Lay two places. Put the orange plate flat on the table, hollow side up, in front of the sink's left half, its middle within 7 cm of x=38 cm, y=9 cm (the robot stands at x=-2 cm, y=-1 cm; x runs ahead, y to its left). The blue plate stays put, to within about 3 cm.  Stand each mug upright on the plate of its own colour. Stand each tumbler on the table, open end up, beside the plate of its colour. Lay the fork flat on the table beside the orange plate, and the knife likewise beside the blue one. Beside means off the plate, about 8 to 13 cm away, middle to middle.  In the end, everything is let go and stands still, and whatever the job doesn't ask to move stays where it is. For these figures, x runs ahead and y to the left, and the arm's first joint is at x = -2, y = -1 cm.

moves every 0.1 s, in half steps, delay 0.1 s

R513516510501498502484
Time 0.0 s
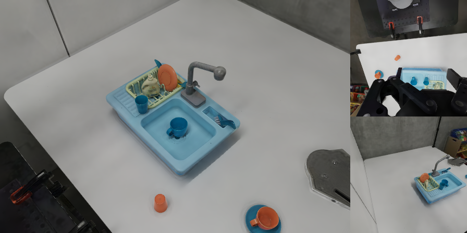C551 R417574349517597485443522579088e354509251

R525534520501496504484
R548564539502492506487
R568590552503488507500
R587612562502484510500
R598622568503482512500
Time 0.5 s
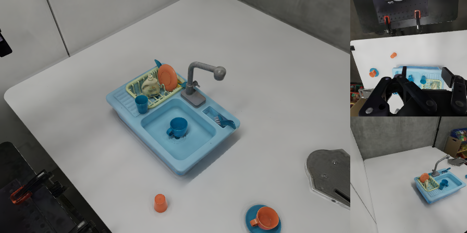C551 R422582354515598488440519578072e358506256

R602626571503482512500
R603626575503480512500
R602626578503480512500
R603624579503478512500
R603622584504478511500
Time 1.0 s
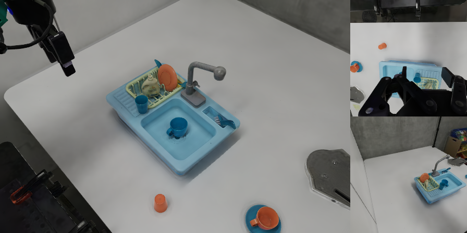C551 R439605367510599493431512571072e375497276

R606620587505478513500
R605624589504480511500
R607626589504482511500
R605630589504482509500
R604632588506484509500
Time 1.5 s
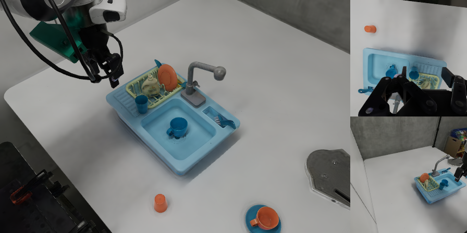C551 R456627380504600497423505563072e400498297

R595628581505486507500
R587624573504488505500
R565604554503490501500
R545582538502492499500
R527548524
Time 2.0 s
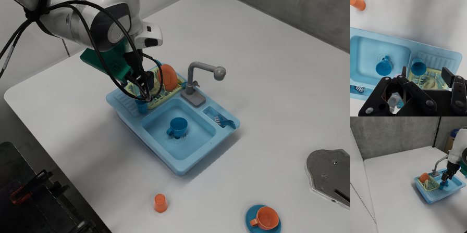C551 R469650392499600500419499559072e422509313

R519520514
R514500509
R513492506
R512490504
R509494501
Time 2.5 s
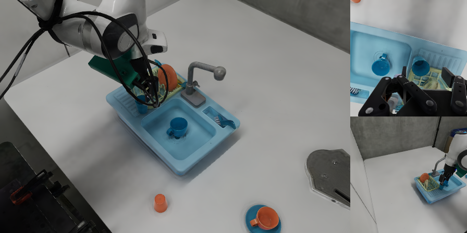C551 R471655394499600500418499558072e427514317

R504496499
R501498497
hold
hold
hold
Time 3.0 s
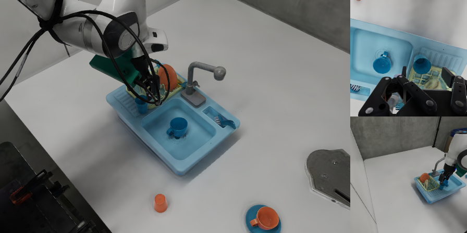C551 R472655394500600500418500557072e427514317

R499496498
R499498498
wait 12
R500518500501500502500
R501538502503500503500
R501556504505500502500
R500572506506500504500
R501578508
R502576510
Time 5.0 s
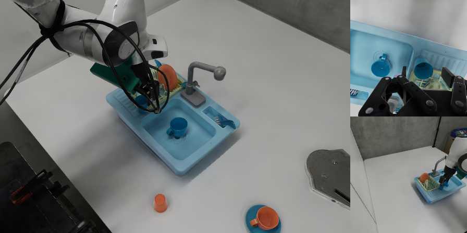C551 R471660393500600502418499557072e428515318

R504556511
R508536514
R509520516
R509512518
R509510518500500500460
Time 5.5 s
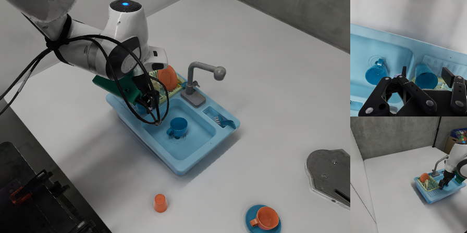C551 R471667392498600502418497557072e431519320

R509512516500500500460
R507512512500500500460
R503512507500502500460
R501508504500502500460
R501504502500502500460
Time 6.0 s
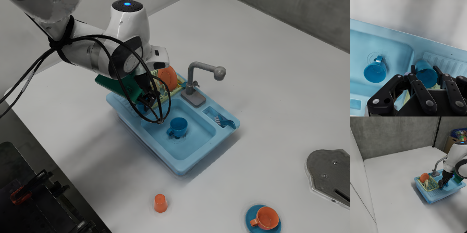C551 R472668394499600503417497556040e432520321

R497504499498502501460
R497504499498502501460
R497504497
R497504497
R497504497
R497504497
R497504497
R497504497
R497504497
R497504497
R497504497
R497504497
R497504497
R497504497
R500478496
R501452493
R535428462498498501490
R566406433498494501490
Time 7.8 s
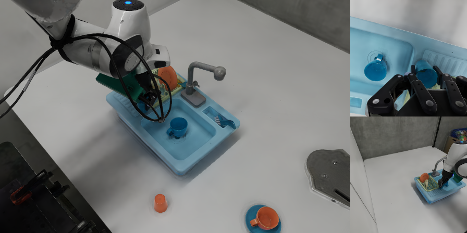C551 R473667395499600503417498556040e432520320

R600408400498490501490
R617420378499486503490
R621448372500482504490
R617472373500480506490
R615494383500478506490
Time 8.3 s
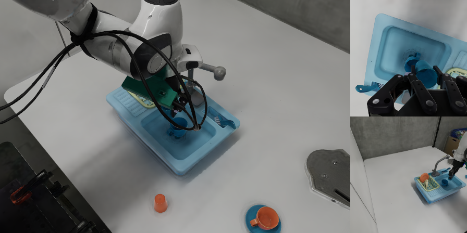C551 R496656377502600501414501551040e435515310

R618508390502476506490
R623526399502476506490
R627538404502476506490
R629556407500478504490
R629568414500478504490
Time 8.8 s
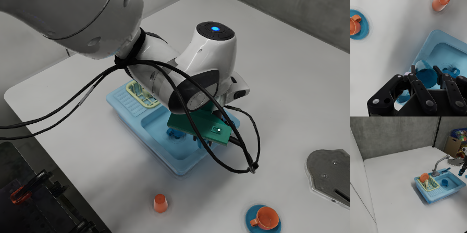C551 R520660354501600500408501539040e445521302

R626588422501480504490
R624602427501480504490
R604614443501484504490
R587622459501486502490
R557604481501490502490
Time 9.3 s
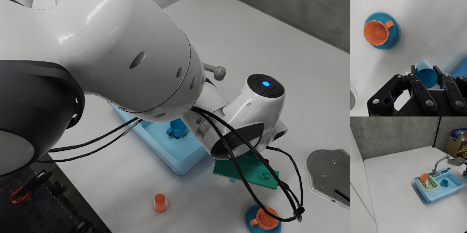C551 R541678337500600499405501530040e459537298

R537582500503492501490
R523552510504494499490
R520530512504496499490
R517508510
R514496507
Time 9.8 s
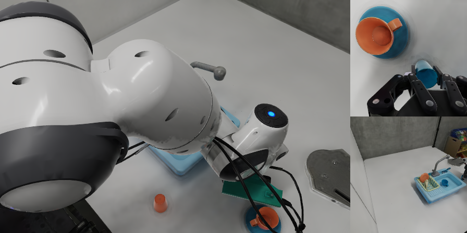C551 R545694335499600499404499528040e465552298

R507498506
R506496504
R503496503
R503496503
R501496502503498501528
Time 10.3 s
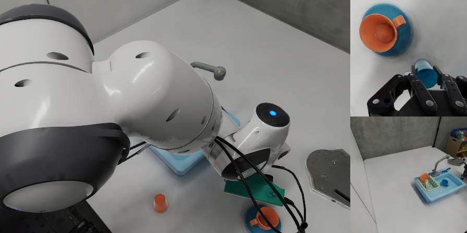C551 R546694336500600499404500527040e465552298

R501496502503498501528
R499496503503500501528
R499496503503500501527
R499496503503502501518
R499496503503502501508
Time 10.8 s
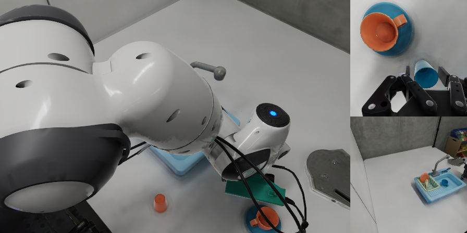C551 R547694336500600499403500526064e465553298

R499496503
R499496503
R499496503
R498498501
hold
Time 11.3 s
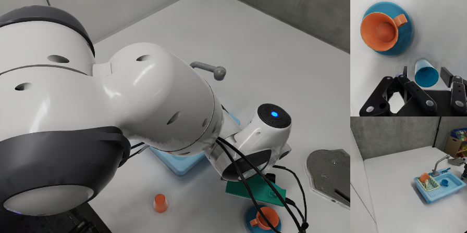C551 R547693336500600500404500527068e465552298

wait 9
R497472499
R497446499
R488400507500496500466
R475360514498494501466
R440342533499488503469
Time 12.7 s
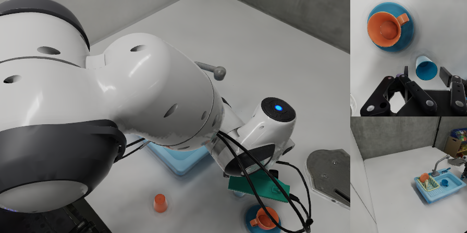C551 R548687337500600500403500526060e464548298

R409336547497482503479
R385346561495476504490
R372358568493472505500
R370376578493468505500
R372390588493464505500
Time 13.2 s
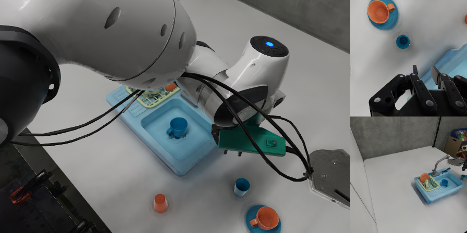C551 R534659350497600499401497513034e453528298

R376408599494458507500
R381420606494456507500
R389434616494452507500
R394442622497452508500
R406454630497452508500
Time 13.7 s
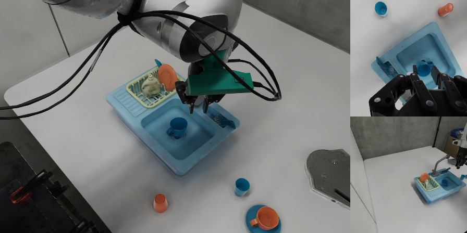C551 R511643372492600495402492484034e442518304

R418460640497452508500
R439476654499454509500
R456492669499454509500
R485520678499460509500
R509544684499464507500
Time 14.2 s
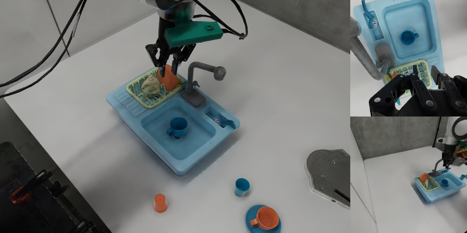C551 R492634399488599491412485454034e439522314

R531560673500472504500
R543570662500476504500
R549572633499482503500
R552570613499486498500
R554566586501494493500
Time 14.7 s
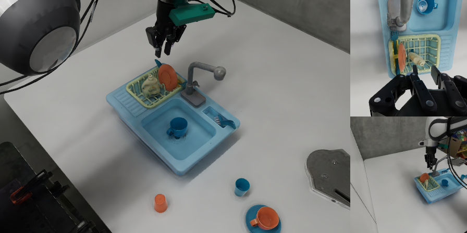C551 R488642426481597486425477438034e443545333

R561554566504500490500
R559526539504504488500
R548518517502504488500e486576525
R535514507500502489500
R527512502498502490500
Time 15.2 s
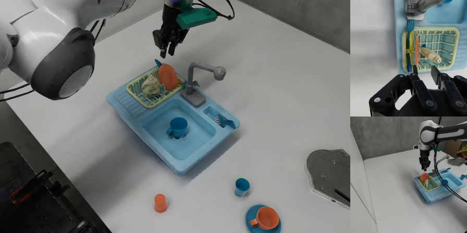C551 R492650436481598488427478436034e441567343

R520510503498502490500
R518510501496502491500
R512510502497502493500e492520507
R508508503
R505506502
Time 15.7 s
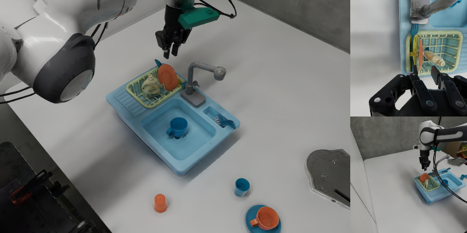C551 R494651436485598487426480435034e440569344

hold
hold
R499496498
R497496499
R497498499
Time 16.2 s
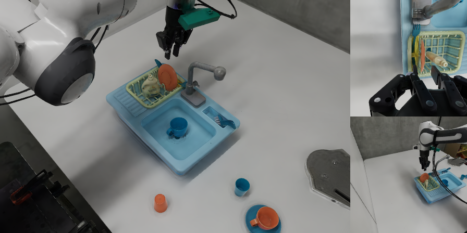C551 R495652436486598487425481437034e439572345

R497498497
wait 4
R499498496
R501496497
R502496499
hold
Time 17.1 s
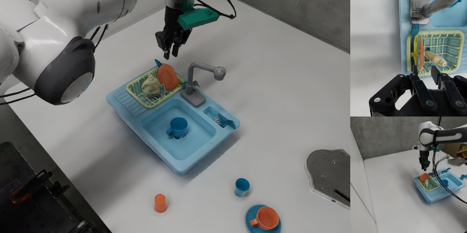C551 R494651436485598487425480437034e439571345

hold
hold
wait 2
R500522494500496500500
R499544487500492500500
R499560486502492499500
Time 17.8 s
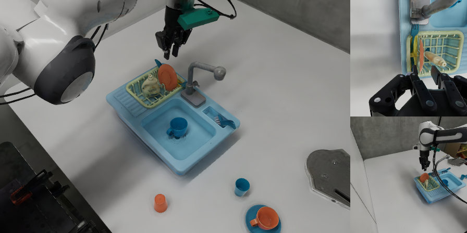C551 R494652435485598487425480436034e440570345

R497564486503494501500
R496544491
R498520494
hold
R501494504
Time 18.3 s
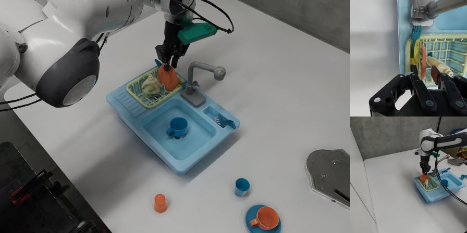C551 R494662433485598486426480435034e442569343

R502494506
R502498506
R503500503502496499466
R503502501502496499466
R503502501500498500469
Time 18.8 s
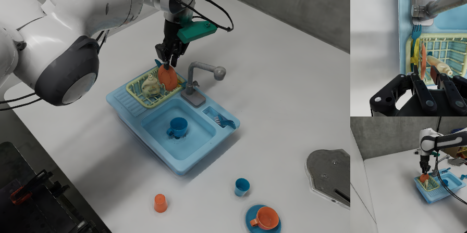C551 R494661433485598487427480435026e442568342

R500502500500498500479
R501500502500498500490
hold
hold
hold
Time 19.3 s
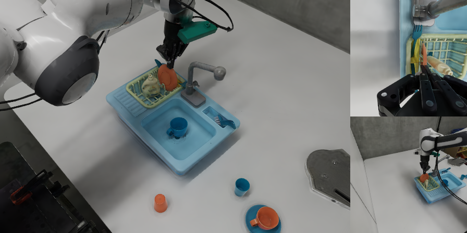C551 R494661433486598487428481434004e442568342

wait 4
R500488500
R497476499
R490464491
R483454483
R477444475
R474438467
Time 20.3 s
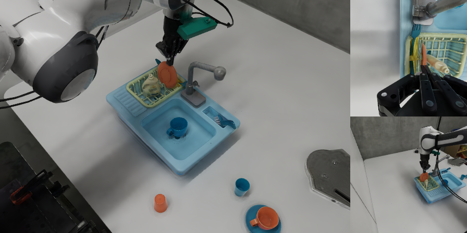C551 R493657434486598488428481433004e442565341

R474426467
R474418467
R476416473498506501497
R477420475498508501497
R477438475496508501497
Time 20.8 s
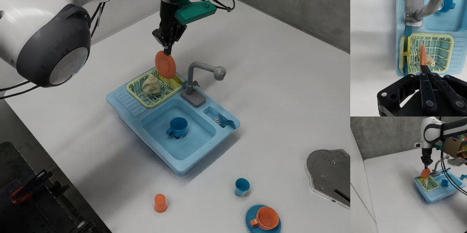C551 R492643432487598488429483431004e443553337

R478454477497508503497
R478474478498508505497
R480488482498508505497
R481496484498508505497
R481498486499508507497
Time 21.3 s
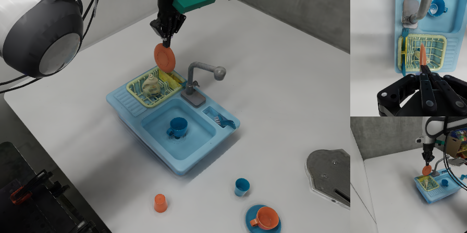C551 R491636430489599487429483431004e442547335

R482496488498508505497
R483494490498508505497
R486494491498508505497
R488494492500504504497
R494496496
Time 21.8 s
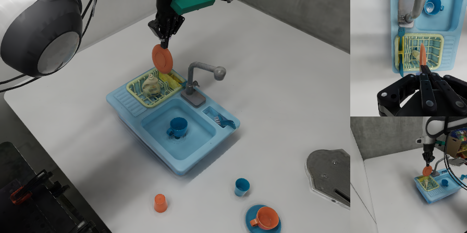C551 R489636429486598487428481433003e442546335

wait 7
R503502503
R503502503
R503502503
R503502503
R503502503
R503502503
R503502503
R503502503
hold
R491486493499504496497
R479470480496508491497
R458464461488524477497
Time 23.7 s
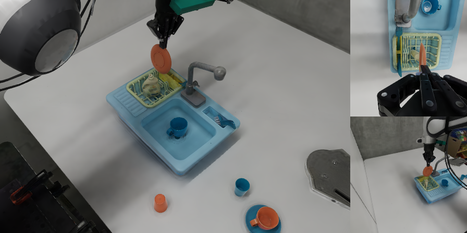C551 R488636429485598487427480434003e442543334

R439460438483538462497
R423466415477548449497
R415472396475554437497
R409486379477556432497
R406498372480556428497
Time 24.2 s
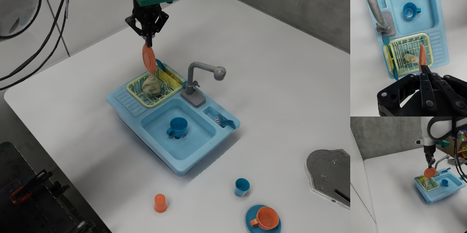C551 R476631423501598480410492458003e433529330

R403514364485556426497
R400524363491554424497
R402538367497552423497
R401546372501550422497
R407560382505546421497
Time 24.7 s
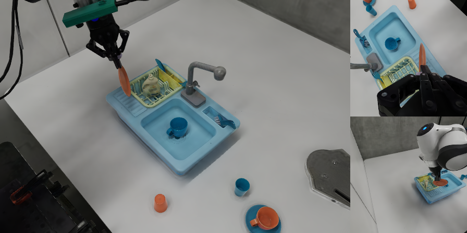C551 R455638404531588464405530491003e417516328

R414570392509544421497
R425586403511540420497
R433600413512540418497
R445622427516534421497
R452638439514530423497
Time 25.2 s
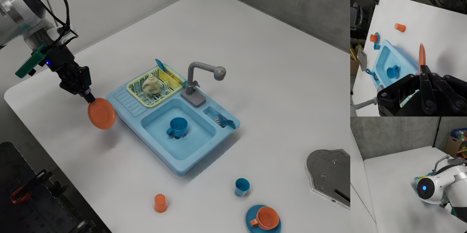C551 R436655385556569454430569519003e405519336

R474644463511520442497
R495644487508512460497
R514618507503504475497
R525592518502502484497
R523570521502500488497
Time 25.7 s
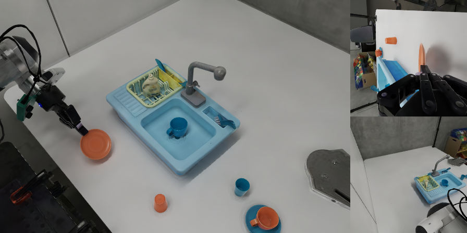C551 R428681376566555450453583530003e399538352

R520554522503498490497
R514548520503496492497
R511546517501494493497
R510534515501494493498
R510522513502494495498
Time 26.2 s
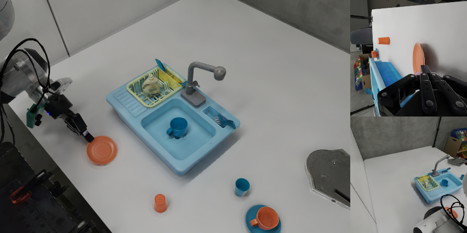C551 R430691377567554449455584531002e400548356

R510512513502494495498
R510506513502494495498
R512504513502494495515
R511504511502494495515
R507504508502496495514
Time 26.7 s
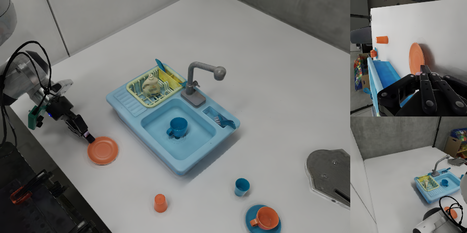C551 R430693377567554449456584531008e400550357

R504502505
hold
hold
hold
hold
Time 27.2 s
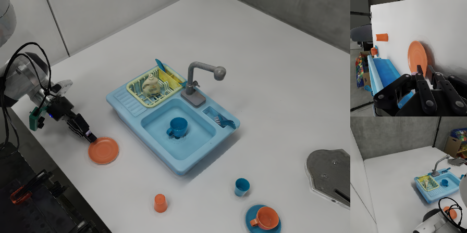C551 R431693378569553451457585531017e399551358

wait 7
R486494508
R473492517
R466458522496498501540
R463424521494498502540
R478398500475486514540
R495384483455474527534
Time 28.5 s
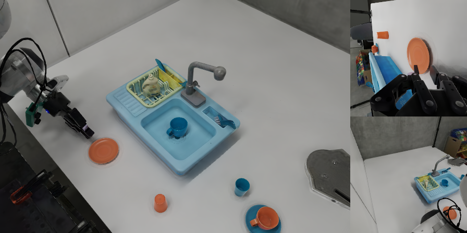C551 R428689382571553453456585530034e398549357

R521396451441466535524
R541414425434464539515
R566444400431462543505
R586466386429460543500
R603488375430458545500
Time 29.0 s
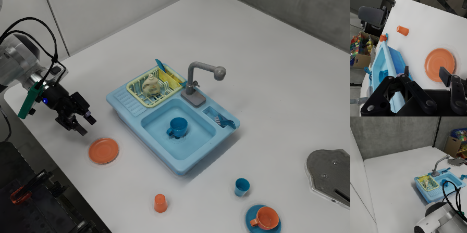C551 R434675375571549450439578489064e402538352

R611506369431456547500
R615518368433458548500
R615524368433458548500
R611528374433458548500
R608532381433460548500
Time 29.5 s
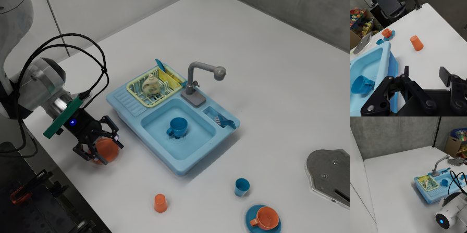C551 R457678352572545448431545444064e415536346

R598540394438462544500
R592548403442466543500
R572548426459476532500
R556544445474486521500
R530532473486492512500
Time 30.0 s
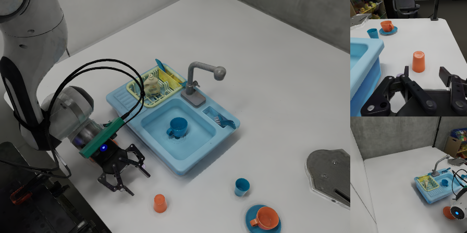C551 R476685332573543447439506421064e425538343

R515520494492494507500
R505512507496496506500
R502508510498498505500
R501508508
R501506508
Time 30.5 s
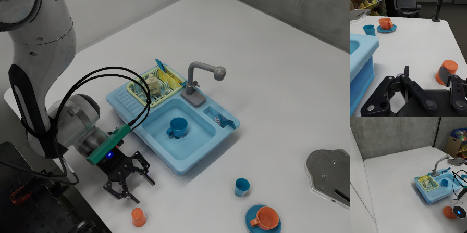C551 R479687329573543447440502420064e428541343

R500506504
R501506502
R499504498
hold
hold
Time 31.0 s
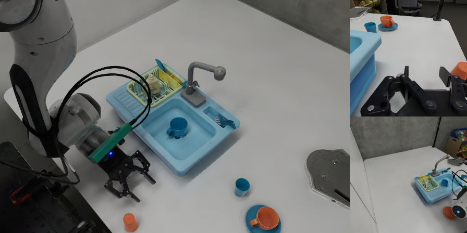C551 R479688330573544447441500419064e428541343

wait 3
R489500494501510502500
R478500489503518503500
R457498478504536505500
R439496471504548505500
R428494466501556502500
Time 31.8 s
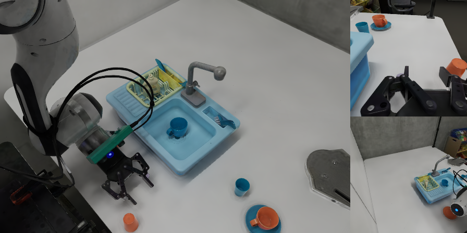C551 R476689328566546441433500426064e429541342

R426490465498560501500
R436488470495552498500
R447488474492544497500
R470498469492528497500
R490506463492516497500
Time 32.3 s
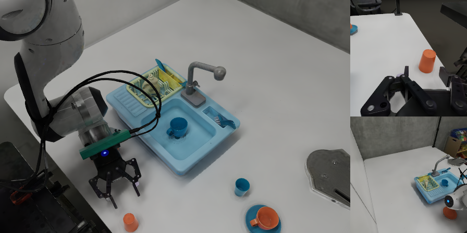C551 R465688323544547424413500450064e432542341

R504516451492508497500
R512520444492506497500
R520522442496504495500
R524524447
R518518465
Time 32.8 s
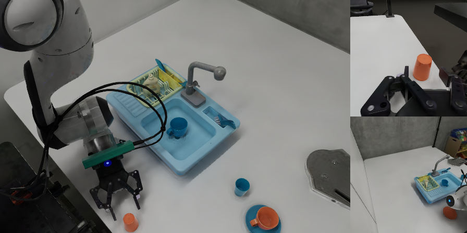C551 R466691314539544420411498455064e435545340

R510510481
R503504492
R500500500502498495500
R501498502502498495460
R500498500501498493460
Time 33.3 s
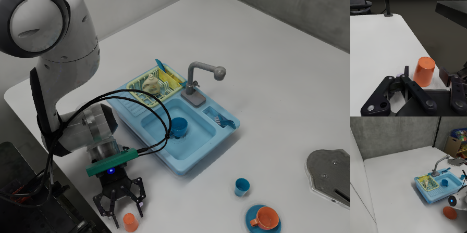C551 R468693311539545419410497456063e437547340

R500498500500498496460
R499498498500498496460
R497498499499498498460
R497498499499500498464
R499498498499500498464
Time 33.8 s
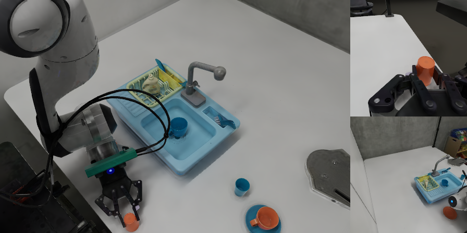C551 R468694311540544420411500455036e437547340

R499498498497500499464
hold
hold
R501498497
R501498497
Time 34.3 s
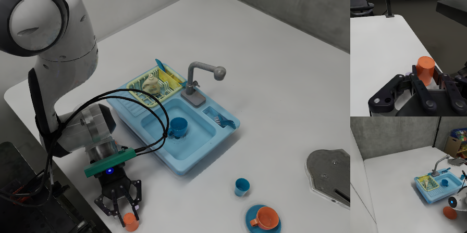C551 R468693311541544420411500455036e436546340

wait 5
R498474505503502503490
R496448506
R476420531520500522490
R452396552533498540490
R427390577550494555490
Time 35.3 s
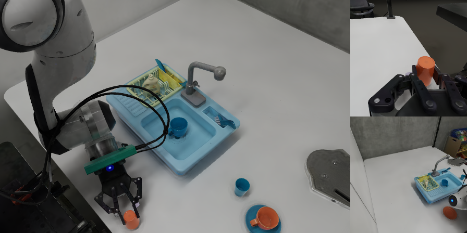C551 R468690313540547421411499454036e435542337

R415388588560492564490
R401402598565490565490
R393420603565488565490
R384442613566484562490
R379460624567482559490
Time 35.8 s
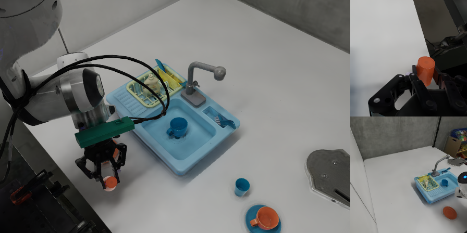C551 R452676334517583446417483448036e430517319

R379476628568480557490
R384488630570480556490
R393502627573480553490
R401516624575480552490
R410538614576482549490
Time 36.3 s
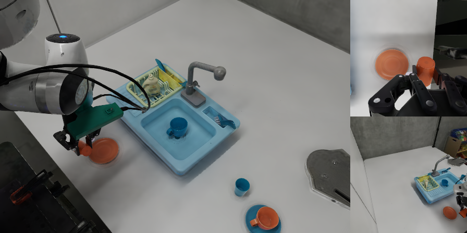C551 R430674359488598485430481431036e432513309

R414556612578484550490
R426578601572488546490
R436592593568490542490
R461588574550494527490
R483582554535496516490
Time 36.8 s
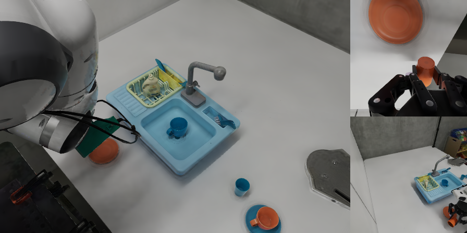C551 R415685374461590520441493420036e454533305

R499562539522498506490
R508542531515498500490
R512520525512498497490
R513506521510496494490
R513498516510496494490
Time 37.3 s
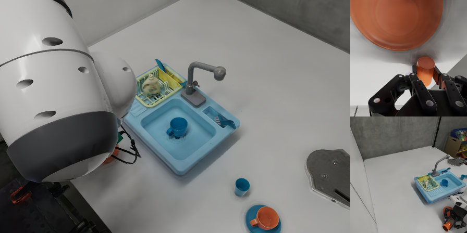C551 R412696378455585528441495419036e463551305

R513496512509496494490
R513496512509498494524
R513496510509498494524
R512496508507498495524
R506496504505498496517
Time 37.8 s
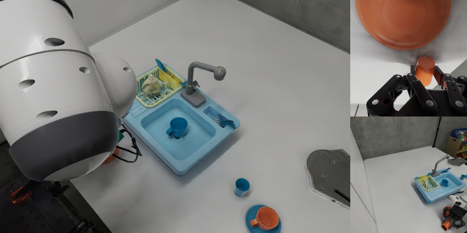C551 R413696379456585529442498419048e463551305

R503498503504498499507
hold
hold
hold
hold
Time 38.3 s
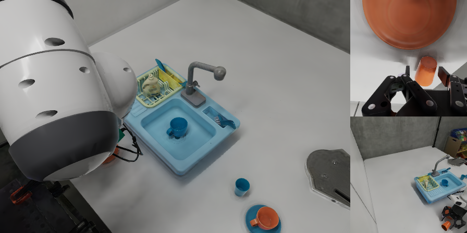C551 R413696380457585531443500418060e462550307

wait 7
R501492502493502492500
R501486502486502482500
R504482500477502470500
R506476498469502461500
R508470499467502455500
R509466501465504451500
R511464500468504452500
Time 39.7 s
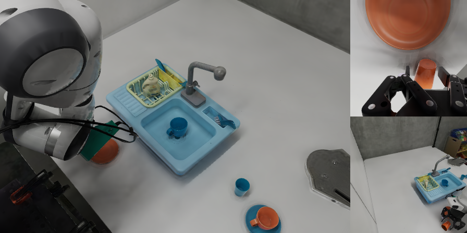C551 R413698379470594519444499417060e447541325

R510466498471506454500
R508470493471508455500
R507476491470508456500
R505478491470508456500
R504478499469510454500
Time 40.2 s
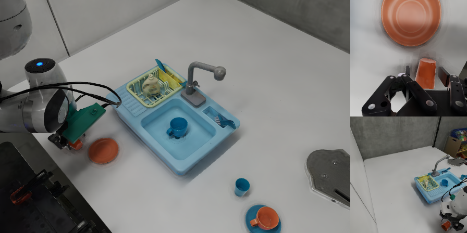C551 R415696379498600501445499416060e411530343

R506480504464510448500
R505482507462510442500
R504488511459510435500
R504496511457508431500
R506508510457508429500
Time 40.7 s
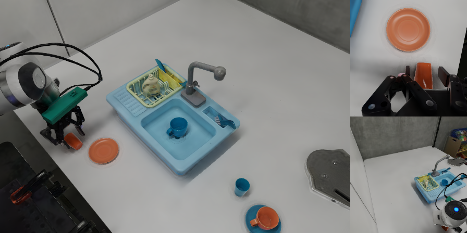C551 R416693377531592476444497417060e378531347

R509516512458506426500
R509522512462506431500
R504522511466504436500e424640530
R499520509475504448500e447620523
R493516505481502458500
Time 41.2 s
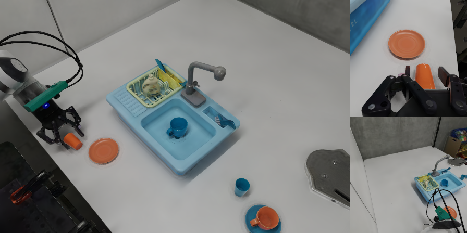C551 R417694376562563454443497418060e358547350

R491510504489504472500
R489504504495504483500
R486498503500504489500
R486492501501504493500
R485490500502504495460
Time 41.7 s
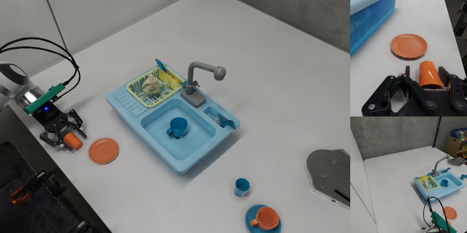C551 R418697377570551450443498418060e354559352

R484490498502504495460
R484492498500504496460
R486496497501502497460
R490498497500502500461
R495498498500500500461
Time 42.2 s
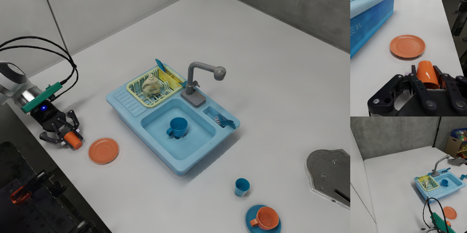C551 R416696377570550449442500419039e354559352

R499498498500500500461
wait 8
R500478494505500507490
R498456490509500512490
R496448489519500527490
R494446490529500540490
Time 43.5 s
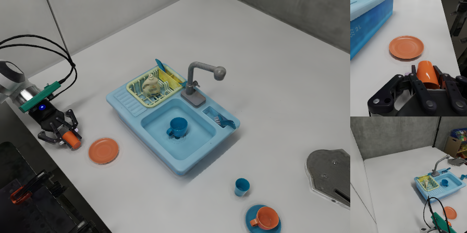C551 R416693377569552450441500419039e355555351

R492458490537500554490
R491468488541500563490
R494476490543500569490
R498480494545500570490
R497482499545498570490
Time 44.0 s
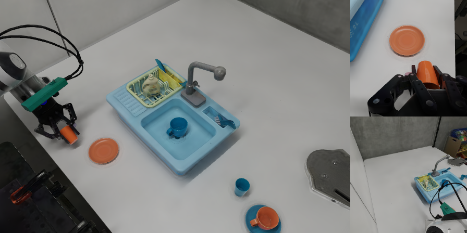C551 R415689378549580466441502419039e366534346

R493484503545498568490
R491488506542500563490
R493490509540500557490e669462471
R497492510536500548490
R500496511534500542490
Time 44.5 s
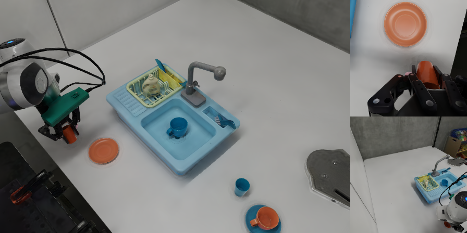C551 R414689378512599489441499419039e393523341

R502498510530500537490
R502500510529500536490
R504502511529498534490
R504508511530498533490
R503514512531498535490
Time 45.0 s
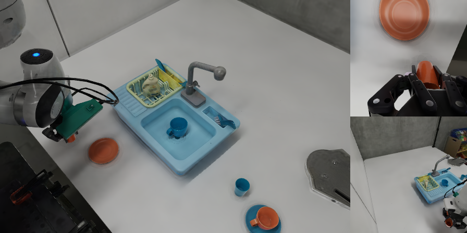C551 R413687379489599506441498419039e420523333

R499518513531500535490
R501518513528500532490
R503516512526502528490
R504514516520502518490
R504512520515502511490
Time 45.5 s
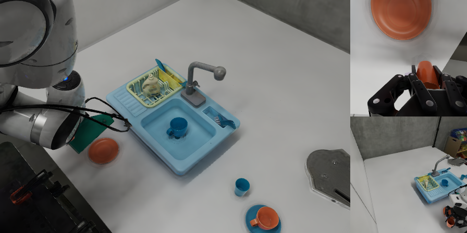C551 R413688377470594519441497419039e444530320

R503512523510500504490
R501510523508498503490
R504508522507500501490
R507510519506500500490
R510510513
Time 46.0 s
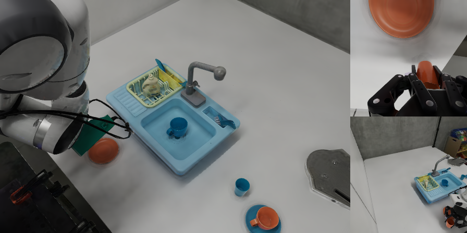C551 R412688378467592522441498419039e449534317

R507510506
R504508500
R506504498
R505502496
R503500497
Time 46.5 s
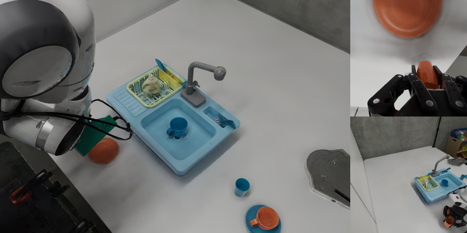C551 R413689380467591524441500419039e450536317

hold
hold
hold
hold
hold
hold
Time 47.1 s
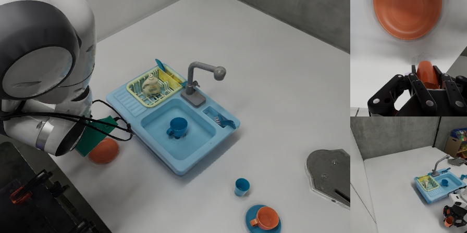C551 R413690380467591524441500419039e450536317

R497496499
R497496499
R497496499
hold
hold
hold
R502496499
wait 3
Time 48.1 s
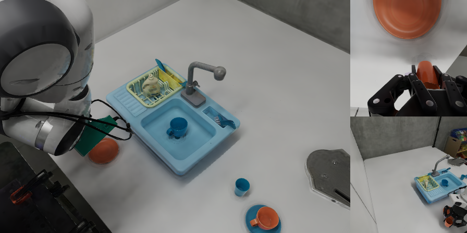C551 R413689380467591524441500419039e450536318

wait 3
R499520503
R500540504
R500550504
R501556508
R500548511
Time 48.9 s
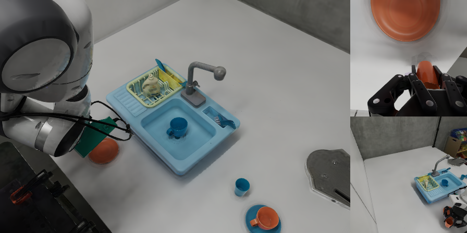C551 R413691379468592523441500419039e449536319

R500538511
R502528510
R504522509
R503518507503500501524
R502518506503500501524
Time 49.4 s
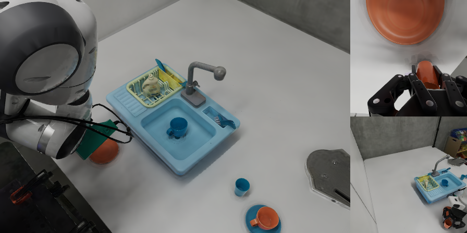C551 R413695380468592523441499419039e450540322

R501516504503498501524
R500514504501498502516
R499508503501500502507
hold
hold
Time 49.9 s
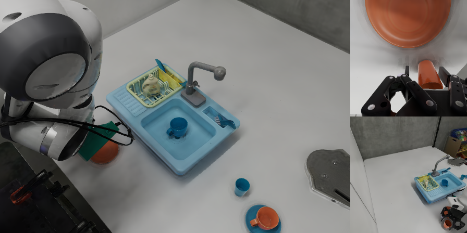C551 R413697380467591524441500419062e451542322

R502496499
R502494499
R502494499
R501494497
R501494497
R501494497
R499494498
R497494499
R497496499
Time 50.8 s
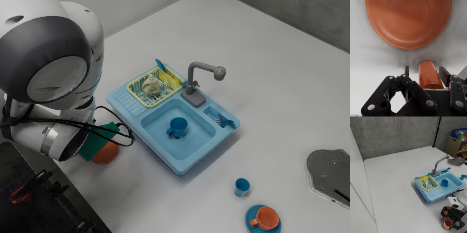C551 R414697380467591524441500420062e451543322

R497496499
R497496497
R499496496
R499498496
hold
hold
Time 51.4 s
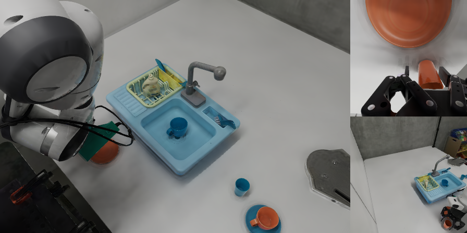C551 R413697380467591524441500419062e451542321

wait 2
R503476492
R505452485
R520412468497504497515
R536382449494510491515
R571370429487526479513
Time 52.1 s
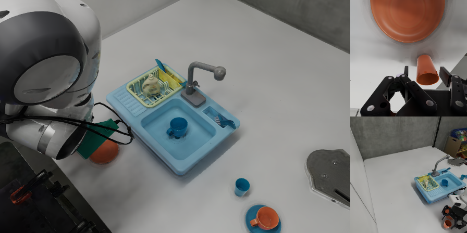C551 R414690379467591525440501420070e450536317

R601370412480542467500
R619380405478554461500
R630384405479562459500
R643398410483570462500
R650410418487576467500
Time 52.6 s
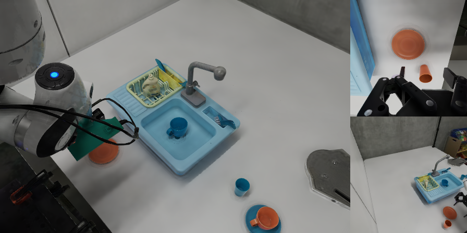C551 R434671365490597522422506438078e433513306

R656432427492582475500
R658450432497584482500
R660470436502586488500
R662486437504586494500
R667500444507588497500
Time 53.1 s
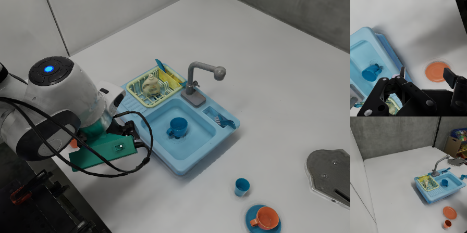C551 R463660348514598517403517484078e418503302

R675510447507588497500
R677522448509588501500
R681532447509588501500
R684540448510588504500
R686544447512588504500
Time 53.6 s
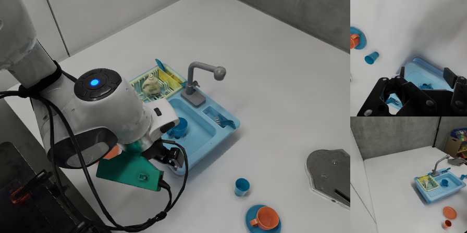C551 R493658335524596512409518538078e425506302

R686550449513588506500
R686552449512588508500
R685558452512586514500
R686562453511586517500e604600523
R683570457508582525500
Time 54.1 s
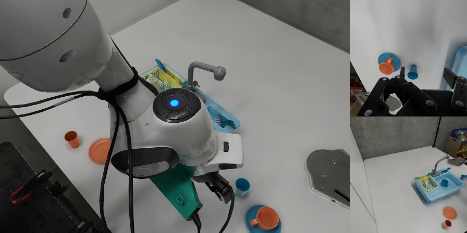C551 R524663323524597506442510581078e438516303

R679578456506580532500
R666586462502574536500
R656594470500568537500
R617600490500548526500
R585604507500530515500
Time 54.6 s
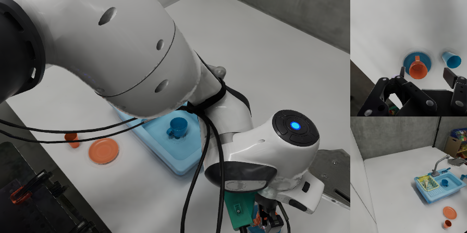C551 R550670311505600500486500599078e454532304

R549588521500516506500
R527564526501508504500
R517538527
R514522525
R510516524
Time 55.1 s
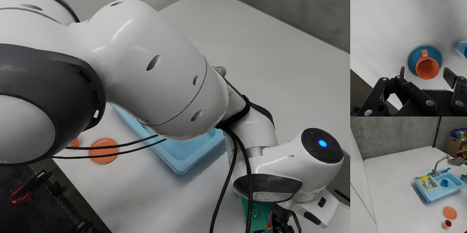C551 R557680310501600499494501600078e461546304

R506516521
R504518516
R503518512
R500512506
R501504502
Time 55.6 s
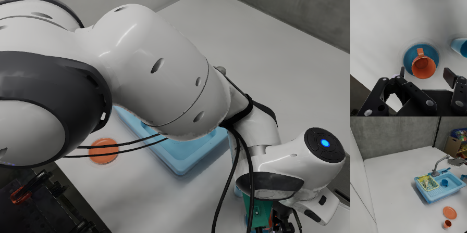C551 R558682312500600501495499600078e462548305

hold
R500494496
R499494496
R497496497
R496496500
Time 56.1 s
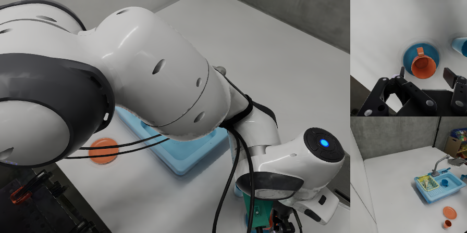C551 R559683312500600500495500600078e462549306

R496496500
R496496501
R496496500
R496496500
R496496500
R496496500
R496496500
R496498500
R496498500
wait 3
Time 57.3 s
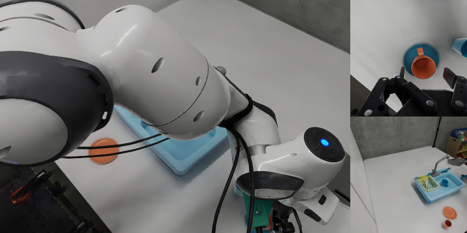C551 R558682312500600500495500600078e462549306

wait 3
R508524503
R514548507
R514568507
R516582509
R523570508
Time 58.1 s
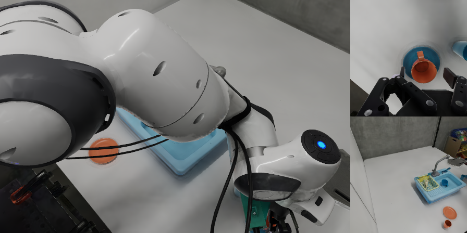C551 R557686312498600500495500600078e462550306

R526550507
R528530506
R528518506
R528514506502500495460
R526514505502500495460
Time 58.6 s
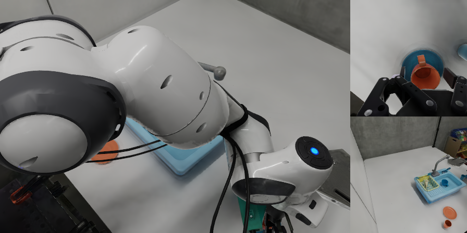C551 R557691313498600499495501600076e464555307

R521516504503500497460
R513516501501500497460
R507514501500500500460
R503514501500500500460
R498514501500500500460
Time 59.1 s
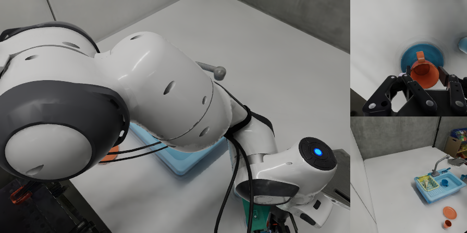C551 R560692313500600500495500600058e464556306

R496514500
R496512500
R496512500
R496512500
R496512500
R496512500
R496512500
R496512500
R496512500
R496512500
R496512500
R496512500
R492490501
R487466501
R448442506500496500490
R409416510500490500490
R360400517499486503490
R325392521499480503490
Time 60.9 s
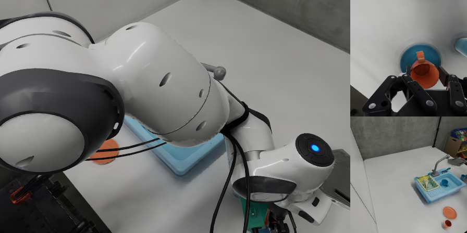C551 R558688314501600500495500600058e462551307

R300392522500478504490
R288398518499476503490
R282408521499474503490
R283418522499472503490
R286430530496470501490
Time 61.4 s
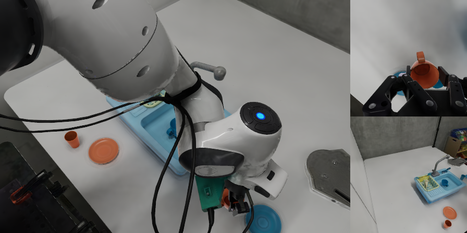C551 R530674322500600501485499599058e448528309

R291438537498470501490
R296450545498470501490
R303458551500472500490
R310470559499474498490
R317480565499476498490
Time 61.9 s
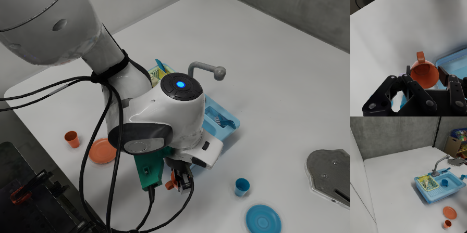C551 R497669333499600500469499595058e431513311

R326492572499478498490
R333502578499480498490
R343514582499482498490
R351522586499484498490
R361532588499486498490
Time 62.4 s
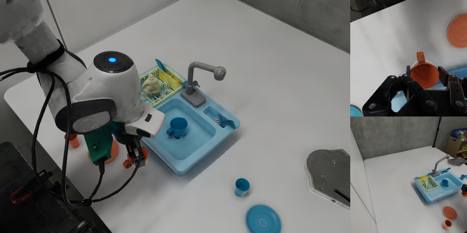C551 R467671351499600500458499591058e420510316

R368544590499488498490
R378556588499490498490
R386566587497492499490
R423578561
R458586536e518570572
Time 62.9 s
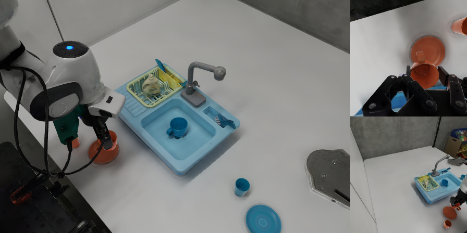C551 R443679369500600501451499587058e414515328

R489578511e530562553
R506564498
R509538494
R504518499
hold
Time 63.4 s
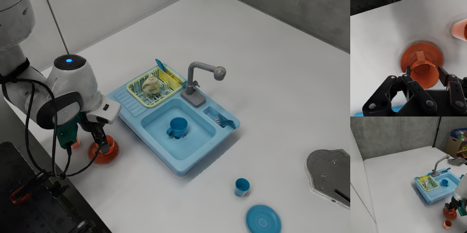C551 R440691372500600500452500588058e416524338

R497498497
R496498495500496500521
R495498493500496500521
R495498493500496500521
R497498493500498500513
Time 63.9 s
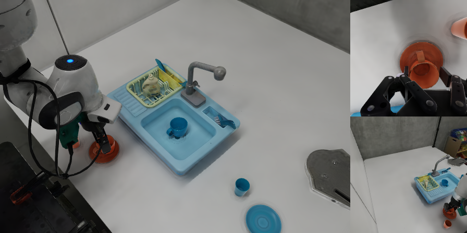C551 R440691373500600500451500587069e416525338

R497496493
R497496493
R499496496
R499496498
R500496500
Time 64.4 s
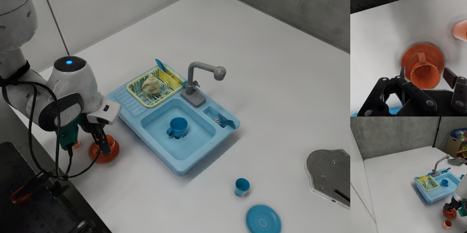C551 R439692372500600500450500587078e417525338

R500494500
R500496500
R500496500
R500496500
R500496500
R500496500
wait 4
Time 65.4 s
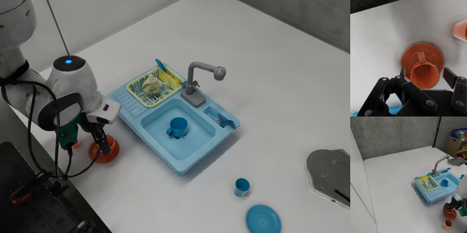C551 R439691372500600500450500587078e416524337

hold
R500478500
R500456500
R517416500500498500500
R533386497500494500500
R568368497503486497500
R594364497505478496500
R621386497508470493500
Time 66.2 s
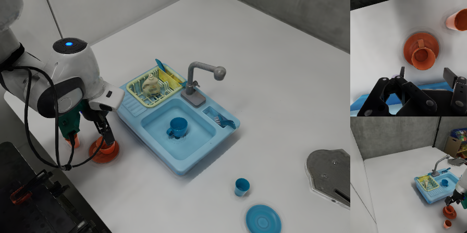C551 R446676374502600503448499586078e414515328

R640410500510464492500
R655442505509460490500
R663468514508458488500
R663500531506458489500
R662526545506458489500
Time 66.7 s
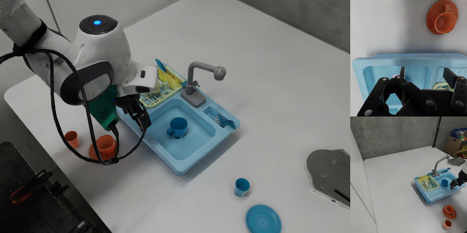C551 R473660373508599511433497574078e419509315

R646558553504464490500
R633580559503468492500
R594590553502476495500
R565592549503482497500
R537570539503488497500
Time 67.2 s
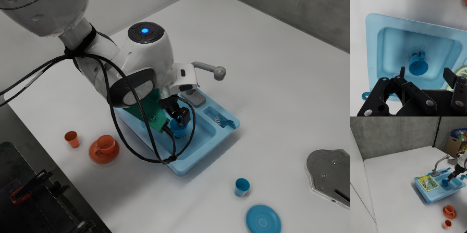C551 R496665378511598515421499562078e432517317

R522548532501490497500
R516528524501492497500
R514518520501492497500
R511514517501494497500
R510516513501494497500
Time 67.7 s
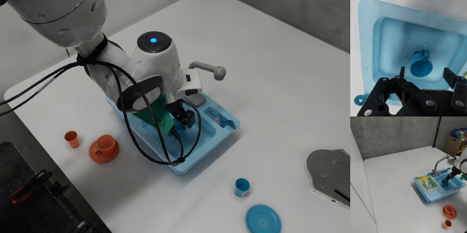C551 R498671381511598516420499560078e436523320

R507516512
R506514509
R504510505
R501504504
hold
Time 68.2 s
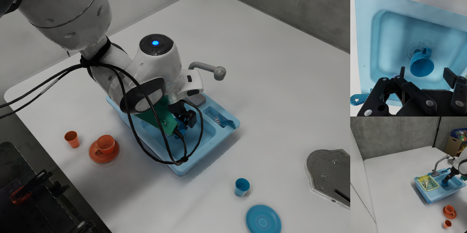C551 R500673382512598517418500558078e438525322

R498496501
R497494499
R497496499
R497496497
R497496497
R497496497
R499496496
R499496496
R499496496
R499496496
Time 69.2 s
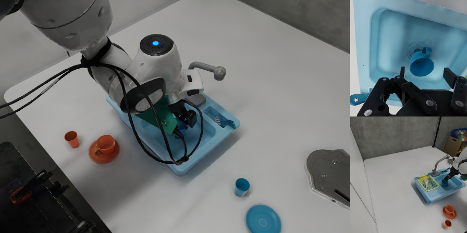C551 R500673383512598517418500558078e438525322

R497496497
R497496497
R496498495
R498500494
R499500496
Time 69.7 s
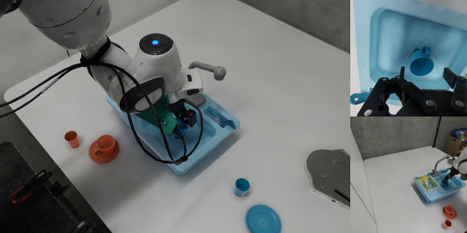C551 R500673383512598517419500558078e438525322

hold
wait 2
R504524505
R509546512
R512566514
R516580519
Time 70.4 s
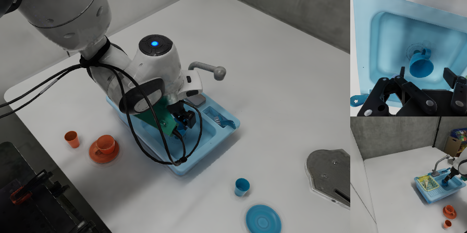C551 R499674382512598517418500558078e438526322

R519568520
R519550520
R518530519
R517518517
R513512512502500499460
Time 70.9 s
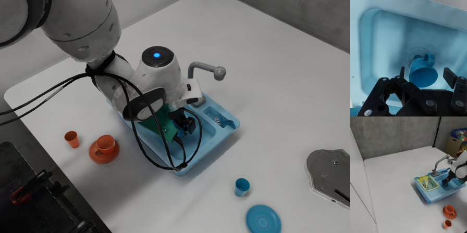C551 R500682384512598517418500558078e441531325

R509510505500500500460
R503508501500500500460
R499504498500500500460
R497502497500500500460
R497502497500500500460
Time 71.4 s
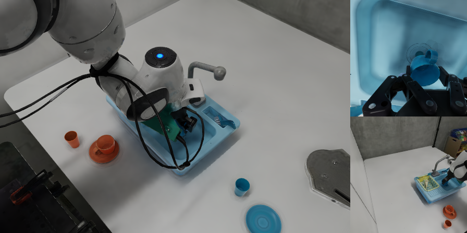C551 R502683385512598517419500558058e442533326

R497502497500500500460
R497502497
R497502497
R497502497
R497502497
R497502497
R497502497
R497502497
R497502497
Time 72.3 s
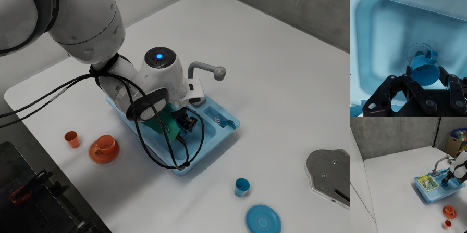C551 R501683385513598517419500558058e441532325

R497502497
R497502497
R497502497
R497502497
R497502497
R497502497
R497478497
R497454497
R497410497
R497366497
R517338474499506503490
R535328447497512503490
R562354406498524505490
R579384380498536505490
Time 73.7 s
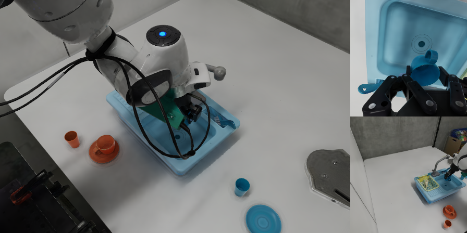C551 R506666382513598517420501560058e437523320

R590430365498548505490
R596464363498554505490
R595492371500560504490
R598506379501562504490
R604518387503564503490
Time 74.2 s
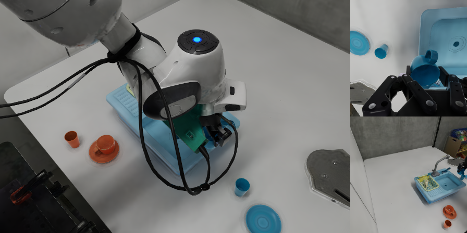C551 R523658355516598510440502580058e437518310

R611528391503564501490
R617540395503562501490
R621550398504560499490
R619564405504554499490
R618576407504550499490
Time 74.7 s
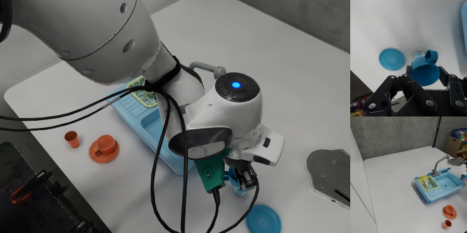C551 R541666330518598503474502597058e446525308

R614590418505544496490
R610598424505538496490
R588596456505528496490
R569590483504518494490
R549568510504512494490
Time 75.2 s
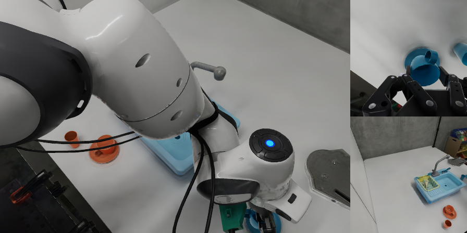C551 R554685311518598498496502600058e459542306

R538546526507508495490
R533518530507506495490e514532492
R532498526507506495490
R523496519506506498490
R519496516506504498490
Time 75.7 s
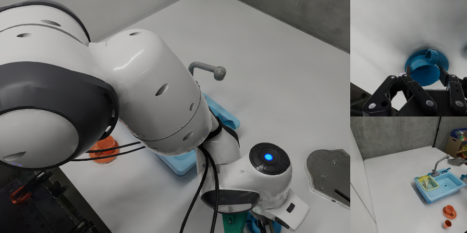C551 R557693311520598498499502600058e463551306

R519494514504502499521
R519494514504502499521
R516496513504502499521
R512494508502502499513
R508494503
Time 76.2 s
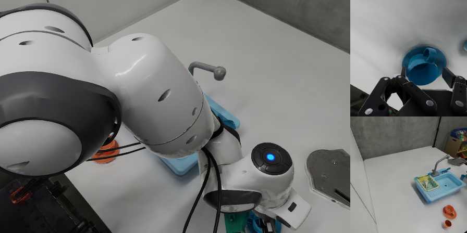C551 R559693313521598500500500600077e463551305

R504492499
R499494498
R497496497
R495498498
R495498498
R495498498
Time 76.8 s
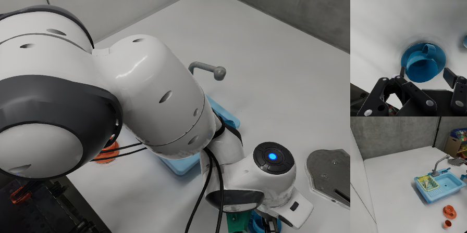C551 R560693313521598500501500600078e463552305

R496496500
R497496499
R497496499
R497496499
R497496499
R497496499
R497496499
R497496499
hold
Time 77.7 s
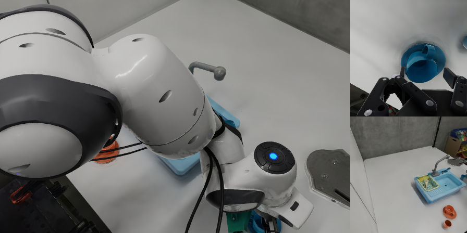C551 R560693313521598500501500600078e463552305

hold
hold
hold
hold
hold
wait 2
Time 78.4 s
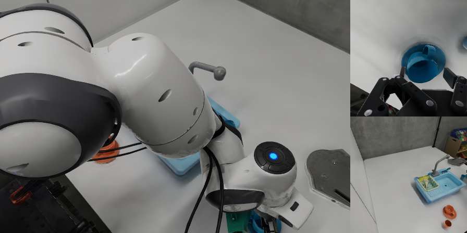C551 R560692313520598500501500600078e463551305

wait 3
R502476495
R501452493
R483414505500502500460
R460384518500502500460
R425374549498506501461
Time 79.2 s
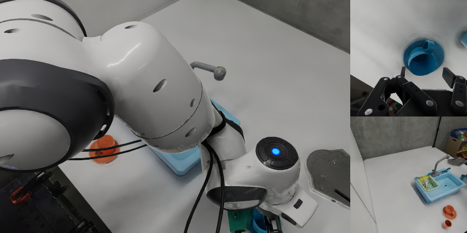C551 R560686312522598500501500600070e461546306

R396376574498510501472
R374398600498516501482
R364418613498520501492
R362440618496524500500
R368450617495526498500
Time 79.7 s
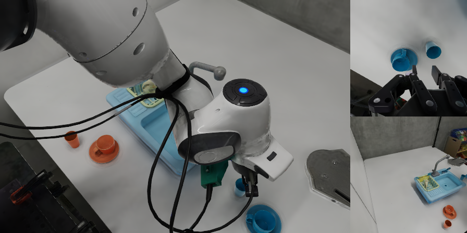C551 R544666329522597497508502600036e445528315

R375458619496528495500
R382462620496528495500
R387466621495528493500
R392466623495528493500
R398468627494528491500
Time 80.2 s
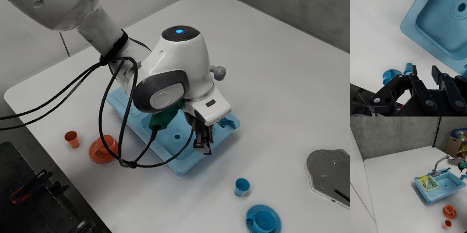C551 R519659353523597489524505597036e423520329

R402468632496528491500
R411470637496530489500e418508542
R419472642496530489500e427518544
R436474653495532487500
R451476664493534483500
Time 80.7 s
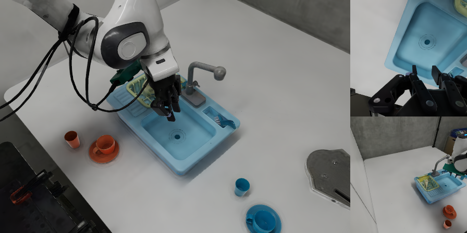C551 R496655377524596482542506591036e406520337

R484488675492538480500
R510502686491540478500
R554520677490538476500
R586536666491536478500
R598554648493532481500
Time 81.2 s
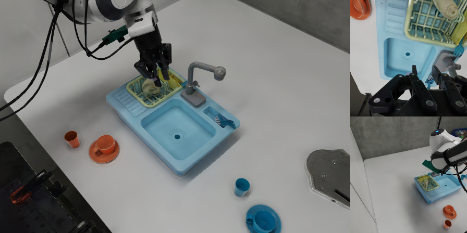C551 R490649405528592472563504577036e400531347

R598566633494530485500
R579580600498520490500
R556590575500510496500
R524578555
R503558544
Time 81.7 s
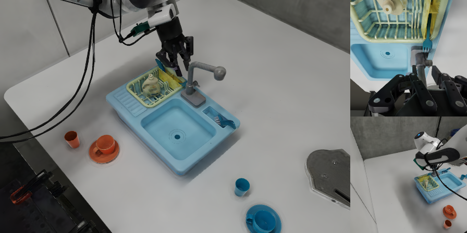C551 R507655418533587463575500566036e410555357

R490540540505500507500
R484528536505500507500
R483526533506500509500
R483528528506500509500
R489528526505498507500
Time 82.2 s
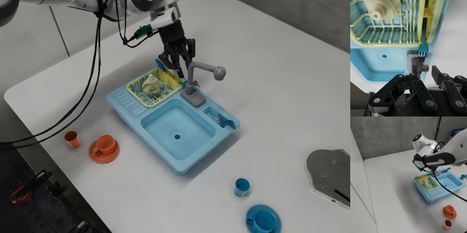C551 R507658420532587462576500565036e413562357

R494518522
R498506516
R497498510
R498494505
R498494501
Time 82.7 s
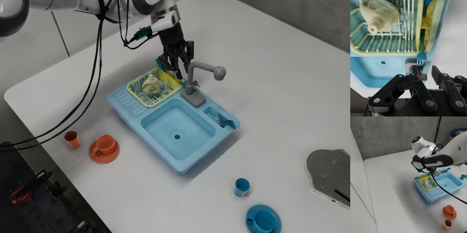C551 R506662423531588464576500565036e415565357

R499496498
R500498496
R500498496
R499498496
R499498496
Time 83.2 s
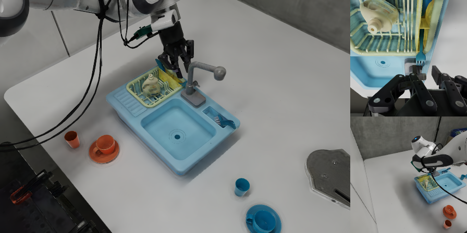C551 R506661424531588464575500566036e415565357

R497498497
R497498497
R497498497
R497498497
R497498497
R497498497
R497498497
R497498499
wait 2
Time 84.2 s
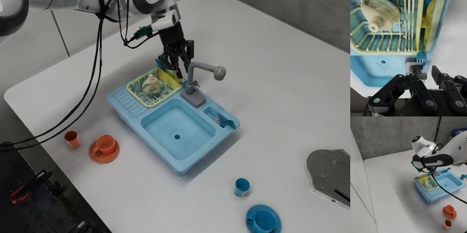C551 R506661423530588464575501566036e415565357

hold
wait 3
R505520496502502499500
R507540491502506499500
R512554487
R520562486
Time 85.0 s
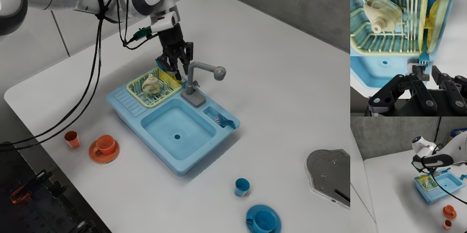C551 R505663422529588463576502565036e415565357

R523552493
R521536498502502495500
R516522507502502495500
R513514510502502495500
R513514510502502495500
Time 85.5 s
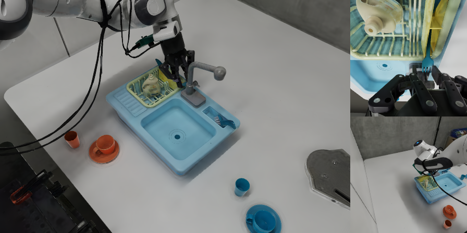C551 R507668419528588463576503564036e416567357

R513514510502502495500
R513514510502502495464
R512514508503500497464
R510512504501500497467
R506504504501500497477
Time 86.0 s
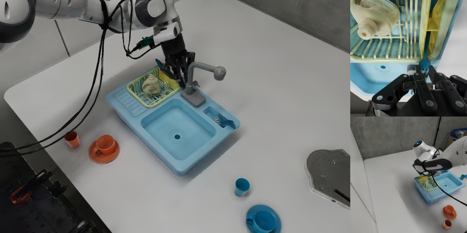C551 R507669420529588463577501564023e416568357

R503504503502500499477
R503504501500500500477
R503504501
R503504501
R501504502
R501504502
R500494500496500495490
R500486500493500492490
R500470500487500490490
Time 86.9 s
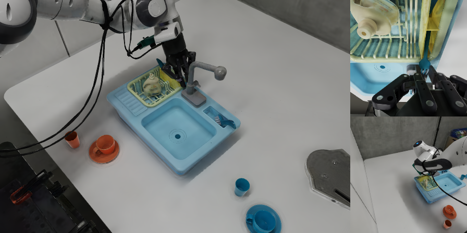C551 R508669420530588464577501564023e416569357

R502456499483500485490
R501456497486500486490
R503462497488500487490
R504468494490500491490
R504472494491500493490
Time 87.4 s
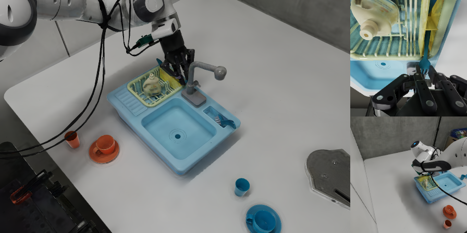C551 R508667421533586460577500564023e416571358

R504474494493500494490
R504476494493500494490
R504478494494500496490
R502484495
R499492496
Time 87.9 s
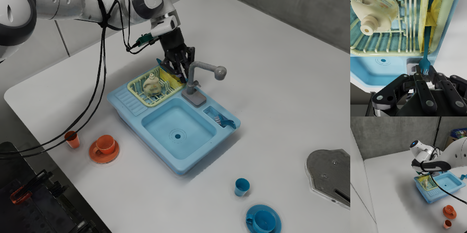C551 R508665421535584458577500564023e416571358

R499498496
R497500497
R497502497
R497502497
R497502497
R497502497
R497502497
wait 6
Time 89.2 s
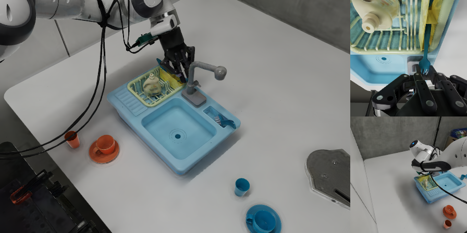C551 R508664420535583457577500564023e415570358

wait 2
R500474500499500498490
R500450500497500497490
R494408496497498499490
R486372493496496501490
R455356473498486512490
R427354452500478522490
R397386421502468532490
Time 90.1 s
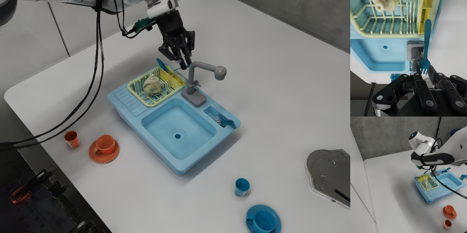C551 R507647420537582457575500566023e411559357

R380420399504460537490
R368472365504454543490
R364524322500452549490e452302369
R369580285499450550490e480326359
R369620264497450551490
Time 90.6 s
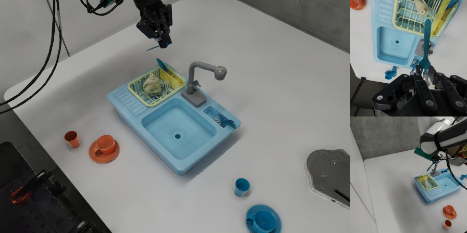C551 R491626416534590473553506585023e397528346

R372648261496450549490
R374658271499450546490
R388650306507448538490
R412622356517448532490
R436606394522452528490
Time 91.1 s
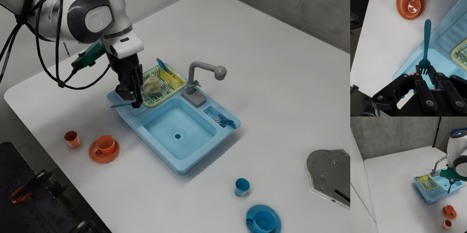C551 R470653378516596477520519596023e398512330

R454600411525456524490
R468600420525458520490
R478600423525462518490
R487598430520466513490
R496600435519468510490
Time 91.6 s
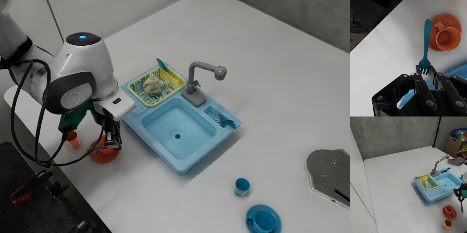C551 R455674359504600491488509599023e410512326

R506606455516476507490
R512614471512484504490
R522600491509494501490
R526588507506500498490
R531560518506502498490
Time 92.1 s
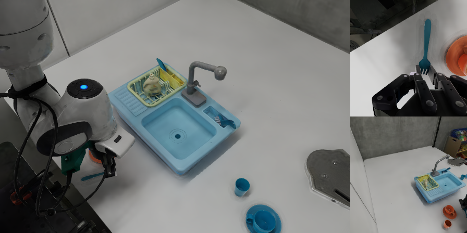C551 R451691348498600498474502596023e428522328

R535536523505502496490
R538520519505502496490
R538510515505504496490
R538508513505504496516
R536508509505504496516
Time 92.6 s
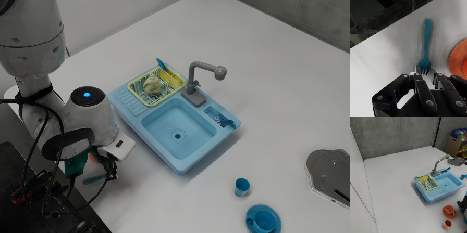C551 R451696350498600498473501596023e431527330

R531508507503504497516
R520508503504502499509
R510508503
R501504502
hold
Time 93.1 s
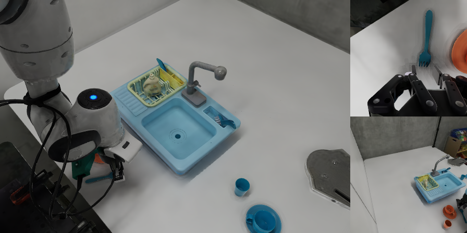C551 R455697350500600500475500597039e434529330

R496498501
R496496501
R497496499
R499496498
R499496498
R499496498
R499496498
R499496498
R499496498
R499496498
R499496498
R499496498
R499496498
R499496498
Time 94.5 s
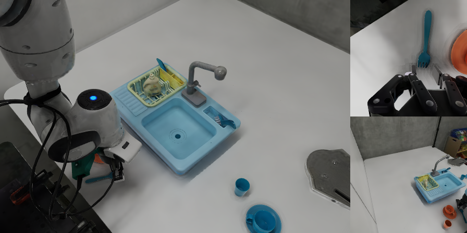C551 R455697351500600501475499597039e434529330

hold
hold
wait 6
R500476500
R501452502
R508412525501508502500
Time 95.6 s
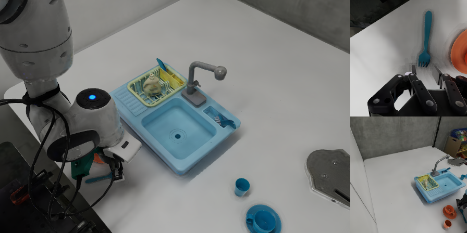C551 R455696351500600501474499597039e433527329

R514378546502516506500
R522358577506526509500
R529348598506534510500
R535356615507542512500
R542368626508548514500
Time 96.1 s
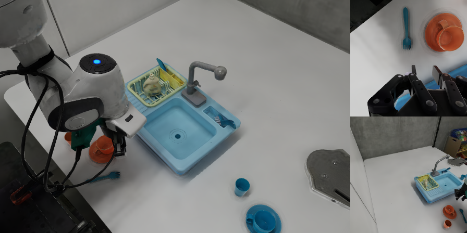C551 R460675362498600504485496599039e422514321

R548390636509554518500
R555408642508558520500
R561426648507562523500
R566440654505564524500
R571456661504566526500
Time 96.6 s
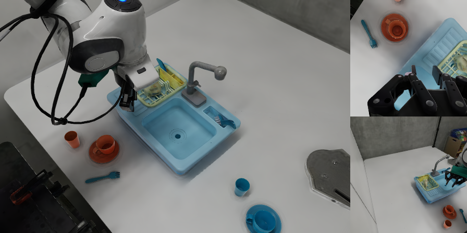C551 R467652387490599514519488598039e416509317

R574470669503568529500
R576492674501566530500
R580508677499564530500
R578538680497558529500
R578564680496552527500
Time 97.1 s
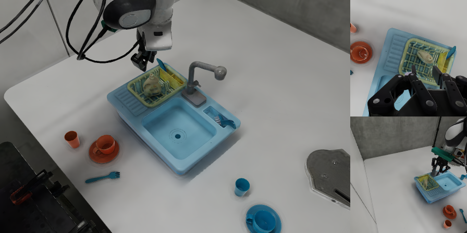C551 R477641417482595525557490582039e421517326

R570594664496542523500
R562614650495534519500
R544618610494522513500
R530610576495516509500
R522578545496510506500
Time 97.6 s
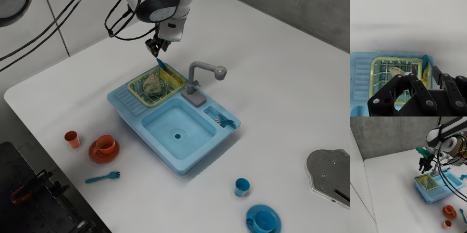C551 R485653442477593528573497568039e430539341

R519548525498508505500
R518526512498506505500
R515516505498506505500
R513516499496506506500
R513520495496506506500
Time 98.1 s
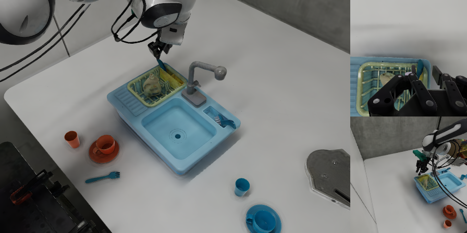C551 R486658447477593529574498567039e432548344

R512522493497506503500
R511520496
R506512498
hold
R497496503
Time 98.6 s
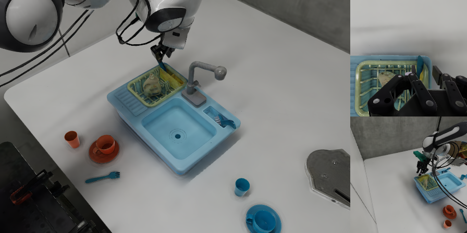C551 R488662446476593528576500565039e433551345

R496492501
R496494500
R495496498
R497498497
R496498495
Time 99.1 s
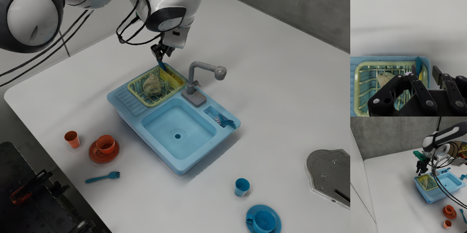C551 R488661447476593529576500565039e433551345

R498498494
R498498494
R498498494
R498498494
R498498494
R498498494
R499498496
R499498496
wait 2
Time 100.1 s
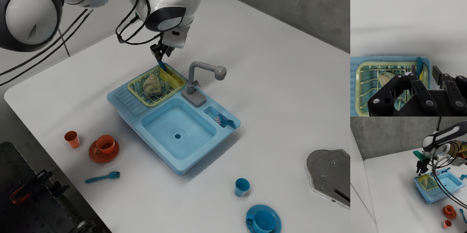C551 R487661447476593528576500565039e433551345

hold
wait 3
R492520507
R482538514500502500500
R480554519
R483566526
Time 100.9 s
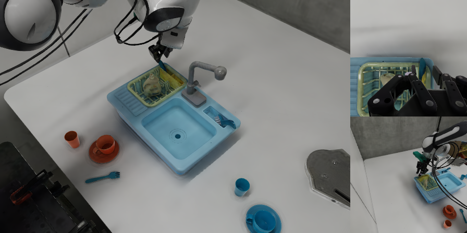C551 R485662446475593527575501566039e433551345

R494556524
R504538522
R513520521504504499500
R514512518504504499500
R514512518504504499500
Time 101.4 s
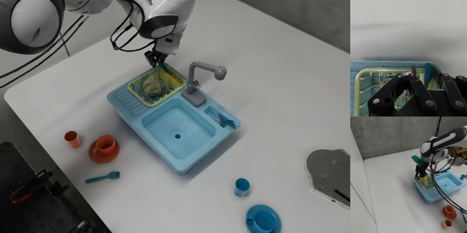C551 R482668447475593526575502566039e432553346

R514512518504504499500
R513512516504504499462
R510508513503504501461
R506504510503502501464
R502500506503502501475
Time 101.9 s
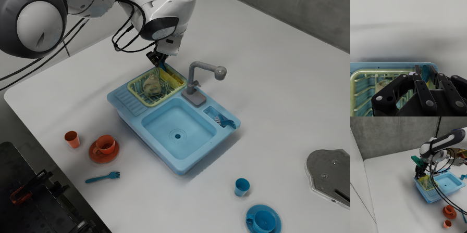C551 R483670449476593528576500565020e432556347

R501498502501502502485
R497498499501500502486
R497498499501500502486
R497498497
R497498497
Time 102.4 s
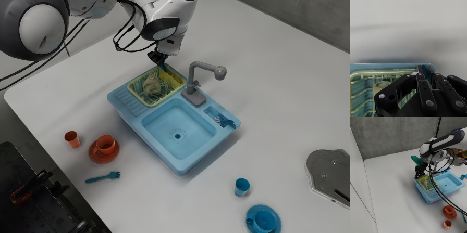C551 R484670450476593529577500564014e432557347

R497498497
R497498497
R497490497503498503490
R497480497507498506490
R497466497511498511490
R496452495513498512490
R493456494511496511490
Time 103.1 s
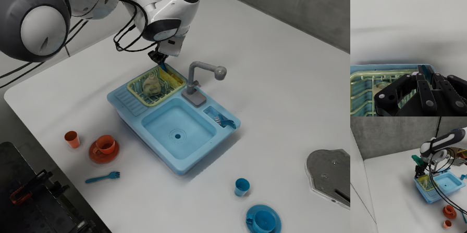C551 R484669451474591532578500563014e433557346

R490464491507496508490
R487478488504494505490
R485486489
R485488489
R487488488
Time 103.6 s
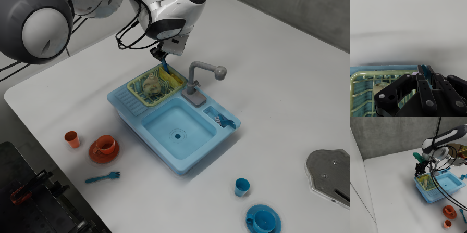C551 R485665451471589536577500563014e435555345

R489488489
R494490490
R497494493
R498498494
R497502497
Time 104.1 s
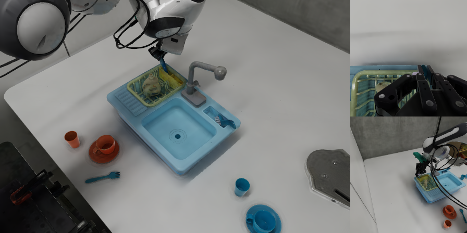C551 R484663450470588536576500565014e435553344

R498504501
R501504502
R501504504
R501504504
R501504504
R501502504
R501502504
R501504504
R501502504
R501502504
R503502503
R503502503
R503502503
R503502503
R503478503
R501452504503502501490
R506402500
R508358493
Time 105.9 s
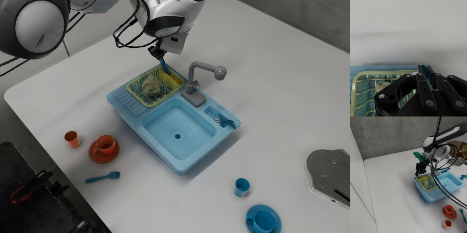C551 R484661450470588536576500565015e435551343

R546348464
R582354435496502500490
R616384408493502499490
R636410394490502497490
R645438388486500493490
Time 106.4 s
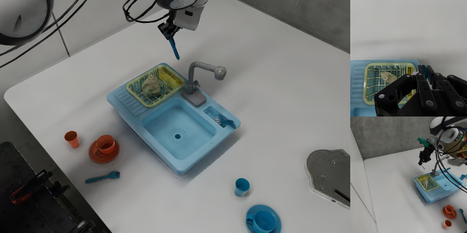C551 R495637445469587538577499564015e436542338

R647456387485498489490
R645478388481496484490
R645496388479494480490
R644518386475492476490
R643532384473492474490
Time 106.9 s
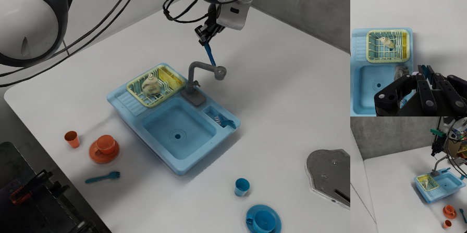C551 R522629423475592531577500564015e445544331

R640544381470492473490
R637550378469494471490
R631558374469494471490e542570481
R625562370469492471490
R617568367472492473490
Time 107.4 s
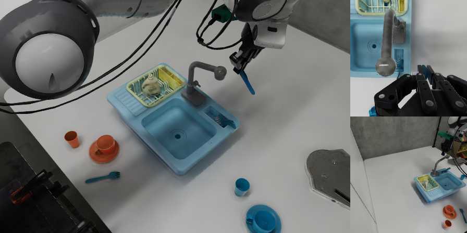C551 R546637399488598514575500566014e452554328

R612574367474494472490
R598584364474494474490
R584590361475494476490
R564598358478492478490
R550602355479492480490
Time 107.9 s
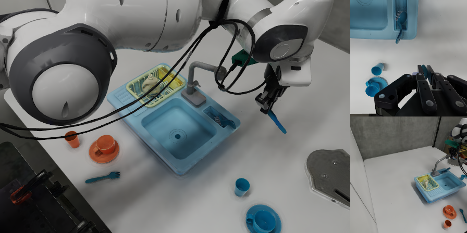C551 R564653374501600500574500567014e457561324

R537604351480494482490
R529604351481494484490
R525610358481494484490
R522616366483492485490
R516622405487492488490
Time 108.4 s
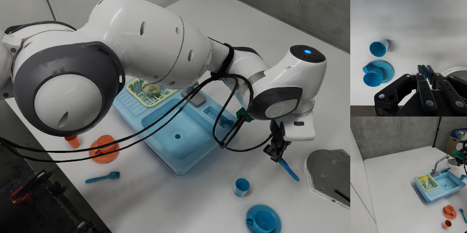C551 R571676348509599490573500568014e459565321

R513624441490494491490
R511598474493494492490
R515574494494494491490
R521536504497494493490
R524510506497496493490
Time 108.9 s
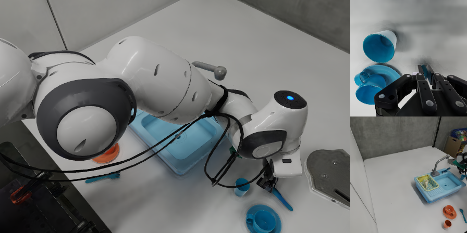C551 R569697338511598486572502569014e461575319

R522498502498498494490
R518496497498498494490
R516496496498498494518
R513496495498498494518
R512496497499498496518
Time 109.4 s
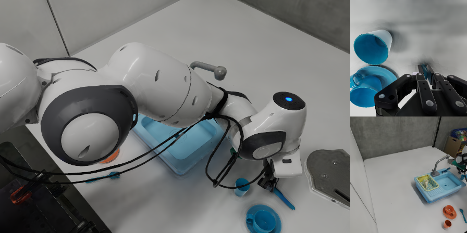C551 R571698338513598486571501570019e461578319

R508498499499500496509
R505500502
hold
hold
hold
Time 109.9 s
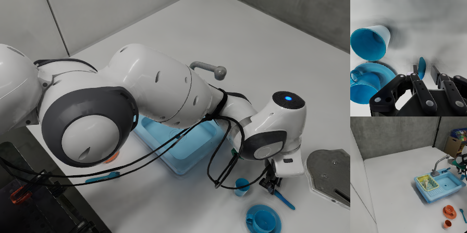C551 R572697338515598485571500570033e462578319

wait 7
R499478498
R499458498
R497420499505500507500
R493386499509500512500
R484362493515500522500
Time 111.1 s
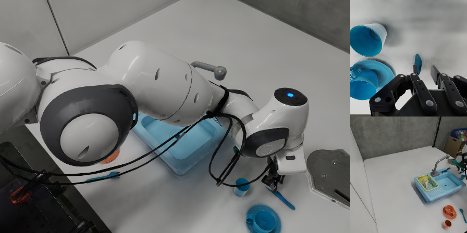C551 R575693339516598486571498570033e462576318

R474352493523498530500
R468370496523496532500
R466396501524496527500
R465438505517496521500
R466474512512496514500
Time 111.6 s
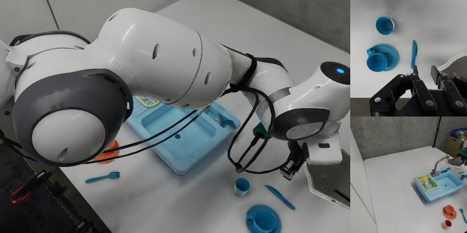C551 R576669337505600495573499569033e463563313

R467496513509496512500
R469504515506496510500
R472502511506496509500
R475500508506496509500
R480498504505496507500
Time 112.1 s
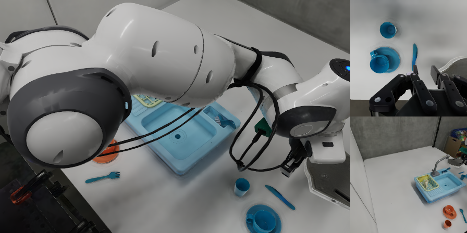C551 R574668338502600498572500569033e463561311

R486494501
R491492499
R495492498
R497494497
hold
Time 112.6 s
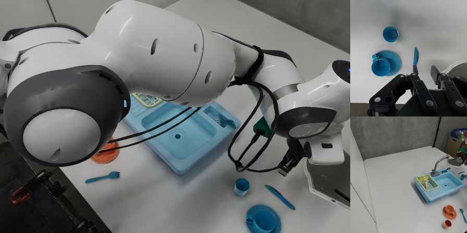C551 R572668339499600501571500570033e463560311

hold
hold
hold
hold
hold
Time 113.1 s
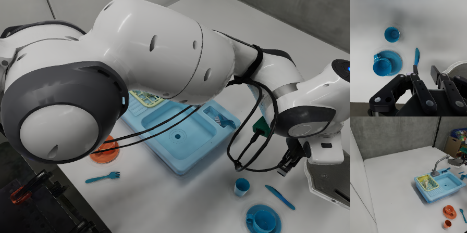C551 R572667338499600500571501571033e463559312

hold
hold
hold
hold
R503502501
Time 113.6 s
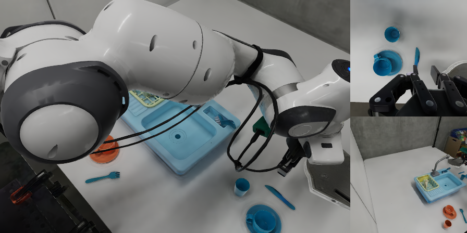C551 R572667338499600500571501570033e463559312

hold
hold
hold
hold
hold
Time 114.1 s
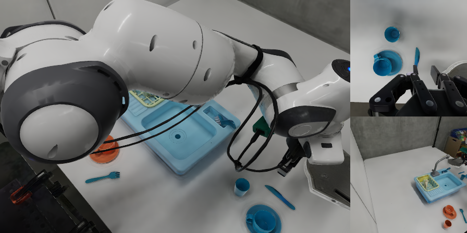C551 R572667338499600500571501570033e463559312

done
